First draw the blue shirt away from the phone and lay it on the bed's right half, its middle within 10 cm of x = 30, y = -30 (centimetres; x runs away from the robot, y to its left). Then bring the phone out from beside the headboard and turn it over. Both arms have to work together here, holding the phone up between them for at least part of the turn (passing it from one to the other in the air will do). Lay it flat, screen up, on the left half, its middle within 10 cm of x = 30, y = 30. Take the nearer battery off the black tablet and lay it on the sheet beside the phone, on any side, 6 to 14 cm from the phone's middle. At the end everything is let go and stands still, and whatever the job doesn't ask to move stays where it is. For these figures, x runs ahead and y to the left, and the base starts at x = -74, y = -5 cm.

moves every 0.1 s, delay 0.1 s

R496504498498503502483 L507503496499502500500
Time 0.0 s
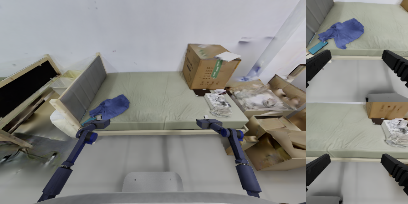C544 R605685385500563578600497502083e609650242 L396684384502563578600496501083e390650240 E500545

R492510496497506504483 L514511490497504501500
R483519492494513506491 L529517482496508503500
R476527488491518509500 L541524474495511503500
R469531487490520511500 L547527471494513503500
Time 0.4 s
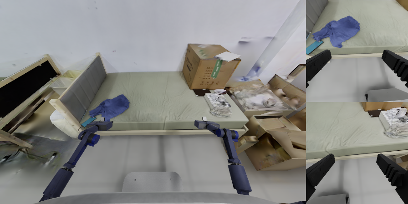C544 R603690383506567574600501491068e600651242 L402686381506564576600497495083e391650239 E500545

R469534486489521512500 L549528469493514503500
R465534485489521513500 L550529468493514503500
R467533485488522512500 L550529468493513504500
R467533485488521511500 L549528469493513504500
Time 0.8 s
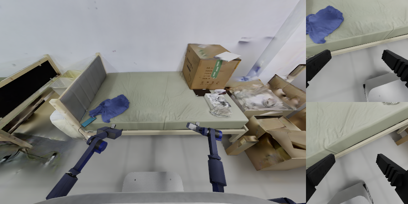C544 R588706376515582556588515455067e568645248 L427698368519571567596499473083e392650234 E500545

R466533486489521511500 L550528469494514503500
R467532486489521511500 L549528469494514503500
R467531486489520511500 L548527469493513503500
R472527488491516510500e495490521 L540523473494511503500
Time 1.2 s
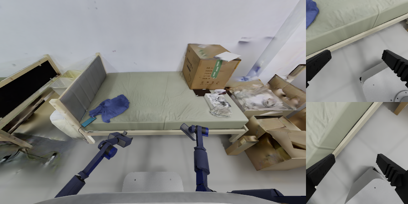C544 R576720369516592535565517426067e552636258 L449709356529578556589500454083e396650234 E500545

R476522491492513508500e503495516 L533519478496510502500
R485515494495509505500 L522514484497507502500
R489509497497505503500 L512510489498504502500
R494505498499502502500 L505506494
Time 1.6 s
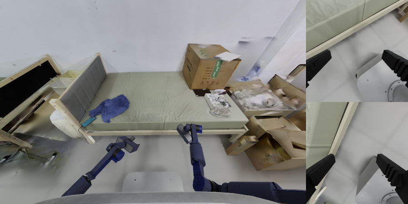C544 R568728365512597523549514414067e551633265 L462715348533581547583499444083e400650235 E500545

R496501499e502502498 L500504496
R497501499 L498503496
R497501500 L499503497
R497501500 L499504497
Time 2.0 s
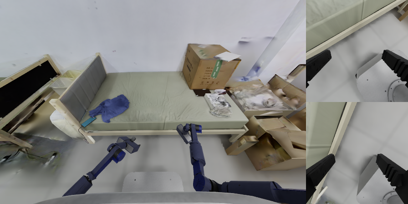C544 R567729366512597523548515413067e552633266 L463715348534582547582499443083e400650235 E500545

R496501500 L499504496
R498500500 L499502498
L499501499
L500501499
B504503503
B508506506
B512509508
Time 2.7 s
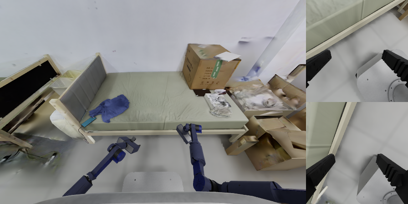C544 R567729366511597523548515413067e552633266 L463716348533582547582499443083e400650235 E500545

B515511509
B516511510
B516511510
B516511510
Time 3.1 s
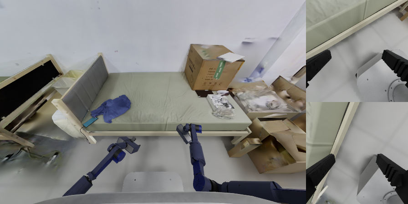C544 R567729366511597523548515413067e552633266 L463716348533582547582499443083e400650235 E500545

B515511511
B515512511
B515512511
B516512511
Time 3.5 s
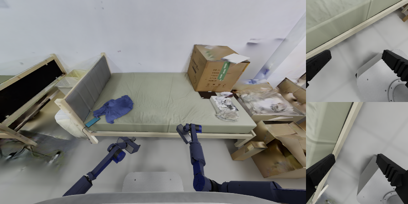C544 R567729366511597523548515413067e552633266 L463716348533582547582499443083e400650235 E500545

B516511511
B516511511
B516511511
B516511511
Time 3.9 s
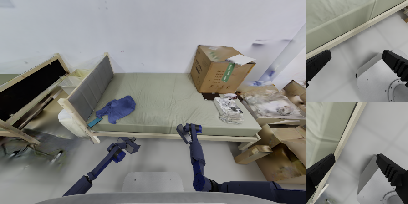C544 R567729366511597523548515413067e552633266 L463716347533582547582499443083e400650235 E500545

B516512510
B515512510
B515512511
B515511511
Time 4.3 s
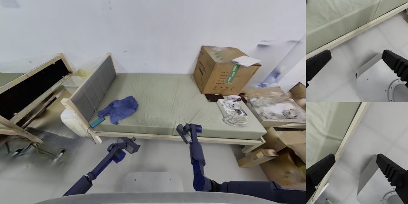C544 R567729366511597523548515413067e552633266 L463716347533582547582499443083e400650235 E500545

B516511511
B516511511
B516511511
B516512511
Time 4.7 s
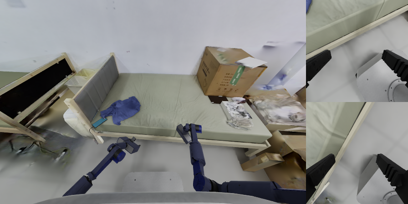C544 R567729366511597523548515413067e552633266 L463716347533582547582499443083e400650235 E500545

B515512511
B515512511
B516511510
B516511511
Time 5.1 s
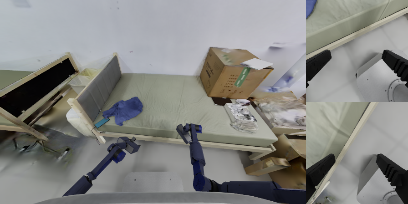C544 R567729366511597523548515413067e552633266 L463716347533582547582499443083e400650235 E500545

B516511511
B516511511
B515511511
B515511510
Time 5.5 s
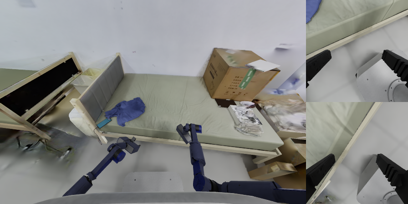C544 R567729366511597523548515413067e552633266 L463716347533582547582499443083e400650235 E500545

B516512511
B516512511
B516512511
B516511511
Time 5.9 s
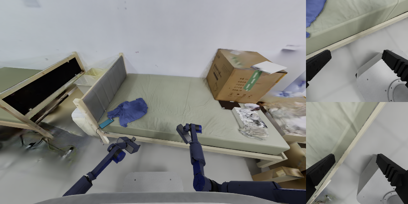C544 R567729366511597523548515413067e552633266 L463716347533582547582499443083e400650235 E500545

B516511510
B516511510
B516511511
B515511511
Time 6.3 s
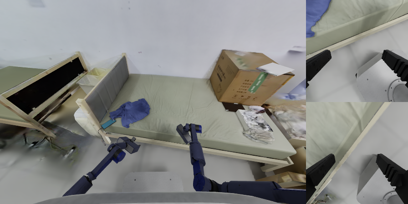C544 R567729366511597523548515413067e552633266 L463716347533582547582499443083e400650235 E500545

B515511511
B515511511
B516512511
B516512511
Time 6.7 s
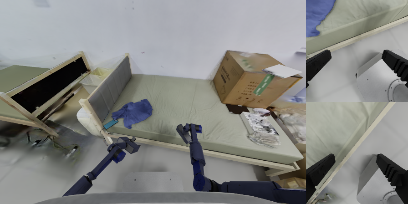C544 R567729366511597523548515413067e552633266 L463716347533582547582499443083e400650235 E500545

B516512511
B516511511
B516511511
B516511510
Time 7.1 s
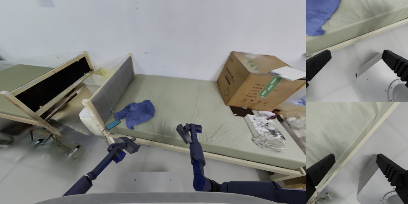C544 R567729366511597523548515413067e552633266 L463716347533582547582499443083e400650235 E500545

B516511510
B516511511
B516511511
B515511511
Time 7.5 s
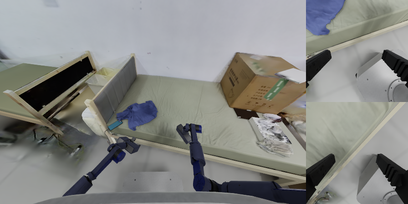C544 R567729366511597523548515413067e552633266 L463716347533582547582499443083e400650235 E500545

B515512511
B515512511
B516512511
B516511511
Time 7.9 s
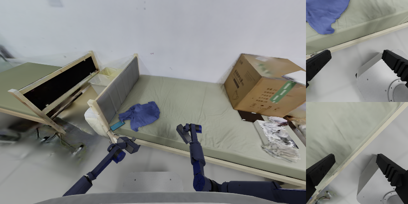C544 R567729366511597523548515413067e552633266 L463716347533582547582499443083e400650235 E500545

B516511511
B516511510
B516511510
B516511511
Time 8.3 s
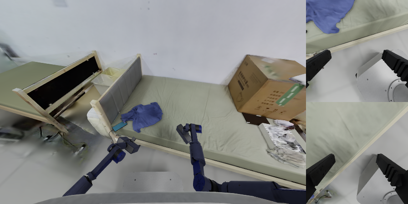C544 R567729366511597523548515413067e552633266 L463716347533582547582499443083e400650235 E500545

B516511511
B516511511
B515511511
B515511511
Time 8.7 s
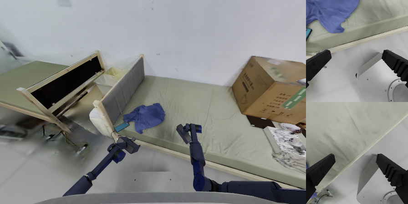C544 R567729366511597523548515413067e552633266 L463716347533582547582499443083e400650235 E500545

B515511511
B516511511
B516511511
B516511511
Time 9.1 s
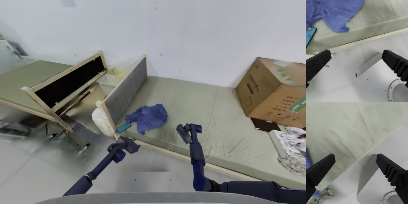C544 R567729366511597523548515413067e552633266 L463716347533582547582499443083e400650235 E500545

B516511511
B516511510
B516511510
B516512511
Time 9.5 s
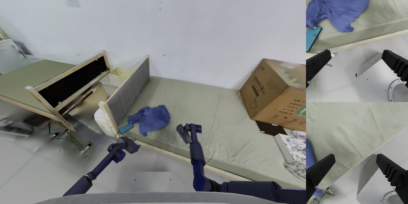C544 R567729366511597523548515413067e552633266 L463716347533582547582499443083e400650235 E500545

B516512511
B516512511
B516511511
B516511511
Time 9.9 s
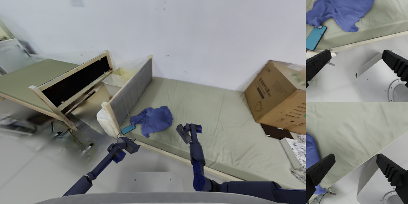C544 R567729366511597523548515413067e552633266 L463716347533582547582499443083e400650235 E500545

B515511511
B515511511
B515511510
B516511511
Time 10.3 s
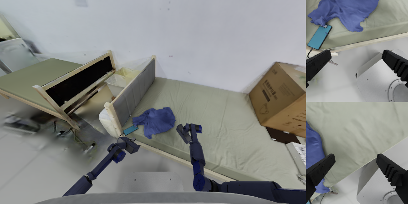C544 R567729366511597523548515413067e552633266 L463716347533582547582499443083e400650235 E500545

B516511511
B516511511
B516511511
B516511511
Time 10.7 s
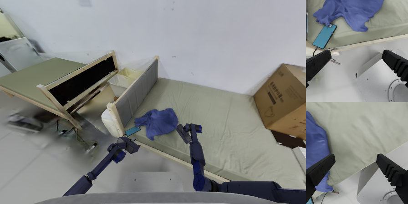C544 R567729366511597523548515413067e552633266 L463716347533582547582499443083e400650235 E500545

B516511510
B516511510
B516511511
B516511511
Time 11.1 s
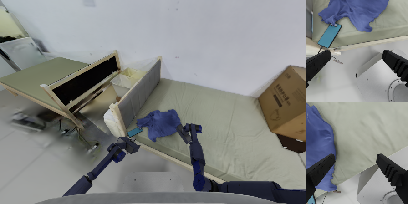C544 R567729366511597523548515413067e552633266 L463716347533582547582499443083e400650235 E500545

B516511511
B516511511
B516511511
B515511511
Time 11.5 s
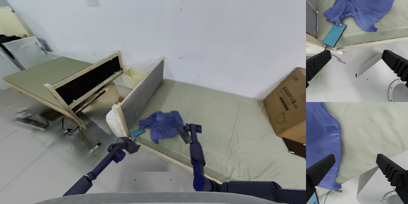C544 R567729366511597523548515413067e552633266 L463716347533582547582499443083e400650235 E500545

B515511511
B515511511
B516511510
B516511510
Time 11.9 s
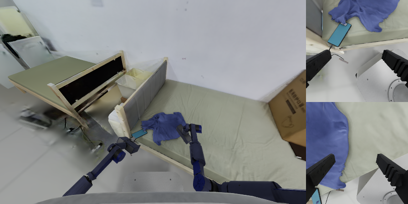C544 R567729366511597523548515413067e552633266 L463716347533582547582499443083e400650235 E500545

B516511511
B516506508
B517500505
B517495503
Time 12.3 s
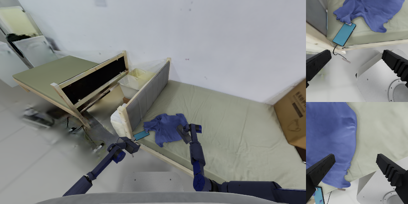C544 R567729366511597523548515413067e552633266 L463716347533582547582499443083e400650235 E500545

B517492501
B517492501
B517492501
B513494500
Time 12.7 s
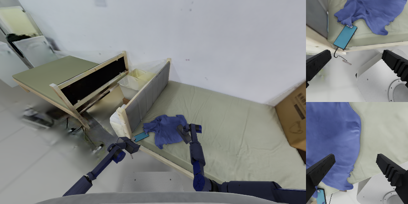C544 R567729366511597523548515413067e552633265 L463716347533582547582499443083e400650235 E500545

B509496500
hold
hold
hold
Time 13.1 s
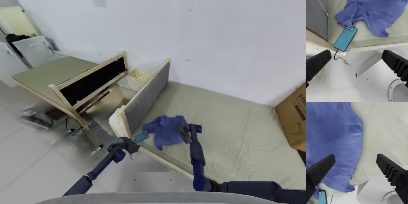C544 R567729366511597523548515413067e552633266 L463716347533582547582499443083e400650235 E500545

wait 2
R501506501
R502512502500501500500
R504522504500502500500
R505531506499503500500
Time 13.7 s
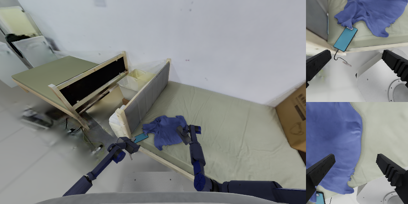C544 R567733365511597522547515413067e554633267 L463716347533582547582499443083e400650235 E500545

R506531507
R506530507500502500500e523501521
R504524504
R503517503
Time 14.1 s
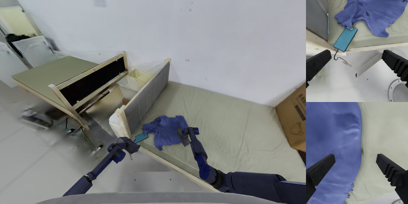C544 R569747367512597521543514411067e562633276 L463716347533582547582499443083e400650235 E500545

R502511502
R501509501
R500505500
hold
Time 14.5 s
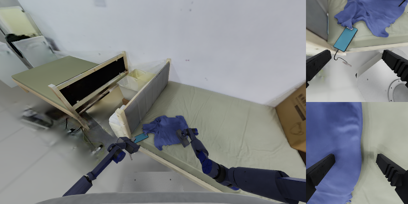C544 R569752367512597521543514411067e566632280 L463716347533582547582499443083e400650235 E500545

hold
hold
R500501501
R500502500
R501502500
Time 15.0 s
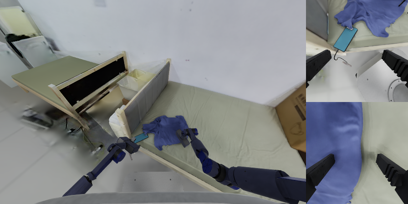C544 R569752368512597521543514411067e566632280 L463716347533582547582499443083e400650235 E500545

R500503500
R500503501
R500503501
R500500500
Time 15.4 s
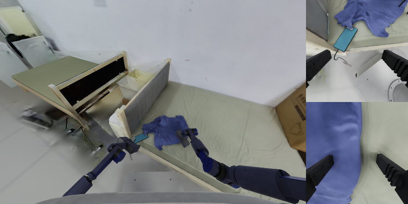C544 R569754368512597521543514411067e567632281 L463716347533582547582499443083e400650235 E500545

R500500500
hold
hold
R500499500
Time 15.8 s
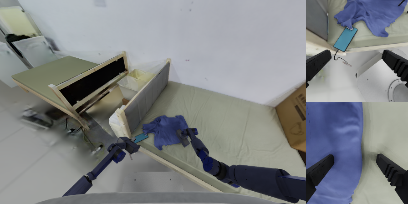C544 R569753369512597521543514411067e567632282 L463716347533582547582499443083e400650235 E500545

R500498500
hold
hold
hold
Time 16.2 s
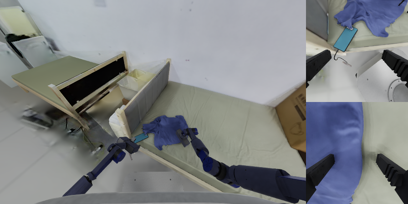C544 R570753369512597522543514411067e567632282 L463716347533582547582499443083e400650235 E500545

hold
R500500500500500500460
R500500500500500500460
R499499500500500500460
R500499500500500500463
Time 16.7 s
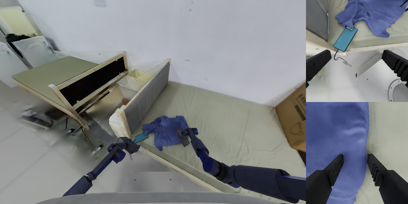C544 R570752369512597522543515411031e567632282 L463716347533582547582499443083e400650235 E500545

R500500500500500500476
R500500500500500500492
R500500501500500500492
R500500500500500500492
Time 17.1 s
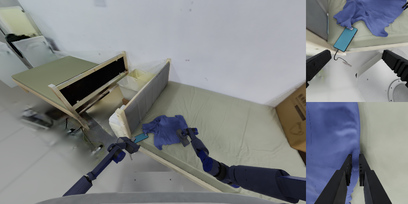C544 R570752369512597522543515411009e567632282 L463716347533582547582499443083e400650235 E500545

hold
hold
hold
hold
R507495503
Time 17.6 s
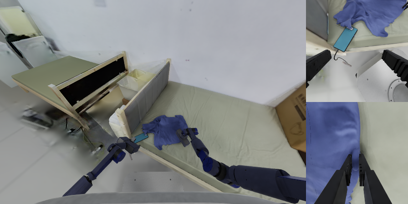C544 R570752369512597522543515411009e567632281 L463716347533582547582499443083e400650235 E500545

R514491505
R523487507
R528484509
R535483506
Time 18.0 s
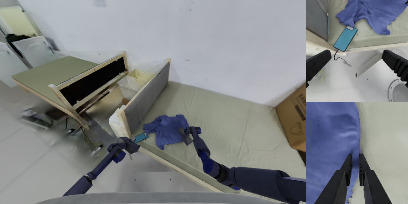C544 R574749371512597521545514412009e567633280 L463716347533582547582499443083e400650235 E500545

R540483502501501499492
R547486491
R553490480500502499492
R556491475
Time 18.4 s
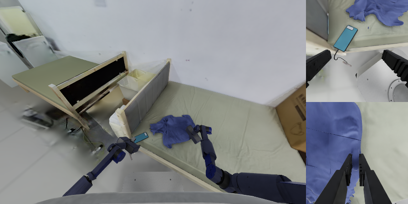C544 R595741370513597522544515411009e571638274 L463716347533582547582499443083e400650235 E500545

R556493471500502499492
R556494471
R557494470499502498492
R557492470500502498492
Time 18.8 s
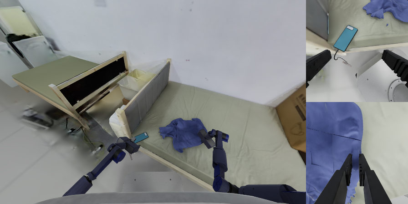C544 R619738358515597521542514410009e578644264 L463716347533582547582499443083e400650235 E500545

R556492471500501499492
R558494470500502499492
R558495470500502498492
R557497469
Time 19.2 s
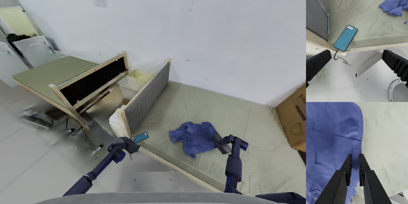C544 R643735346517596521540513409009e588649256 L463716347533582547582499443083e400650235 E500545

R556498469499502500492
R556501467
R555503466
R555505465499502500492
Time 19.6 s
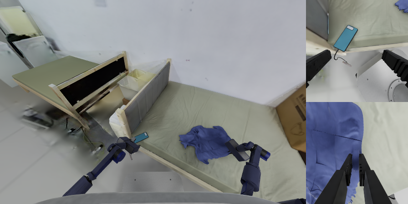C544 R664734334518596520539512409009e600651250 L463716347533582547582499443083e400650235 E500545

R554507464
R553507465499502501492e538497485
R554507465
R554506465
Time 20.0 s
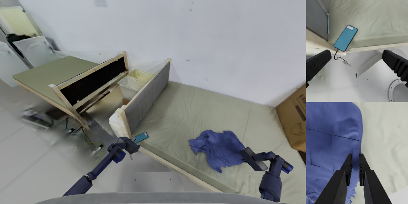C544 R690738317516597518537511408009e617650244 L463716347533582547582499443083e400650235 E500545

R554506465499502501492
R553506465
R552506466
R544510470500502500492
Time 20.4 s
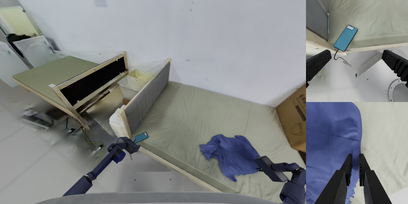C544 R709741304515597517536510407009e631647241 L463716347533582547582499443083e400650235 E500545

R537514474e536483499
R530515479e532483501
R525516481
R517511488
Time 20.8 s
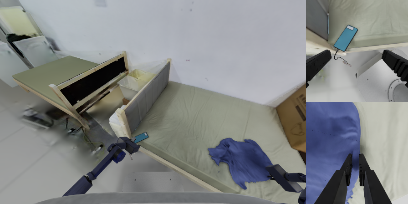C544 R727748290516597516534510407009e646640241 L463716347533582547582499443083e400650235 E500545

R510507492
R505504496
hold
hold
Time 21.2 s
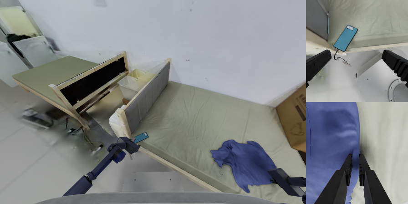C544 R731752287516598516534510407009e650637244 L463716347533582547582499443083e400650235 E500545

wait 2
R500499501500500500540
R500499501500500500540
R500501500500500501540
R500500500500500500540
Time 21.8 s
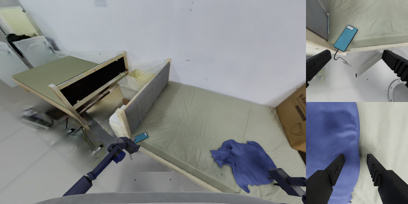C544 R731752287515598516534510406044e650637244 L463716347533582547582499443083e400650235 E500545

R500499500500500500530
R500500500500500500514
hold
hold
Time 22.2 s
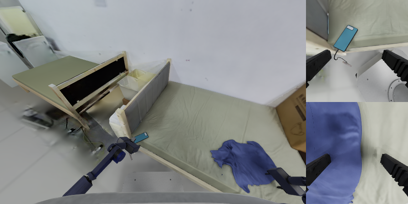C544 R731751288516597516534510406082e650637244 L463716347533582547582499443083e400650235 E500545

hold
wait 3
R501491499
R503483497
R503470495
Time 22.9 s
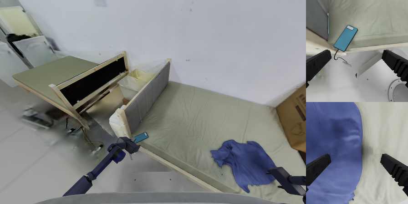C544 R732748288516597517534510407082e649637242 L463716347533582547582499443083e400650235 E500545

R502458494500499500500
R482460499503494501500e491505454
R463464507506491501500e483507449
R450472510506490502500
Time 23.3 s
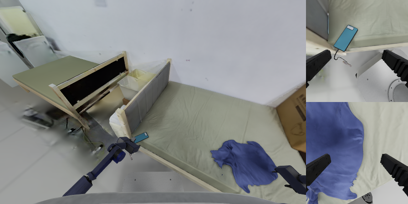C544 R727732288514597521539514409082e645640227 L463716347533582547582499443083e400650235 E500545

R443477512507489502500
R442478514508489502500
R442478514508489502500e478501466
R442477515508488502500e482498466
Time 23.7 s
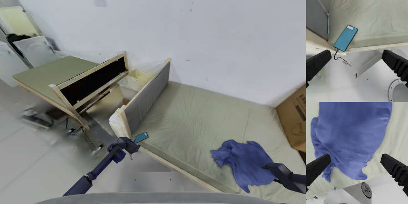C544 R706722293508595532551523417082e635644213 L463716347533582547582499443083e400650235 E500545

R442479514508488502500
R442478515508489502500
R442478514508489502500
R443478514508489502500
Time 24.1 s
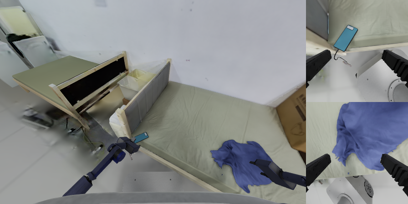C544 R681712300499590544563535431082e626644201 L463716347533582547582499443083e400650235 E500545

R442477515508489502500e484497482
R442476516508489502500e486496484
R443477515508489502500
R442477516508488501500
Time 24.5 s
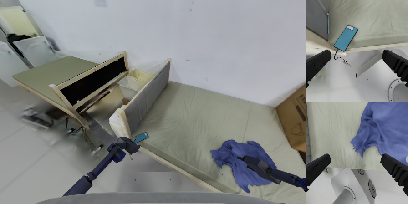C544 R652701307486583554574545450082e617643194 L463716347533582547582499443083e400650235 E500545

R442477515508488501500
R442478516507489503500
R442478516507490505500
R442479519506491507500
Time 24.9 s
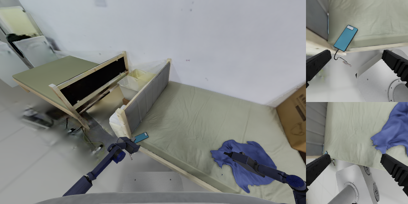C544 R627691314473576560579552469082e611643192 L463716347533582547582499443083e400650235 E500545

R442481520505491509500
R442482522503492511500
R442483523502493513500
R442484524502493515500
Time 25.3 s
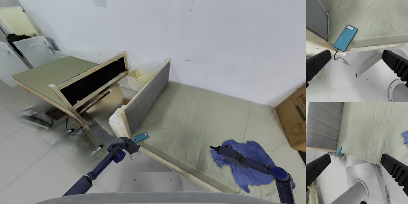C544 R605685321458568560575563481082e607645196 L463716347533582547582499443083e400650235 E500545

R442484525501493516500
R442484524501493515500
R441484525501494515500
R442484524501494516500
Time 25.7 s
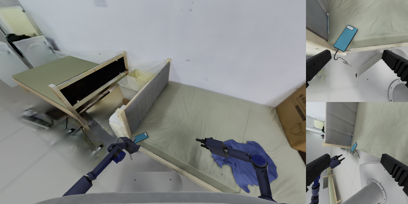C544 R576677332435553555558581490082e601649209 L463716347533582547582499443083e400650235 E500545

R442483524501493516500
R443484524501493515500
R443484525501493515500
R442483524500493516500
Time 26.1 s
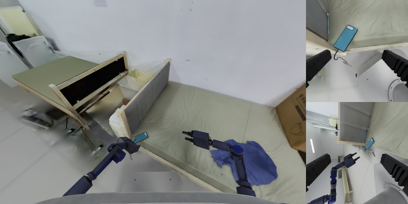C544 R551671342419536547538592495082e592651223 L463716347533582547582499443083e400650235 E500545

R441482525501494516500
R443483524501494515500
R443483524500493515500
R453485520501495513500
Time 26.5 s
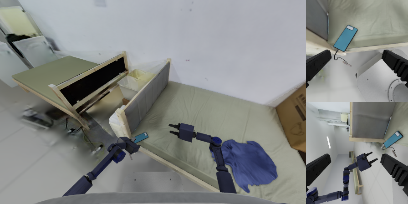C544 R526664353409515539516599498082e581650237 L463716347533582547582499443083e400650235 E500545

R461488516501496511500
R474491511500497507500
R484493508500498504500
R492497504
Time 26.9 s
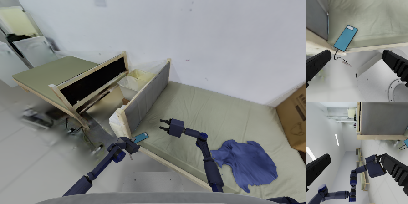C544 R512660358406503534503600499082e574647247 L463716347533582547582499443083e400650235 E500545

R498499501
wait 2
B501500494
B502500489
B503499485
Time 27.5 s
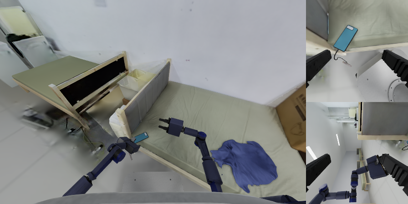C544 R510659359406501533501600500082e573647249 L463716347533582547582499443083e400650235 E500545

B504499481
B504499479
B504499479
B504499479
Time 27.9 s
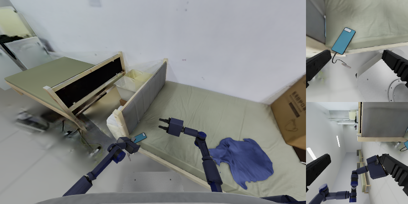C544 R510659359406501533501600500082e573647249 L463716347533582547582499443083e400650235 E500545

B505499479
B505499479
B505499479
B504499479
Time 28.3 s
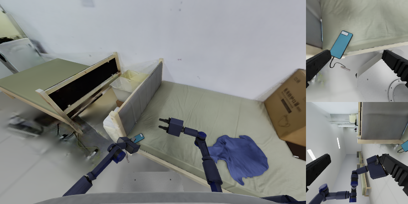C544 R510659359406501533501600500082e573647249 L463716347533582547582499443083e400650235 E500545

B504499478
B504499478
B504499478
B504499478
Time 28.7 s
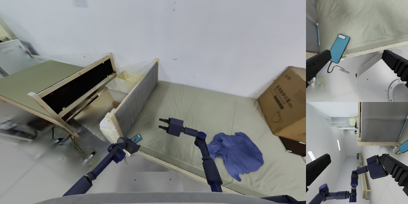C544 R510659359406501533501600500082e573647249 L463716347533582547582499443083e400650235 E500545

B505499479
B505499479
B505499479
B504499479
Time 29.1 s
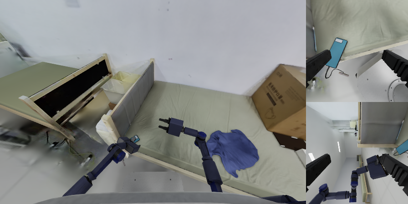C544 R510659359406501533501600500082e573647249 L463716347533582547582499443083e400650235 E500545

B504499478
B504499478
B504499478
B504499478
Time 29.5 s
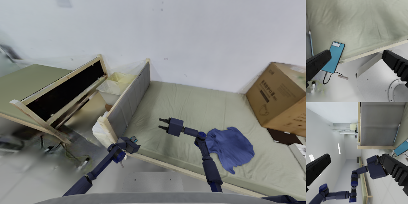C544 R510659359406501533501600500082e573647249 L463716347533582547582499443083e400650235 E500545

B504499479
B504499479
B504499479
B505499479
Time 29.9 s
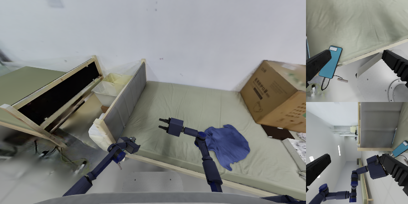C544 R510659359406501533501600500082e573647249 L463716347533582547582499443083e400650235 E500545

B505499478
B505499478
B504499478
B504499479
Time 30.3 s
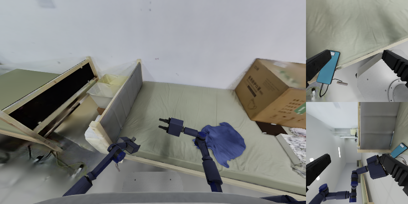C544 R510659359406501533501600500082e573647249 L463716347533582547582499443083e400650235 E500545

B504499479
B503499484
B502499490
B501499494
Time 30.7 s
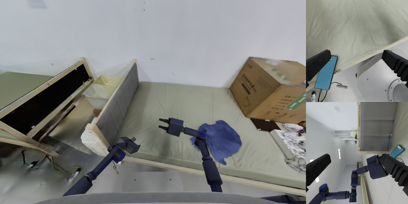C544 R510659359406501533501600500082e573647249 L463716347533582547582499443083e400650235 E500545

hold
hold
hold
hold
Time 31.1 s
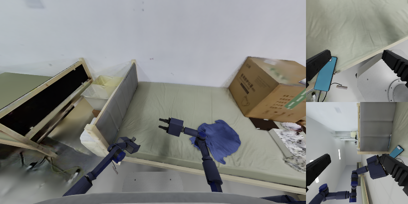C544 R510659359406501533501600500082e573647249 L463716347533582547582499443083e400650236 E500545

hold
L493503500498501502500
L486507500495501504500
L470514500490503508500
L457521499487506511500
L449523501485507513500
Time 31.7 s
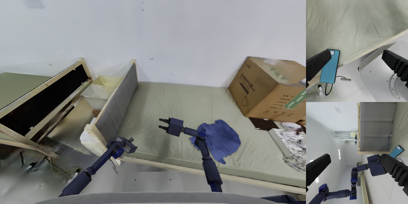C544 R510659359406501533501600500082e573647249 L454721346527590535579500439083e397649242 E500545

L446525499483507515500
L447524502484507515500
L449524502484507514500
L461526508491504508500
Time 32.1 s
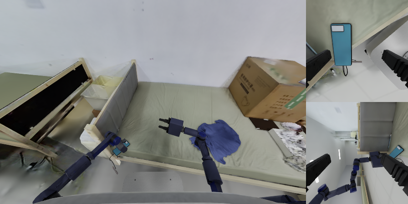C544 R510659359406501533501600500082e573647249 L431733345509599509572500430083e392646258 E500545

L473529514496501503500
L485529510
L493526507
L499519504
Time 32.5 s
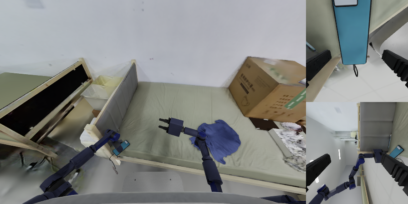C544 R510659359406501533501600500082e573647249 L420746348503600502570499429083e394642269 E500545

L500513502
L501506501
hold
hold
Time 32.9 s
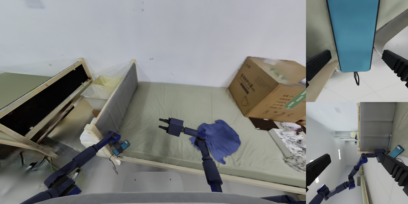C544 R510659359406501533501600500082e573647249 L420751349503600502570499429083e396641271 E500545

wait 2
L499504502501499501500
L498508504
L499509502
L500508501
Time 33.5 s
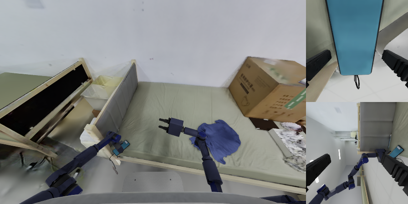C544 R510659359406501533501600500082e573647249 L420753350503600502571500429083e397640272 E500545

L500506501
L501504501
L500503501
L500502500
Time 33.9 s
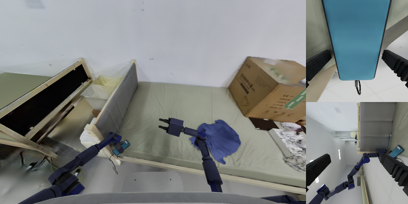C544 R510659359406501533501600500082e573647249 L419756350502600503571500429083e399640274 E500545

hold
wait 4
L500501501
hold
L500500500
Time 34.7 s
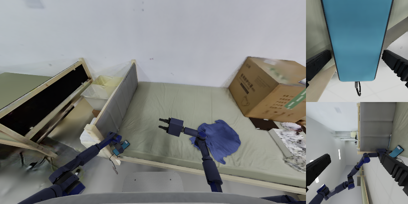C544 R510659359406501533501600500082e573647249 L419756350502600502571500430082e400639275 E500545

hold
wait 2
L501500500500500500494
L501500500500500500494
L500500500500500500489
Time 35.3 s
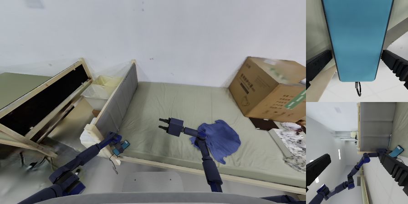C544 R510659359406501533501600500082e573647249 L419756350502600503571500429079e400639275 E500545

L499500500500500500489
L500500500500500500489
L500500500500500500489
L500500500500500500494
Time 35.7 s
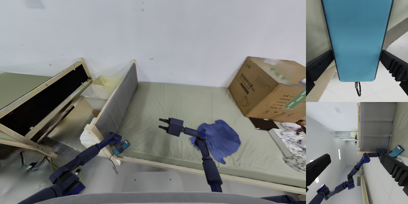C544 R510659359406501533501600500082e573647249 L419756350502600503571500429072e400639275 E500545

L500500500500500500494
L500500500500500500494
L500500500500500500504
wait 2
L504492503500500500490
L507485505
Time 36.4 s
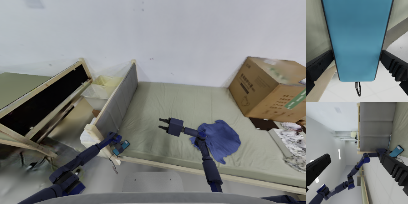C544 R510659359406501533501600500082e573647249 L420756350502600503571500429072e400639275 E500545

L511477508
L515471509500499499490
L524465507497497496490
L532461506495495494490
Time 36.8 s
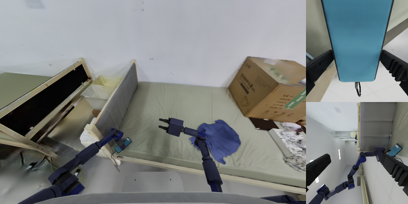C544 R510659359406501533501600500082e573647249 L426745353504600501571498430072e400639275 E500545

L539458506493493492490
L545456504492492490490
L547454504492492488490
L546455503492492487490
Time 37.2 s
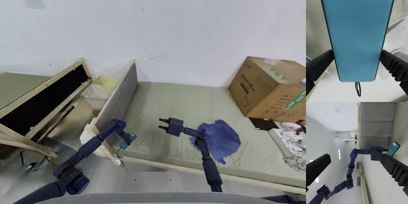C544 R510659359406501533501600500082e573647249 L443727354517598492577481439072e403637279 E500545

L545454501492490484490
L545453500492489481490
L540456498493489478490
L537457497493488476490
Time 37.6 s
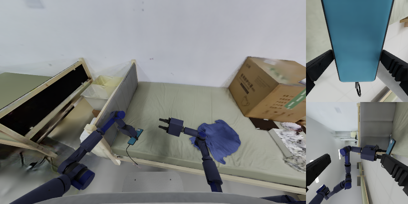C544 R510659359406501533501600500082e573647249 L462707355544588485577454456072e407635281 E500545

L534460496493488476490
L531463495494489476490
L530464495494488475490
L530465495494488475490
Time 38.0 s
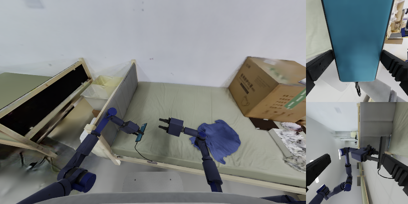C544 R510659359406501533501600500082e573647249 L477690353576564488560424474072e409639276 E500545

L529465494494488476490
L529464494494489476490
L529464495494489476490
L528464495494488476490
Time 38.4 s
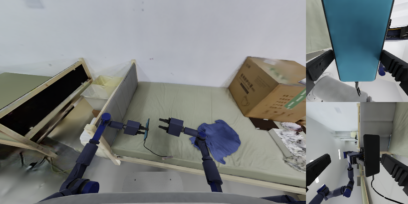C544 R510659359406501533501600500082e573647249 L489674351595531499531405490071e415643265 E500545

L523471495495490480490
L520476496496492483490
L514483497497495488490
L508489498498497493490
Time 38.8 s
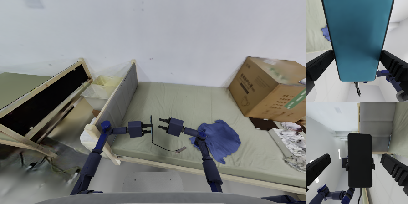C544 R510659359406501533501600500082e573647249 L499662349599504511504400500071e424645256 E500545

L504495499500499497490
hold
hold
hold
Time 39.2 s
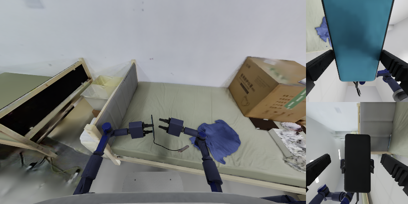C544 R510659359406501533501600500082e573647249 L500660349599500513500400501071e426645254 E500545

hold
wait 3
R493501499
R487502498
R480502497499500501500
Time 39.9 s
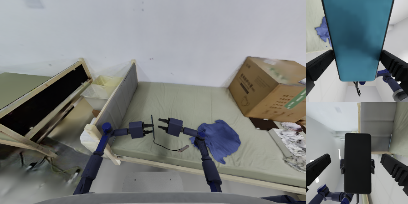C544 R508659359406501533501600500082e572646249 L500660349599500513500400501071e426645254 E500545

R476501497
R480501500
R485500504
R488499504
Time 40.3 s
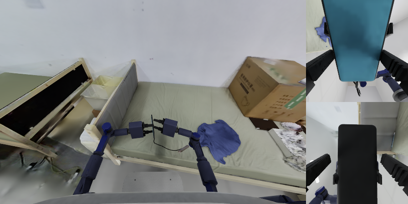C544 R500660358406500533500600499082e568645248 L500660349599500513500400501071e426645254 E500545

R490499503
R495500502
hold
hold
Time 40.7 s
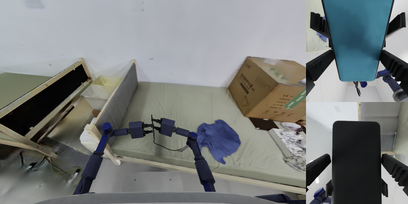C544 R497660359406500533500600499082e566644250 L500660349599500513500400500071e426645254 E500545

hold
R500500500500500500490
R500500500500500500490
R500500500500500500480
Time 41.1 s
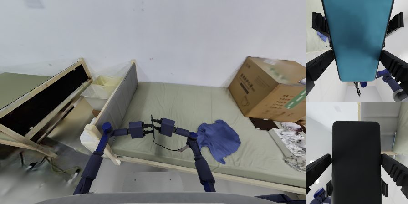C544 R497660359406500533500600499076e566644250 L500660349599500513500400500071e426645254 E500545

R500500500500500500480
R500500500500500500480
R500500500500500500490
R500500500500500500490
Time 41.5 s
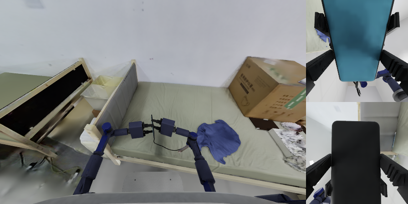C544 R496660359406500533500600499071e566644250 L500660349599499513499400500071e426645254 E500545

R500500500500500500490
hold
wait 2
L500500500500500500514
L499500500500500500512
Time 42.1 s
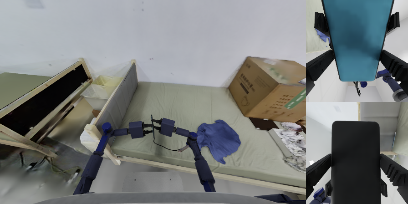C544 R496660359406501533500600499071e566644250 L500660349599499513499400500074e426645254 E500545

L500500500500500500506
hold
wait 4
R506499501 L495500500
R513499502 L490500499
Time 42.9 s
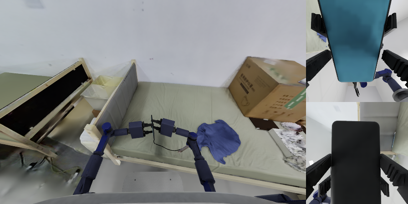C544 R497661359406501533500600499071e567644250 L500660349599499513499400500082e426645254 E500545

R524506502500500496490 L480500498
R533512503500501492490 L472500498
R542522504500501485490 L467502495501498508500
R548529505501501479490 L464502492503497514500
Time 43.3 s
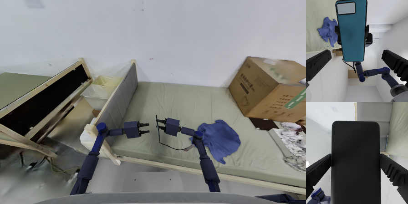C544 R508664361406509534510600499071e573646250 L490659349599501514501400499082e422646252 E500545

R551531505501502477490 L467503490505497517500
R552531505501502478490 L472505489506497520500
R552532505501502478490 L474505490506497520500
R552531505500502477490 L474504490505497520500
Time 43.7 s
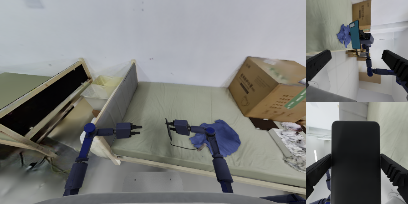C544 R530677363415539536542591500071e587649250 L477660345595525520527404493082e416649244 E500545

R552531505501501477490 L473504490505497520500
R553531506501501477490 L473504490506497520500
R553530506500502478490 L472504489506496520500
R553530505501502478490 L472504490505496520500
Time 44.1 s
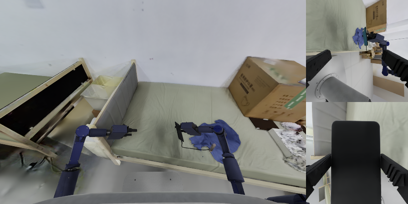C544 R553692365435565539570571499071e599650250 L465661340582551528556418487082e411650238 E500545

R552530505501502477490 L473504490505497520500
R552530505500502477490 L473503490505497520500
R552530505500501478490 L472502490505496520500
R552530505501501478490 L473502491506497520500
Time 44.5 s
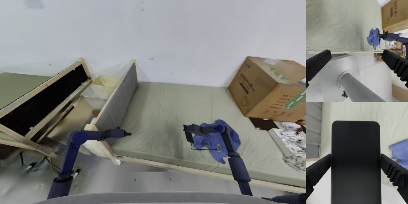C544 R576705367461583541590543497071e606649250 L454663336561571536578440486082e407650232 E500545

R551529505501502478490 L474503492505497518500
R550528505501502479490 L477503491504497517500
R540522504500501483490 L483502493504498513500
R531517503500501486490 L487501495503499509500
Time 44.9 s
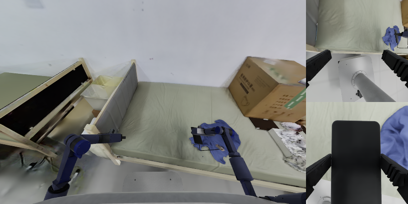C544 R598717370490590542599513495071e610649251 L443664333539581544592464486082e403650227 E500545

R522512503501501490490 L490501496501499507500
R515508501500500494490e505499502 L493501497501499505500
R507504500e505499502 L497501499
R502501501
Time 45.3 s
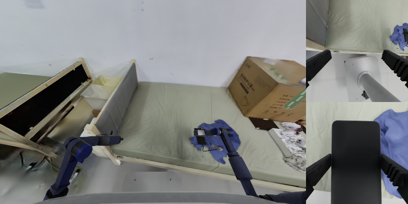C544 R606722370502590543600501494071e611648252 L439664331530583546595473486082e402650225 E500545

hold
hold
hold
B499500506
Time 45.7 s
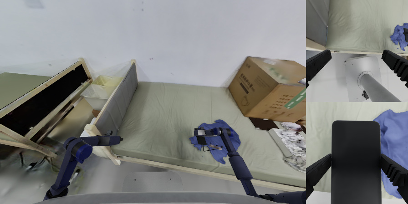C544 R607722371502590543600500494071e611648253 L439664331530583546595473487082e402650225 E500545

B498500512
B496500517
B495500519
B494500520
B493499521
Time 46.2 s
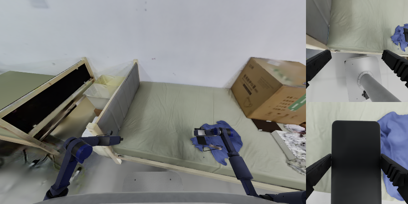C544 R607722371502590543600500494071e612648252 L439664331530583546595473487082e402650225 E500545

B493499521
B493499521
B493500521
B493500522
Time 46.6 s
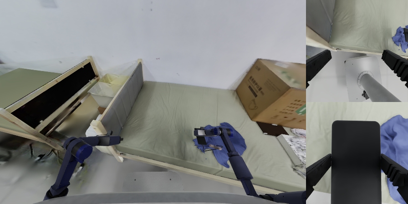C544 R607722371502590543600500494071e612648253 L439664331530583546595473487082e402650225 E500545

B493500522
B493500521
B493500521
B493500521
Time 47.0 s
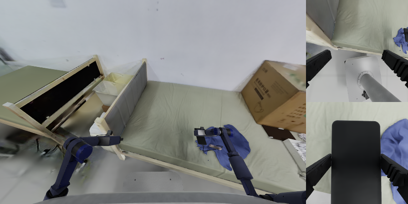C544 R607722371502590543600500494071e612648253 L439664331530583546595473487082e402650225 E500545

B493500521
B493499521
B493499521
B493499522
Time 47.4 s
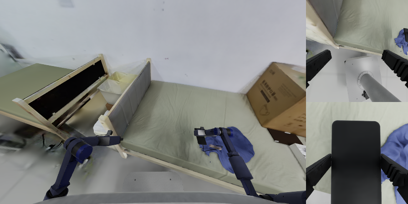C544 R607722371502590543600500494071e611648253 L439664331530583546595473487082e402650225 E500545

B493500522
B493500522
B493500522
B494500521
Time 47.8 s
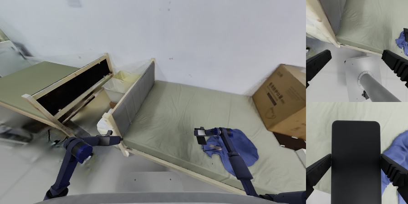C544 R607722371502590543600500494071e612648253 L439664331530583546595473487082e402650225 E500545

B495500521
B496499521
B497499521
B497499521
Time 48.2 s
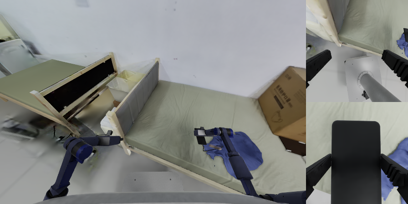C544 R607722371502590543600500494071e611648253 L439664331530583546595473487082e402650225 E500545

B497500521
B497500521
B497500521
B497499521
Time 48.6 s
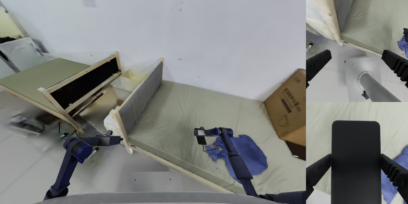C544 R607722371502590543600500494071e612648252 L439664331530583546595473487082e402650225 E500545

B496499521
B496499521
B496500521
B497500520
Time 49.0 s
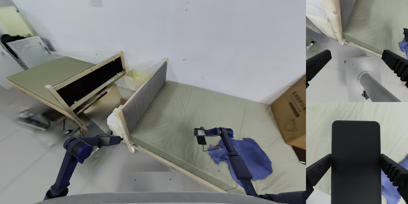C544 R607722371502590543600500494071e612648253 L439664331530583546595473487082e402650225 E500545

B497500521
B497500520
B497500521
B497499521
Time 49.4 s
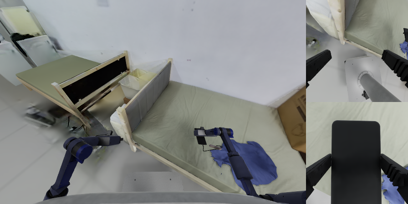C544 R607722371502590543600500494071e612648253 L439664331530583546595473487082e402650225 E500545

B496499521
B496499521
B496500521
B497500521
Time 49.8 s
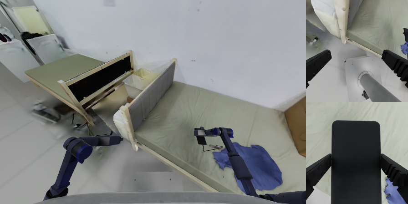C544 R607722371502590543600500494071e612648253 L439664331530583546595473487082e402650225 E500545

B497500521
B497500521
B497500521
B497500521
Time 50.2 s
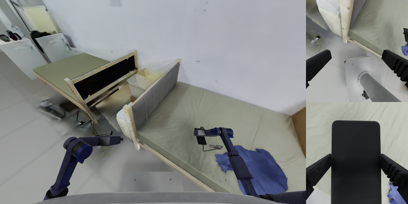C544 R607722371502590543600500494071e612648252 L439664331530583546595473487082e402650225 E500545

B496500521
B496499521
B496499521
B497500520
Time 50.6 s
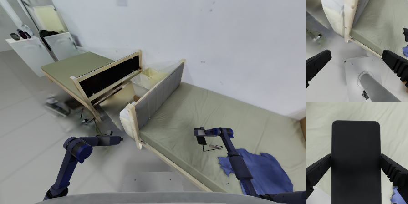C544 R607722371502590543600500494071e612648253 L439664331530583546595473487082e402650225 E500545

B497500520
B497500521
B497500521
B497500515
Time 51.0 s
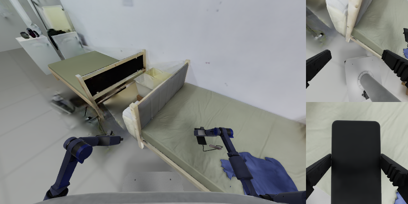C544 R607722371502590543600500494071e612648252 L439664331530583546595473487082e402650225 E500545

B498500510
B498500505
hold
hold
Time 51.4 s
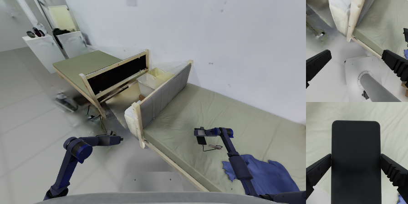C544 R607722371502590543600500494071e612648253 L439664331530583546595473487082e402650225 E500545

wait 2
R500507503
R500514506
R501529512
R501541518
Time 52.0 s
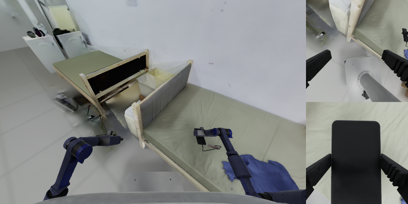C544 R607727373502590543600500494071e611647256 L439664331530583546595473487082e402650225 E500545

R500544519
R500542520
R500532516
R500524510
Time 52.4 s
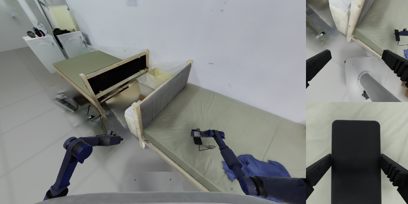C544 R608745380503590543600500494071e607643269 L439664331530583546595473487082e402650225 E500545

R500517506
R499512503
R499505502
R499501500
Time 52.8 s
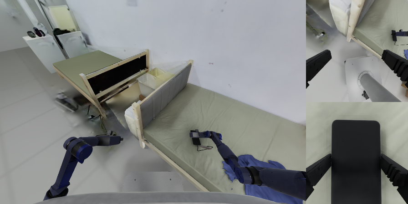C544 R608752382502590542600500494071e606640276 L439664331530583546595473487082e402650225 E500545

hold
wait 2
R500501500
R500502500
R500502500
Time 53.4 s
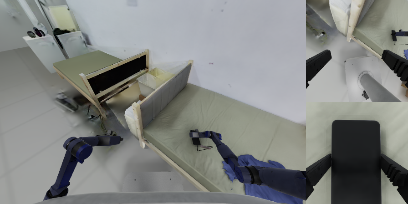C544 R608752382502590543600500494071e605640277 L439664331530583546595473487082e402650225 E500545

R500502500
R500502500
R500502501
R500503501
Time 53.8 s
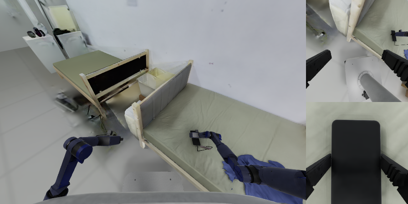C544 R608753382502591542600500494071e605639278 L439664331530583546595473487082e402650225 E500545

R500503500
R500502500
R500502500
R500502500
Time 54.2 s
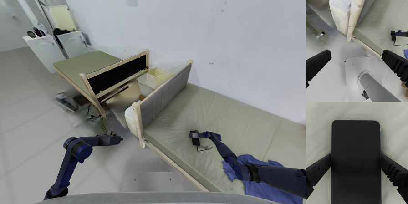C544 R608754382502591542600500494071e605639279 L439664331530583546595473487082e402650225 E500545

R500502500
R500500500
R500500500
hold
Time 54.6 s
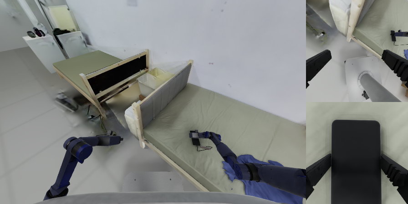C544 R607755383502590543600500495071e605638279 L439664331530583546595473487082e402650225 E500545

hold
R500499500
R500497500
hold
hold
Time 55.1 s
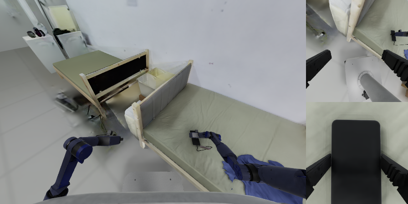C544 R607754383502590543600500495071e605639279 L439664331530583546595473487082e402650225 E500545

hold
hold
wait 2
R500500500500500500514
R500500500500500500512
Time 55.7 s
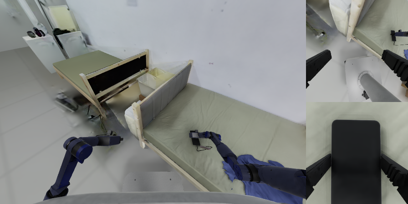C544 R607754383502590543600500495074e605639279 L439664331530583546595473487082e402650225 E500545

R500500500500500500506
hold
hold
hold
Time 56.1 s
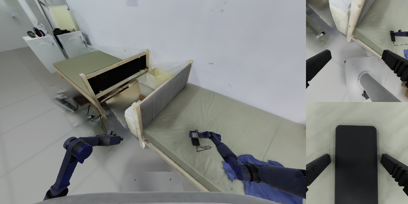C544 R607754383502590543600500495082e605639278 L439664331530583546595473487082e402650225 E500545

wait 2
R500493501
R500485501
R501471502
R502461501
R512458493501503499500
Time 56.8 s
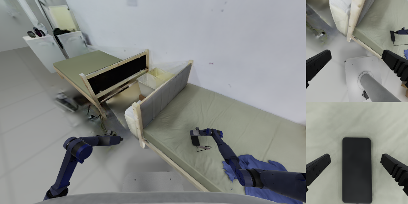C544 R607743385502590544600501494082e607642272 L439664331530583546595473487082e402650225 E500545

R523458487502506499500
R533464478503509499500
R540467474504511499500
R543470471503511499500
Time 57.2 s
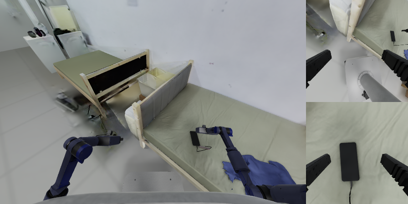C544 R616728380507588546599500485082e612646260 L439664331530583546595473487082e402650225 E500545

R544472471503511499500
R547478469503512499500
R550485468502513499500
R551496467501512499500
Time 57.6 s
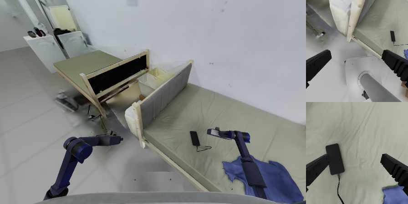C544 R638715366518586548594500465082e618649244 L439664331530583546595473487082e402650225 E500545

R551502468500511499500
R552507469500512500500
R551511469500512500500
R550512470499511500500
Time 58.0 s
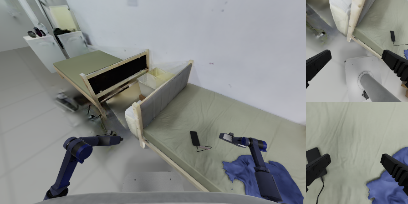C544 R660716353526585545586500449082e623649234 L439664331530583546595473487082e402650225 E500545

R551512470500511500500
R550512470500511500500
R548512471499511500500
R539510477500509500500
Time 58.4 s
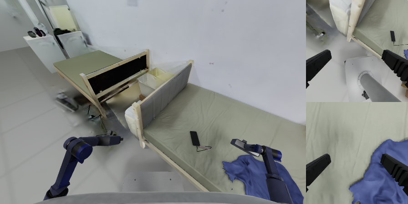C544 R682721340533586539576500435082e627648230 L439664331530583546595473487082e402650225 E500545

R532508481500507500500
R522505487500505500500
R513502492500503500500
R505501496
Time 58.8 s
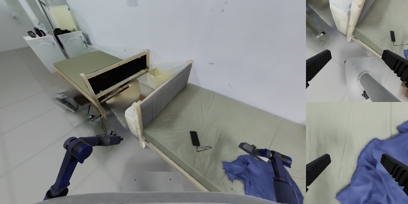C544 R694724333537586536570500428082e630647229 L439664331530583546595473487082e402650225 E500545

hold
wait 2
B496496502
B493493503
B489489504
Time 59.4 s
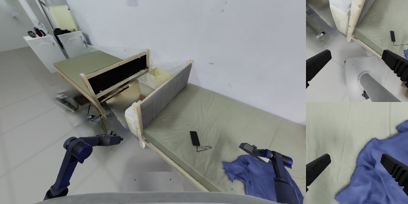C544 R695724332537586536569500428082e630647228 L439664331530583546595473487082e402650225 E500545

B487488505
B486487505
B486487505
B486487505
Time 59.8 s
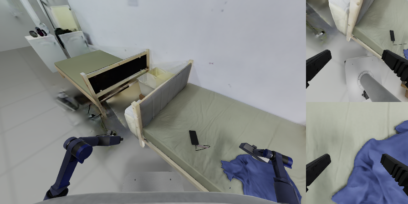C544 R695724332537586536569500428082e630647228 L439664331530583546595473487082e402650225 E500545

B487487505
B487487505
B487487506
B486487506
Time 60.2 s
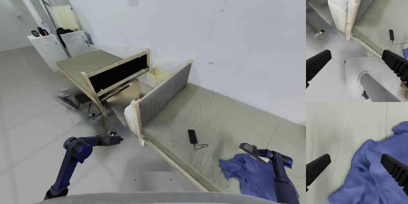C544 R695724332537586536569500428082e630647228 L439664331530583546595473487082e402650225 E500545

B486487505
B486487505
B486487505
B486487505
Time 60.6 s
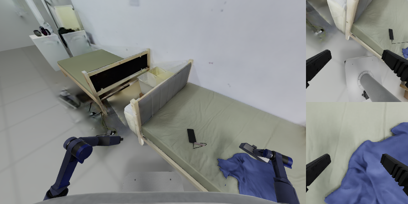C544 R695724332537586536569500428082e630647228 L439664331530583546595473487082e402650225 E500545

B486487505
B486487506
B487487506
B487487505
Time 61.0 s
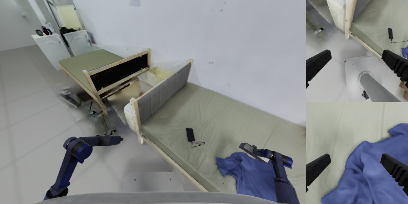C544 R695724332537586536569500428082e630647228 L439664331530583546595473487082e402650225 E500545

B487487505
B486487505
B486487505
B486487506
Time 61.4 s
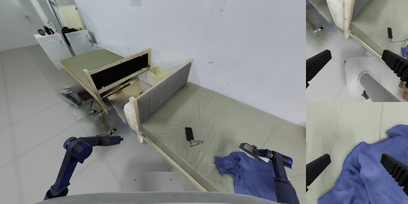C544 R695724332537586536569500428082e630647228 L439664331530583546595473487082e402650225 E500545

B486487506
B487487505
B487488505
B487488505
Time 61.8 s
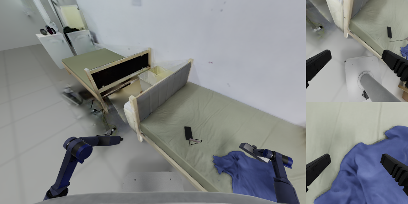C544 R695724332537586536569500428082e630647228 L439664331530583546595473487082e402650225 E500545

B486487506
B486487505
B486487505
B486487506
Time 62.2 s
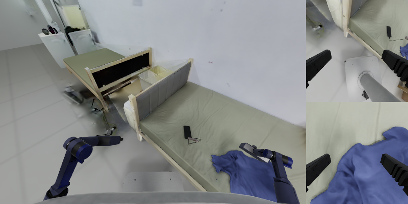C544 R695724332537586536569500428082e630647228 L439664331530583546595473487082e402650225 E500545

B486487505
B486487505
B486487505
B487487505
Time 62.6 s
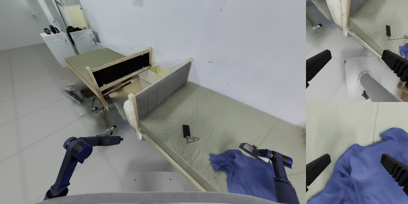C544 R695724332537586536569500428082e630647228 L439664331530583546595473487082e402650225 E500545

B487487506
B487487506
B487487506
B487487505
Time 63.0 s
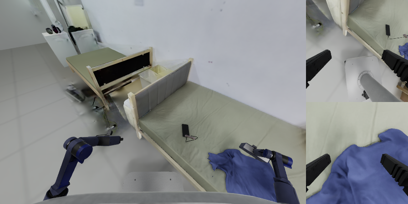C544 R695724332537586536569500428082e630647228 L439664331530583546595473487082e402650225 E500545

B487487505
B487487505
B487487505
B487487505
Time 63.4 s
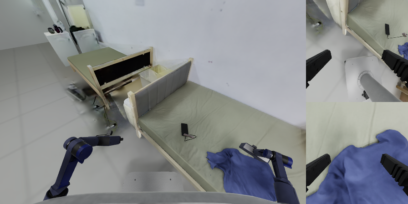C544 R695724332537586536569500428082e630647228 L439664331530583546595473487082e402650225 E500545

B487486504
B487486503
B487486502
B487486501
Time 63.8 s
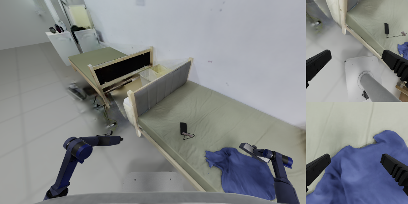C544 R695724332537586536569500428082e630647228 L439664331530583546595473487082e402650225 E500545

B487486500
B487486500
B487486500
B487486500
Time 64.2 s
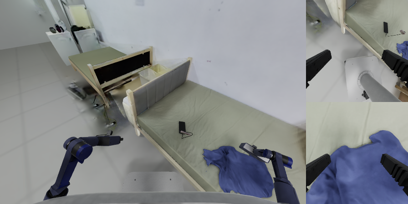C544 R695724332537586536569500428082e630647228 L439664331530583546595473487082e402650225 E500545

B488486500
B488486500
B488486500
B488486500
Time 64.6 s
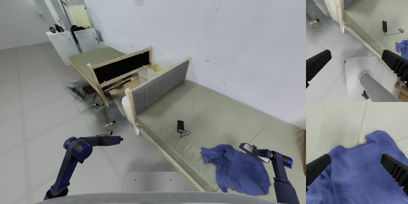C544 R695724332537586536569500428082e630647228 L439664331530583546595473487082e402650225 E500545

B487486500
B487486500
B487486500
B488486500
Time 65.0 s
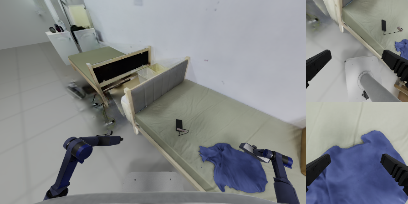C544 R695724332537586536569500428082e630647228 L439664331530583546595473487082e402650225 E500545

B488486500
B488486500
B488486500
B488485500
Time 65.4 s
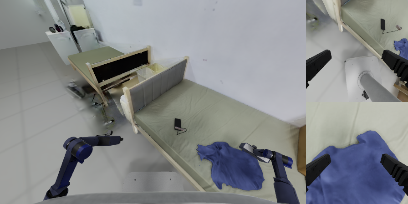C544 R695724332537586536569500428082e630647228 L439664331530583546595473487082e402650225 E500545

B488485500
B487485500
B487486500
B487486500
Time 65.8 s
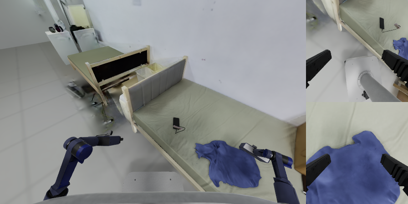C544 R695724332537586536569500428082e630647228 L439664331530583546595473487082e402650225 E500545

B488486500
B488486500
B488486500
B488486500
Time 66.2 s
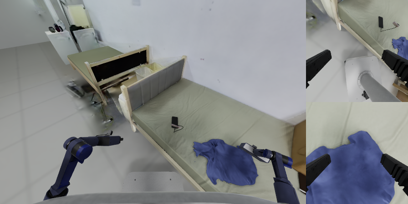C544 R695724332537586536569500428082e630647228 L439664331530583546595473487082e402650225 E500545

B487486500
B487486500
B487486500
B488486501
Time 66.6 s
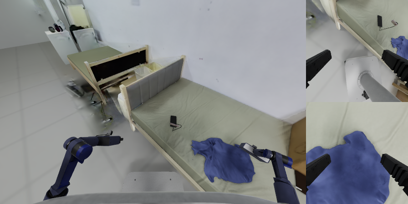C544 R695724332537586536569500428082e630647228 L439664331530583546595473487082e402650225 E500545

B488486500
B488486500
B488486500
B487485500
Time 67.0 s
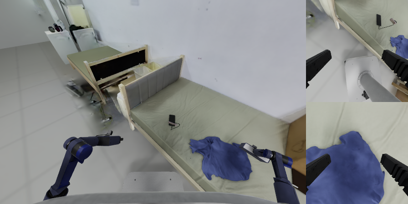C544 R695724332537586536569500428082e630647228 L439664331530583546595473487082e402650225 E500545

B487485500
B487485500
B488486500
B488486500
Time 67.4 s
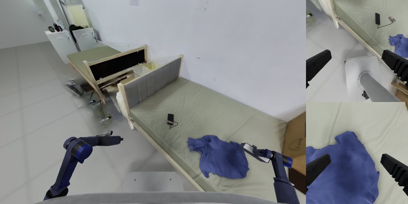C544 R695724332537586536569500428082e630647228 L439664331530583546595473487082e402650225 E500545

B488486500
B488486500
B488486500
B488486500
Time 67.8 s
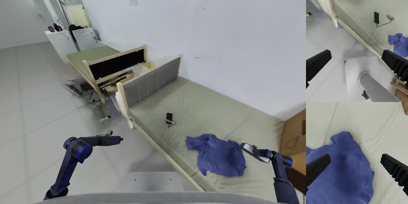C544 R695724332537586536569500428082e630647228 L439664331530583546595473487082e402650225 E500545

B488486500
B487486500
B487486500
B487485500
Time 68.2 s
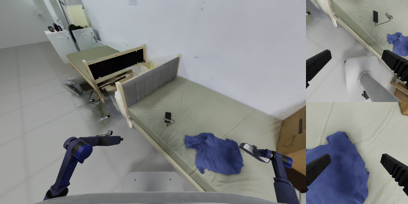C544 R695724332537586536569500428082e630647228 L439664331530583546595473487082e402650225 E500545

B487486500
B488486500
B488486500
B488486500
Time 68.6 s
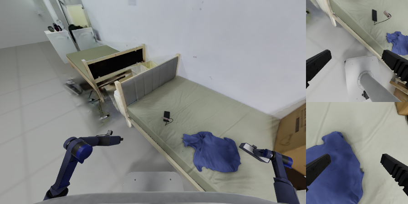C544 R695724332537586536569500428082e630647228 L439664331530583546595473487082e402650225 E500545

B488486500
B488485500
B488485500
B487485500
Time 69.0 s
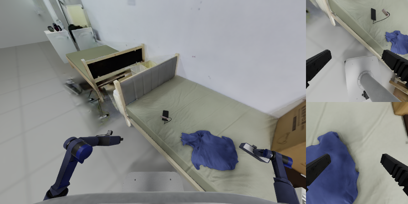C544 R695724332537586536569500428082e630647228 L439664331530583546595473487082e402650225 E500545

B487486500
B487486500
B488486500
B488486500
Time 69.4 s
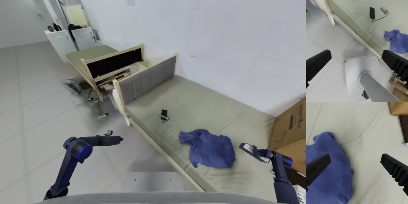C544 R695724332537586536569500428082e630647228 L439664331530583546595473487082e402650225 E500545

B488486500
B488486500
B487486500
B487486500
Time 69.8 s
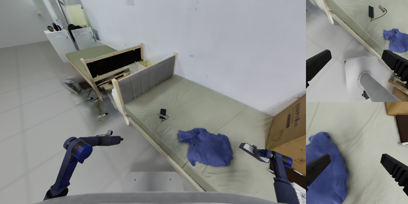C544 R695724332537586536569500428082e630647228 L439664331530583546595473487082e402650225 E500545

B487486500
B487486500
B488486500
B488486500
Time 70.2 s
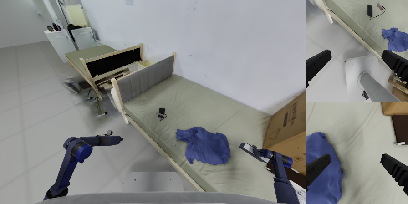C544 R695724332537586536569500428082e630647228 L439664331530583546595473487082e402650225 E500545

B488486500
B488486500
B488485500
B488485500
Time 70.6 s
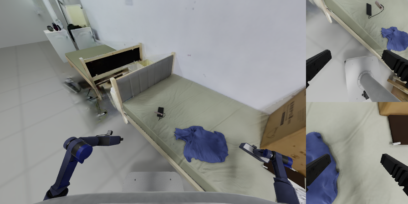C544 R695724332537586536569500428082e630647228 L439664331530583546595473487082e402650225 E500545

B488485500
B487486500
B487486500
B487486500
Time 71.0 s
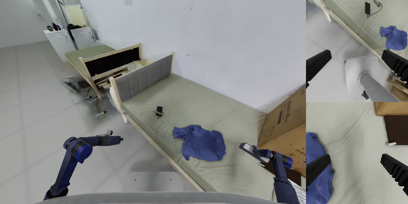C544 R695724332537586536569500428082e630647228 L439664331530583546595473487082e402650225 E500545

B487486500
B488486500
B488486500
B488486500
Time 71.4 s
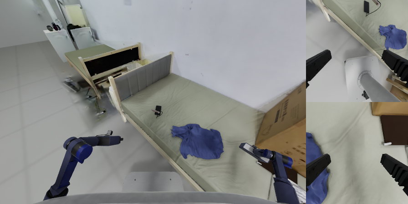C544 R695724332537586536569500428082e630647228 L439664331530583546595473487082e402650225 E500545

B488486500
B488486500
B488486500
B489485500
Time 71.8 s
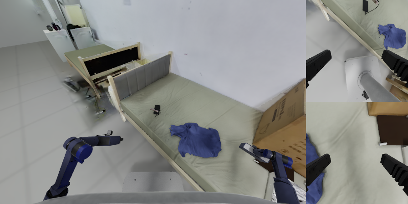C544 R695724332537586536569500428082e630647228 L439664331530583546595473487082e402650225 E500545

B490484500
B491483500
B492483500
B492483500
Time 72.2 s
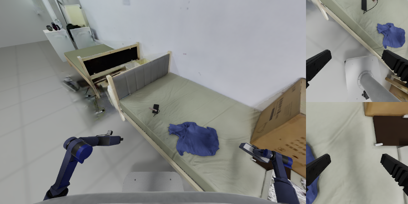C544 R695724332537586536569500428082e630647228 L439664331530583546595473487082e402650225 E500545

B492483500
B493483500
B493483500
B493483500
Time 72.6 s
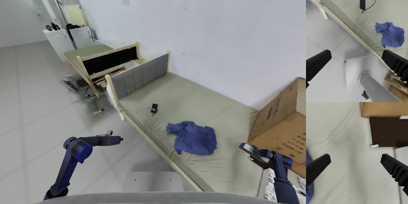C544 R695724332537586536569500428082e630647228 L439664331530583546595473487082e402650225 E500545

B492483500
B492483500
B492483500
B493483500
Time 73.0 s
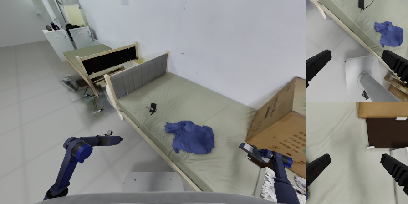C544 R695724332537586536569500428082e630647228 L439664331530583546595473487082e402650225 E500545

B495488500
B497492500
hold
hold
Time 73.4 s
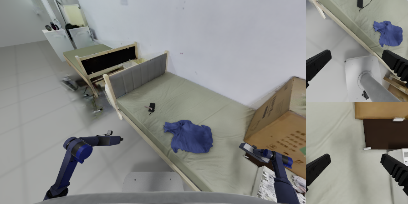C544 R695724332537586536569500428082e630647228 L439664331530583546595473487082e402650225 E500545

hold
hold
R505505499498499501490
R509509497496497502490
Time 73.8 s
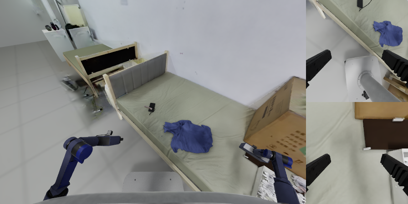C544 R695725332537586535569500428080e631646229 L439664331530583546595473487082e402650225 E500545

R518517495493494505480
R526527493489491507482
R528529495489491507490
R527530497491492507500
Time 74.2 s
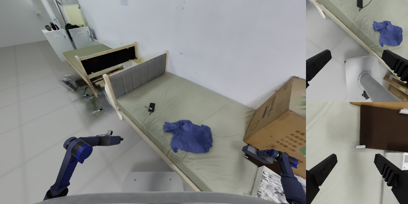C544 R703735328526593527577496436060e641642237 L439664331530583546595473487082e402650225 E500545

R517528501495496504500
R510523506
R504518505
R502510504
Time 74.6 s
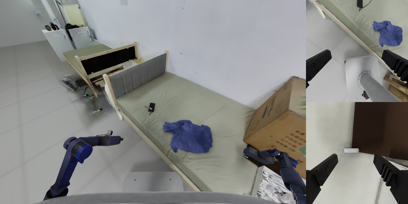C544 R711746328521595521580496441058e647636251 L439664331530583546595473487082e402650225 E500545

R501505501
hold
hold
hold
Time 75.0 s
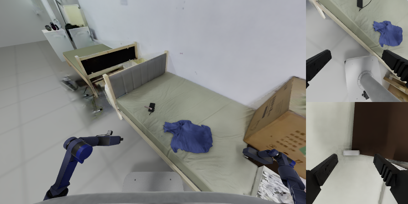C544 R711748329521595522580496440058e647636255 L439664331530583546595473487082e402650225 E500545

R499502503502500499500
R499505505503501498500
R499508505504501497500
R498509506505501497500
R498508504503501498500
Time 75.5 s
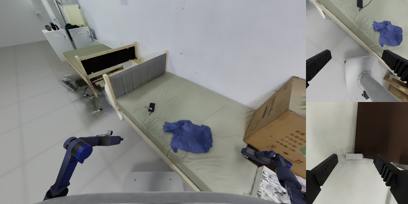C544 R710750331524593526580496440058e645637255 L439664331530583546595473487082e402650225 E500545

R499505503502500499500
R501503502
R501502501
hold
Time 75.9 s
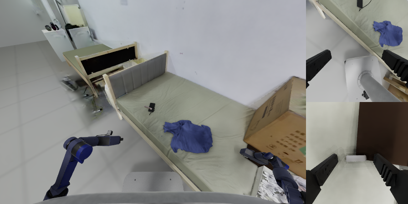C544 R710753332526592529579497439058e643637256 L439664331530583546595473487082e402650225 E500545

hold
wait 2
R500500500500500500495
R500500500500500500495
R500500500500500500491
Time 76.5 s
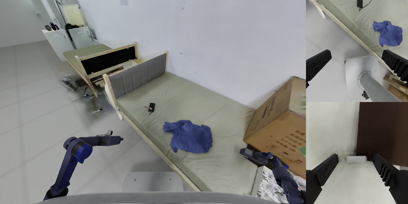C544 R710753332526592529579497439056e643637256 L439664331530583546595473487082e402650225 E500545

R500500500500500500491
R500500500500500500491
R500500500500500500491
R500500500500500500491
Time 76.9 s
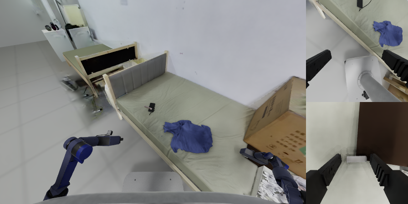C544 R710753332526592529579497439045e643637256 L439664331530583546595473487082e402650225 E500545

R500500500500500500491
R500500500500500500491
R500500501500500500491
R500500501500500500491
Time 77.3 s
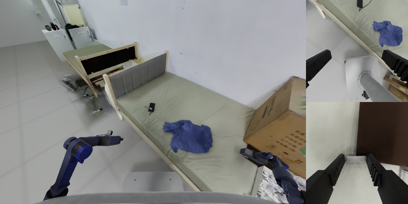C544 R710753332526592529579497439035e643637256 L439664331530583546595473487082e402650225 E500545

R500500500500500500491
R500500500500500500495
R500500500500500500495
R500500500500500500495
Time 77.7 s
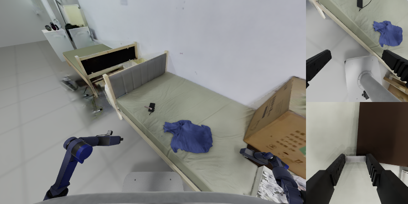C544 R710753332526592529579497439033e643637256 L439664331530583546595473487082e402650225 E500545

R500500500500500500506
hold
hold
R499496499
R498491499
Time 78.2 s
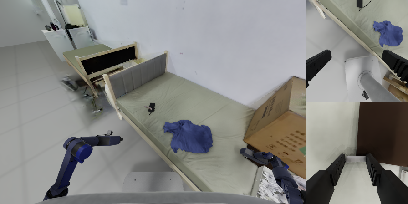C544 R710753332526592529579497439033e643637256 L439664331530583546595473487082e402650225 E500545

R495482495
R491476490
R481471492500498499500
R472467496500497499500
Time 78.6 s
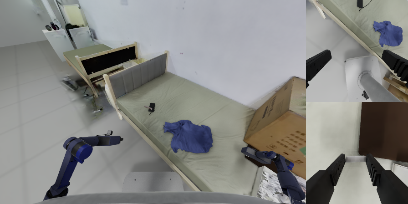C544 R707743332526592530579497439033e643640245 L439664331530583546595473487082e402650225 E500545

R460477511501494499500
R452487527503491499500
R449490531503490500500
R449489533504491500500
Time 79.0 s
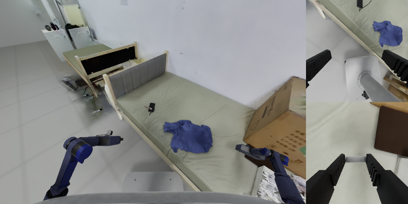C544 R689734337524591534585497448033e638643235 L439664331530583546595473487082e402650225 E500545

R449489534504491499500
R449489533503490499500
R448488533503490500500
R448488533503491500500
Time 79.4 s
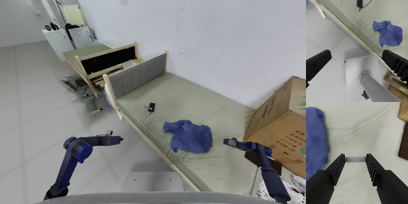C544 R667730352519589542592499460033e631646238 L439664331530583546595473487082e402650225 E500545

R449489533504491499500
R448489534504490499500
R449489533503490499500
R450488532503491499500
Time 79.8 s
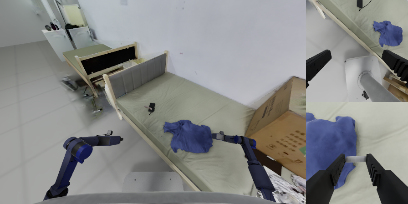C544 R648726364514587548596500472033e625647243 L439664331530583546595473487082e402650225 E500545

R458490528503493500500
R466492523502494500500
R477494515502496500500
R486496509501497500500
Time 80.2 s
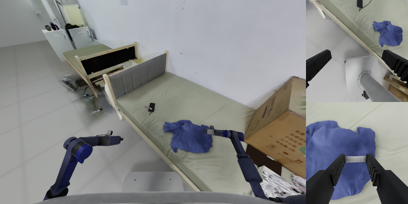C544 R628721377509584553599500484033e618647251 L439664331530583546595473487082e402650225 E500545

R494499504
hold
hold
hold
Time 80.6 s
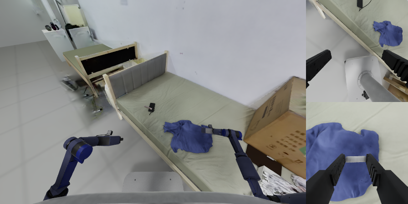C544 R626720378508584554599500486033e617647252 L439664331530583546595473487082e401650225 E500545

B502503500
B503508500
B505512500
B506515500
B506517500
B505517500
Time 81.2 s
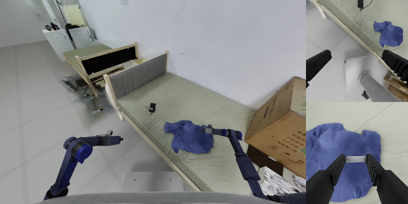C544 R626720378508584554599500486033e618647252 L439664331530583546595473487082e402650225 E500545

B505517500
B505517500
B506517500
B506517500
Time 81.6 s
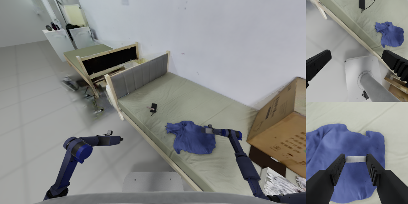C544 R626720378508584554599500486033e618647252 L439664331530583546595473487082e402650225 E500545

B506517500
B505517500
B507516500
B509515500
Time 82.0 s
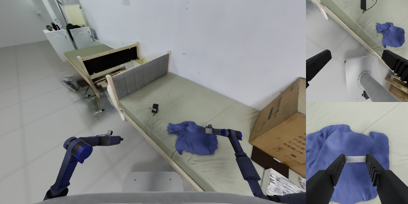C544 R626720378508584554599500486033e618647252 L439664331530583546595473487082e402650225 E500545

B511514500
B512514500
B513514500
B513514500
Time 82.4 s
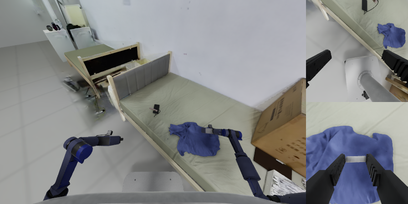C544 R626720378508584554599500486033e618647252 L439664331530583546595473487082e402650225 E500545

B513514500
B513514500
B513514500
B513514500
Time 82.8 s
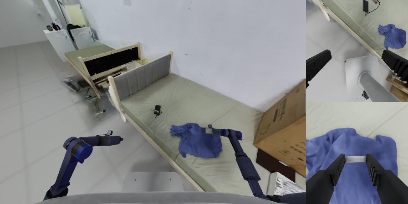C544 R626720378508584554599500486033e618647252 L439664331530583546595473487082e402650225 E500545

B513514500
B512514500
B512514500
B512514500
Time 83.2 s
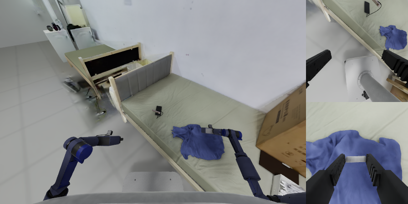C544 R626720378508584554599500486033e618647252 L439664331530583546595473487082e402650225 E500545

B513514500
B513514500
B513514500
B513514500
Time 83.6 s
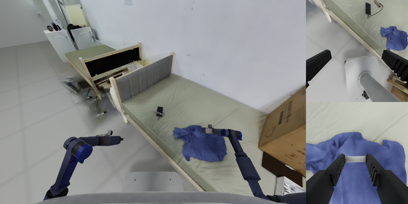C544 R626720378508584554599500486033e618647252 L439664331530583546595473487082e402650225 E500545

B513514500
B513514500
B513514500
B512514500
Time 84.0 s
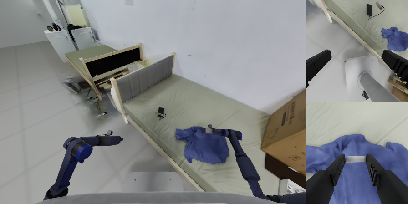C544 R626720378508584554599500486033e618647252 L439664331530583546595473487082e402650225 E500545

B512514500
B512514500
B513514500
B513514500
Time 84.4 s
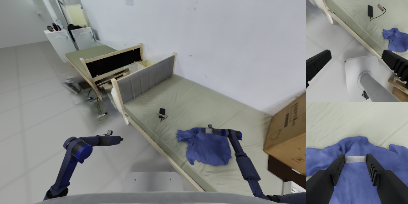C544 R626720378508584554599500486033e618647252 L439664331530583546595473487082e402650225 E500545

B513514500
B513514500
B513514500
B513514500
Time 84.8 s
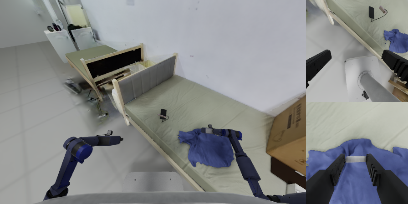C544 R626720378508584554599500486033e618647252 L439664331530583546595473487082e402650225 E500545

B512514500
B512514500
B512514500
B513514500
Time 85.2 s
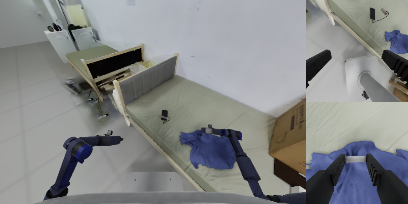C544 R626720378508584554599500486033e618647252 L439664331530583546595473487082e402650225 E500545

B513514500
B513514500
B513514500
B513514500
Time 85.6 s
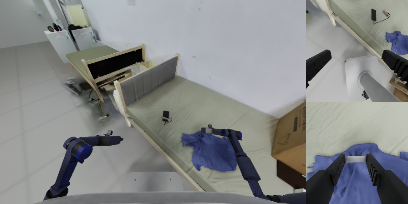C544 R626720378508584554599500486033e618647252 L439664331530583546595473487082e402650225 E500545

B513514500
B512514500
B512514500
B512514500
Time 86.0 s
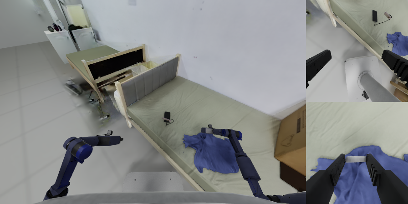C544 R626720378508584554599500486033e618647252 L439664331530583546595473487082e402650225 E500545

B513514500
B513514500
B513514500
B513514500
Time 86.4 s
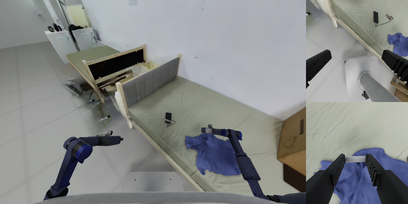C544 R626720378508584554599500486033e618647252 L439664331530583546595473487082e402650225 E500545

B513514500
B513514500
B513514500
B512514500
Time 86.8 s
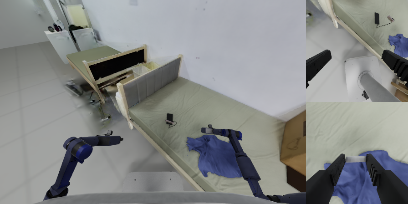C544 R626720378508584554599500486033e618647252 L439664331530583546595473487082e402650225 E500545

B512514500
B512514500
B513513500
B513513500
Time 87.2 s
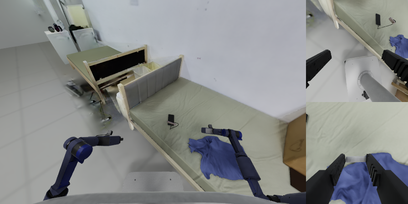C544 R626720378508584554599500486033e618647252 L439664331530583546595473487082e402650225 E500545

B513514500
B513514500
B513514500
B513514500
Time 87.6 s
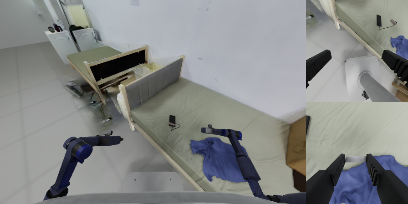C544 R626720378508584554599500486033e618647252 L439664331530583546595473487082e402650225 E500545

B513514500
B513514500
B513514500
B512514500
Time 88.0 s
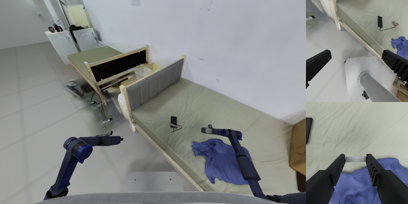C544 R626720378508584554599500486033e618647252 L439664331530583546595473487082e402650225 E500545

B512514500
B512514500
B513514500
B513514500
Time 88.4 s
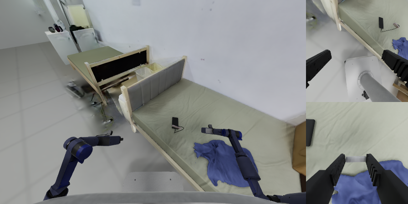C544 R626720378508584554599500486033e618647252 L439664331530583546595473487082e402650225 E500545

B513514500
B513514500
B513514500
B513514500
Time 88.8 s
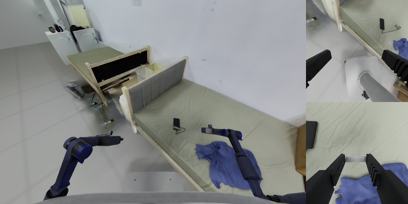C544 R626720378508584554599500486033e618647252 L439664331530583546595473487082e402650225 E500545

B512514500
B512513500
B512513500
B513513500
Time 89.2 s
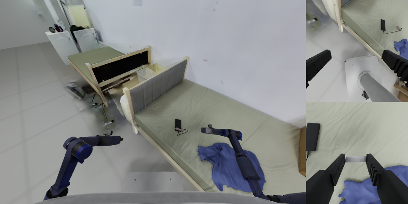C544 R626720378508584554599500486033e618647252 L439664331530583546595473487082e402650225 E500545

B513514500
B513514500
B513514500
B513514500
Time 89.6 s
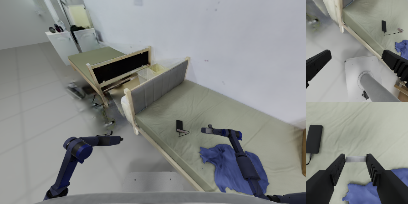C544 R626720378508584554599500486033e618647252 L439664331530583546595473487082e402650225 E500545

B513514500
B513514500
B513514500
B513514500
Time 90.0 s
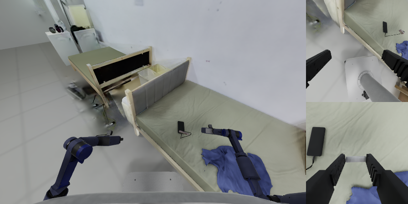C544 R626720378508584554599500486033e618647252 L439664331530583546595473487082e402650225 E500545

B512514500
B512514500
B512514500
B513514500
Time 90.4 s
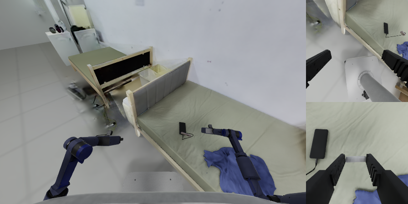C544 R626720378508584554599500486033e618647252 L439664331530583546595473487082e402650225 E500545

B513514500
B513514500
B513514500
B513514500
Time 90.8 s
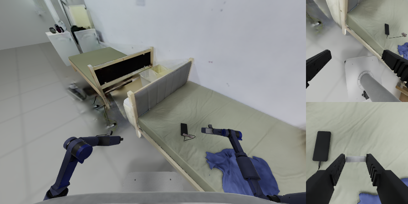C544 R626720378508584554599500486033e618647252 L439664331530583546595473487082e402650225 E500545

B513514500
B512514500
B512514500
B512514500
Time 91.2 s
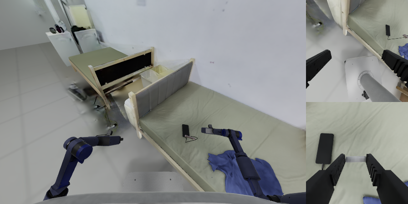C544 R626720378508584554599500486033e618647252 L439664331530583546595473487082e402650225 E500545

B513514500
B513514500
B509510500
B506507500
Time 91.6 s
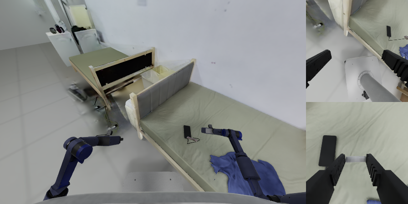C544 R626720378508584554599500486033e618647252 L439664331530583546595473487082e402650225 E500545

hold
hold
hold
hold
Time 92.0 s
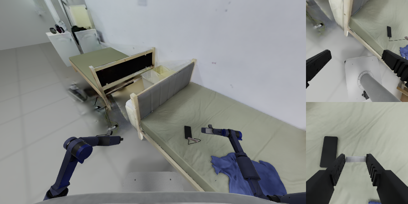C544 R626720378508584554599500486033e617647253 L439664331530583546595473487082e402650225 E500545

hold
R498506503
R496512505
R492525511
R490536517
R488542518
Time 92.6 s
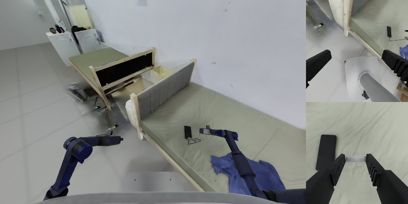C544 R624729382508584554599499486033e615646258 L439664331530583546595473487082e402650225 E500545

R487541520
R490534515
R493527510
R498522506
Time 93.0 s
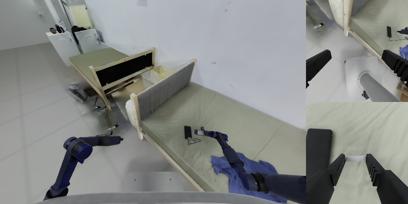C544 R620746388508584554599499486033e610642272 L439664331530583546595473487082e402650225 E500545

R499517503
R499511502
R500507501
R500502501
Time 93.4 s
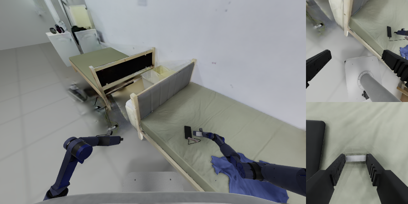C544 R619753389508584554599499486033e609637280 L439664331530583546595473487082e402650225 E500545

hold
hold
hold
R500500500501500500524
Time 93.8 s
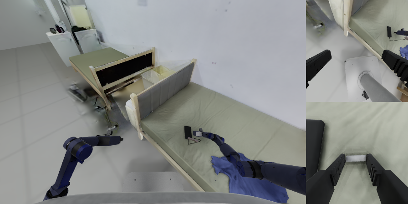C544 R619753389508584554599499486033e609637282 L439664331530583546595473487082e402650225 E500545

R500500500501500500524
R500500500500500500513
hold
hold
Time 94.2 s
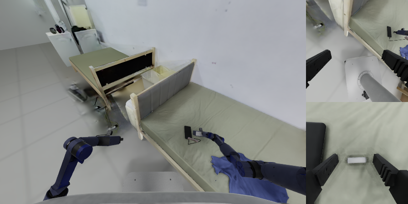C544 R619752390508583555599500486056e609637281 L439664331530583546595473487082e402650225 E500545

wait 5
R500492500
R500484500
R501473498
R504461498
R515456493
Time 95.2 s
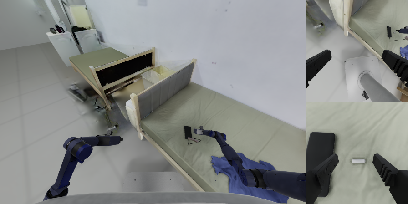C544 R618742391507583555599500487056e610641272 L439664331530583546595473487082e402650225 E500545

R524454489
R530454487
R532455486
R528463488
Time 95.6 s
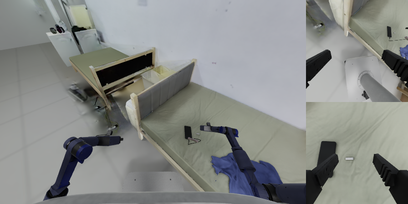C544 R629722386508583555599500487056e619645261 L439664331530583546595473487082e402650225 E500545

R522471490
R514480494
R509488496
R504494498
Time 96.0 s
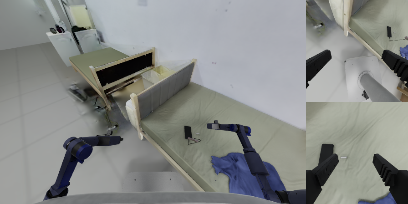C544 R637710383508583555599499487056e626644256 L439664331530583546595473487082e402650225 E500545

hold
hold
hold
hold
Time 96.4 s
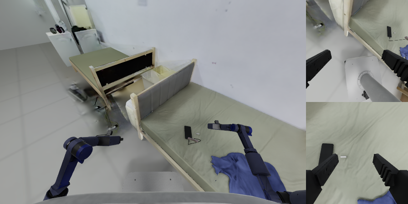C544 R637710382508583555599499487056e627644255 L439664331530583546595473487082e402650225 E500545

hold
hold
hold
hold
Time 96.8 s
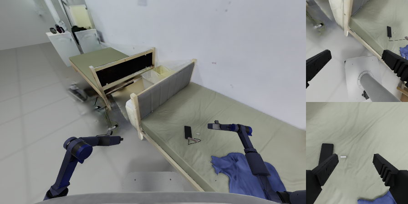C544 R637710382508583555599499487056e627644255 L439664331530583546595473487082e402650225 E500545

hold
hold
hold
hold
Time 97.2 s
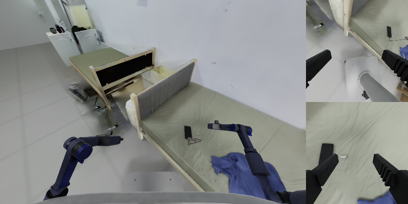C544 R637710382508583555599499487056e627644255 L439664331530583546595473487082e402650225 E500545

hold
hold
hold
hold
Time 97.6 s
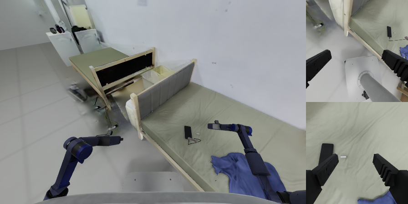C544 R637710382508583555599499487056e627644255 L439664331530583546595473487082e402650225 E500545

done
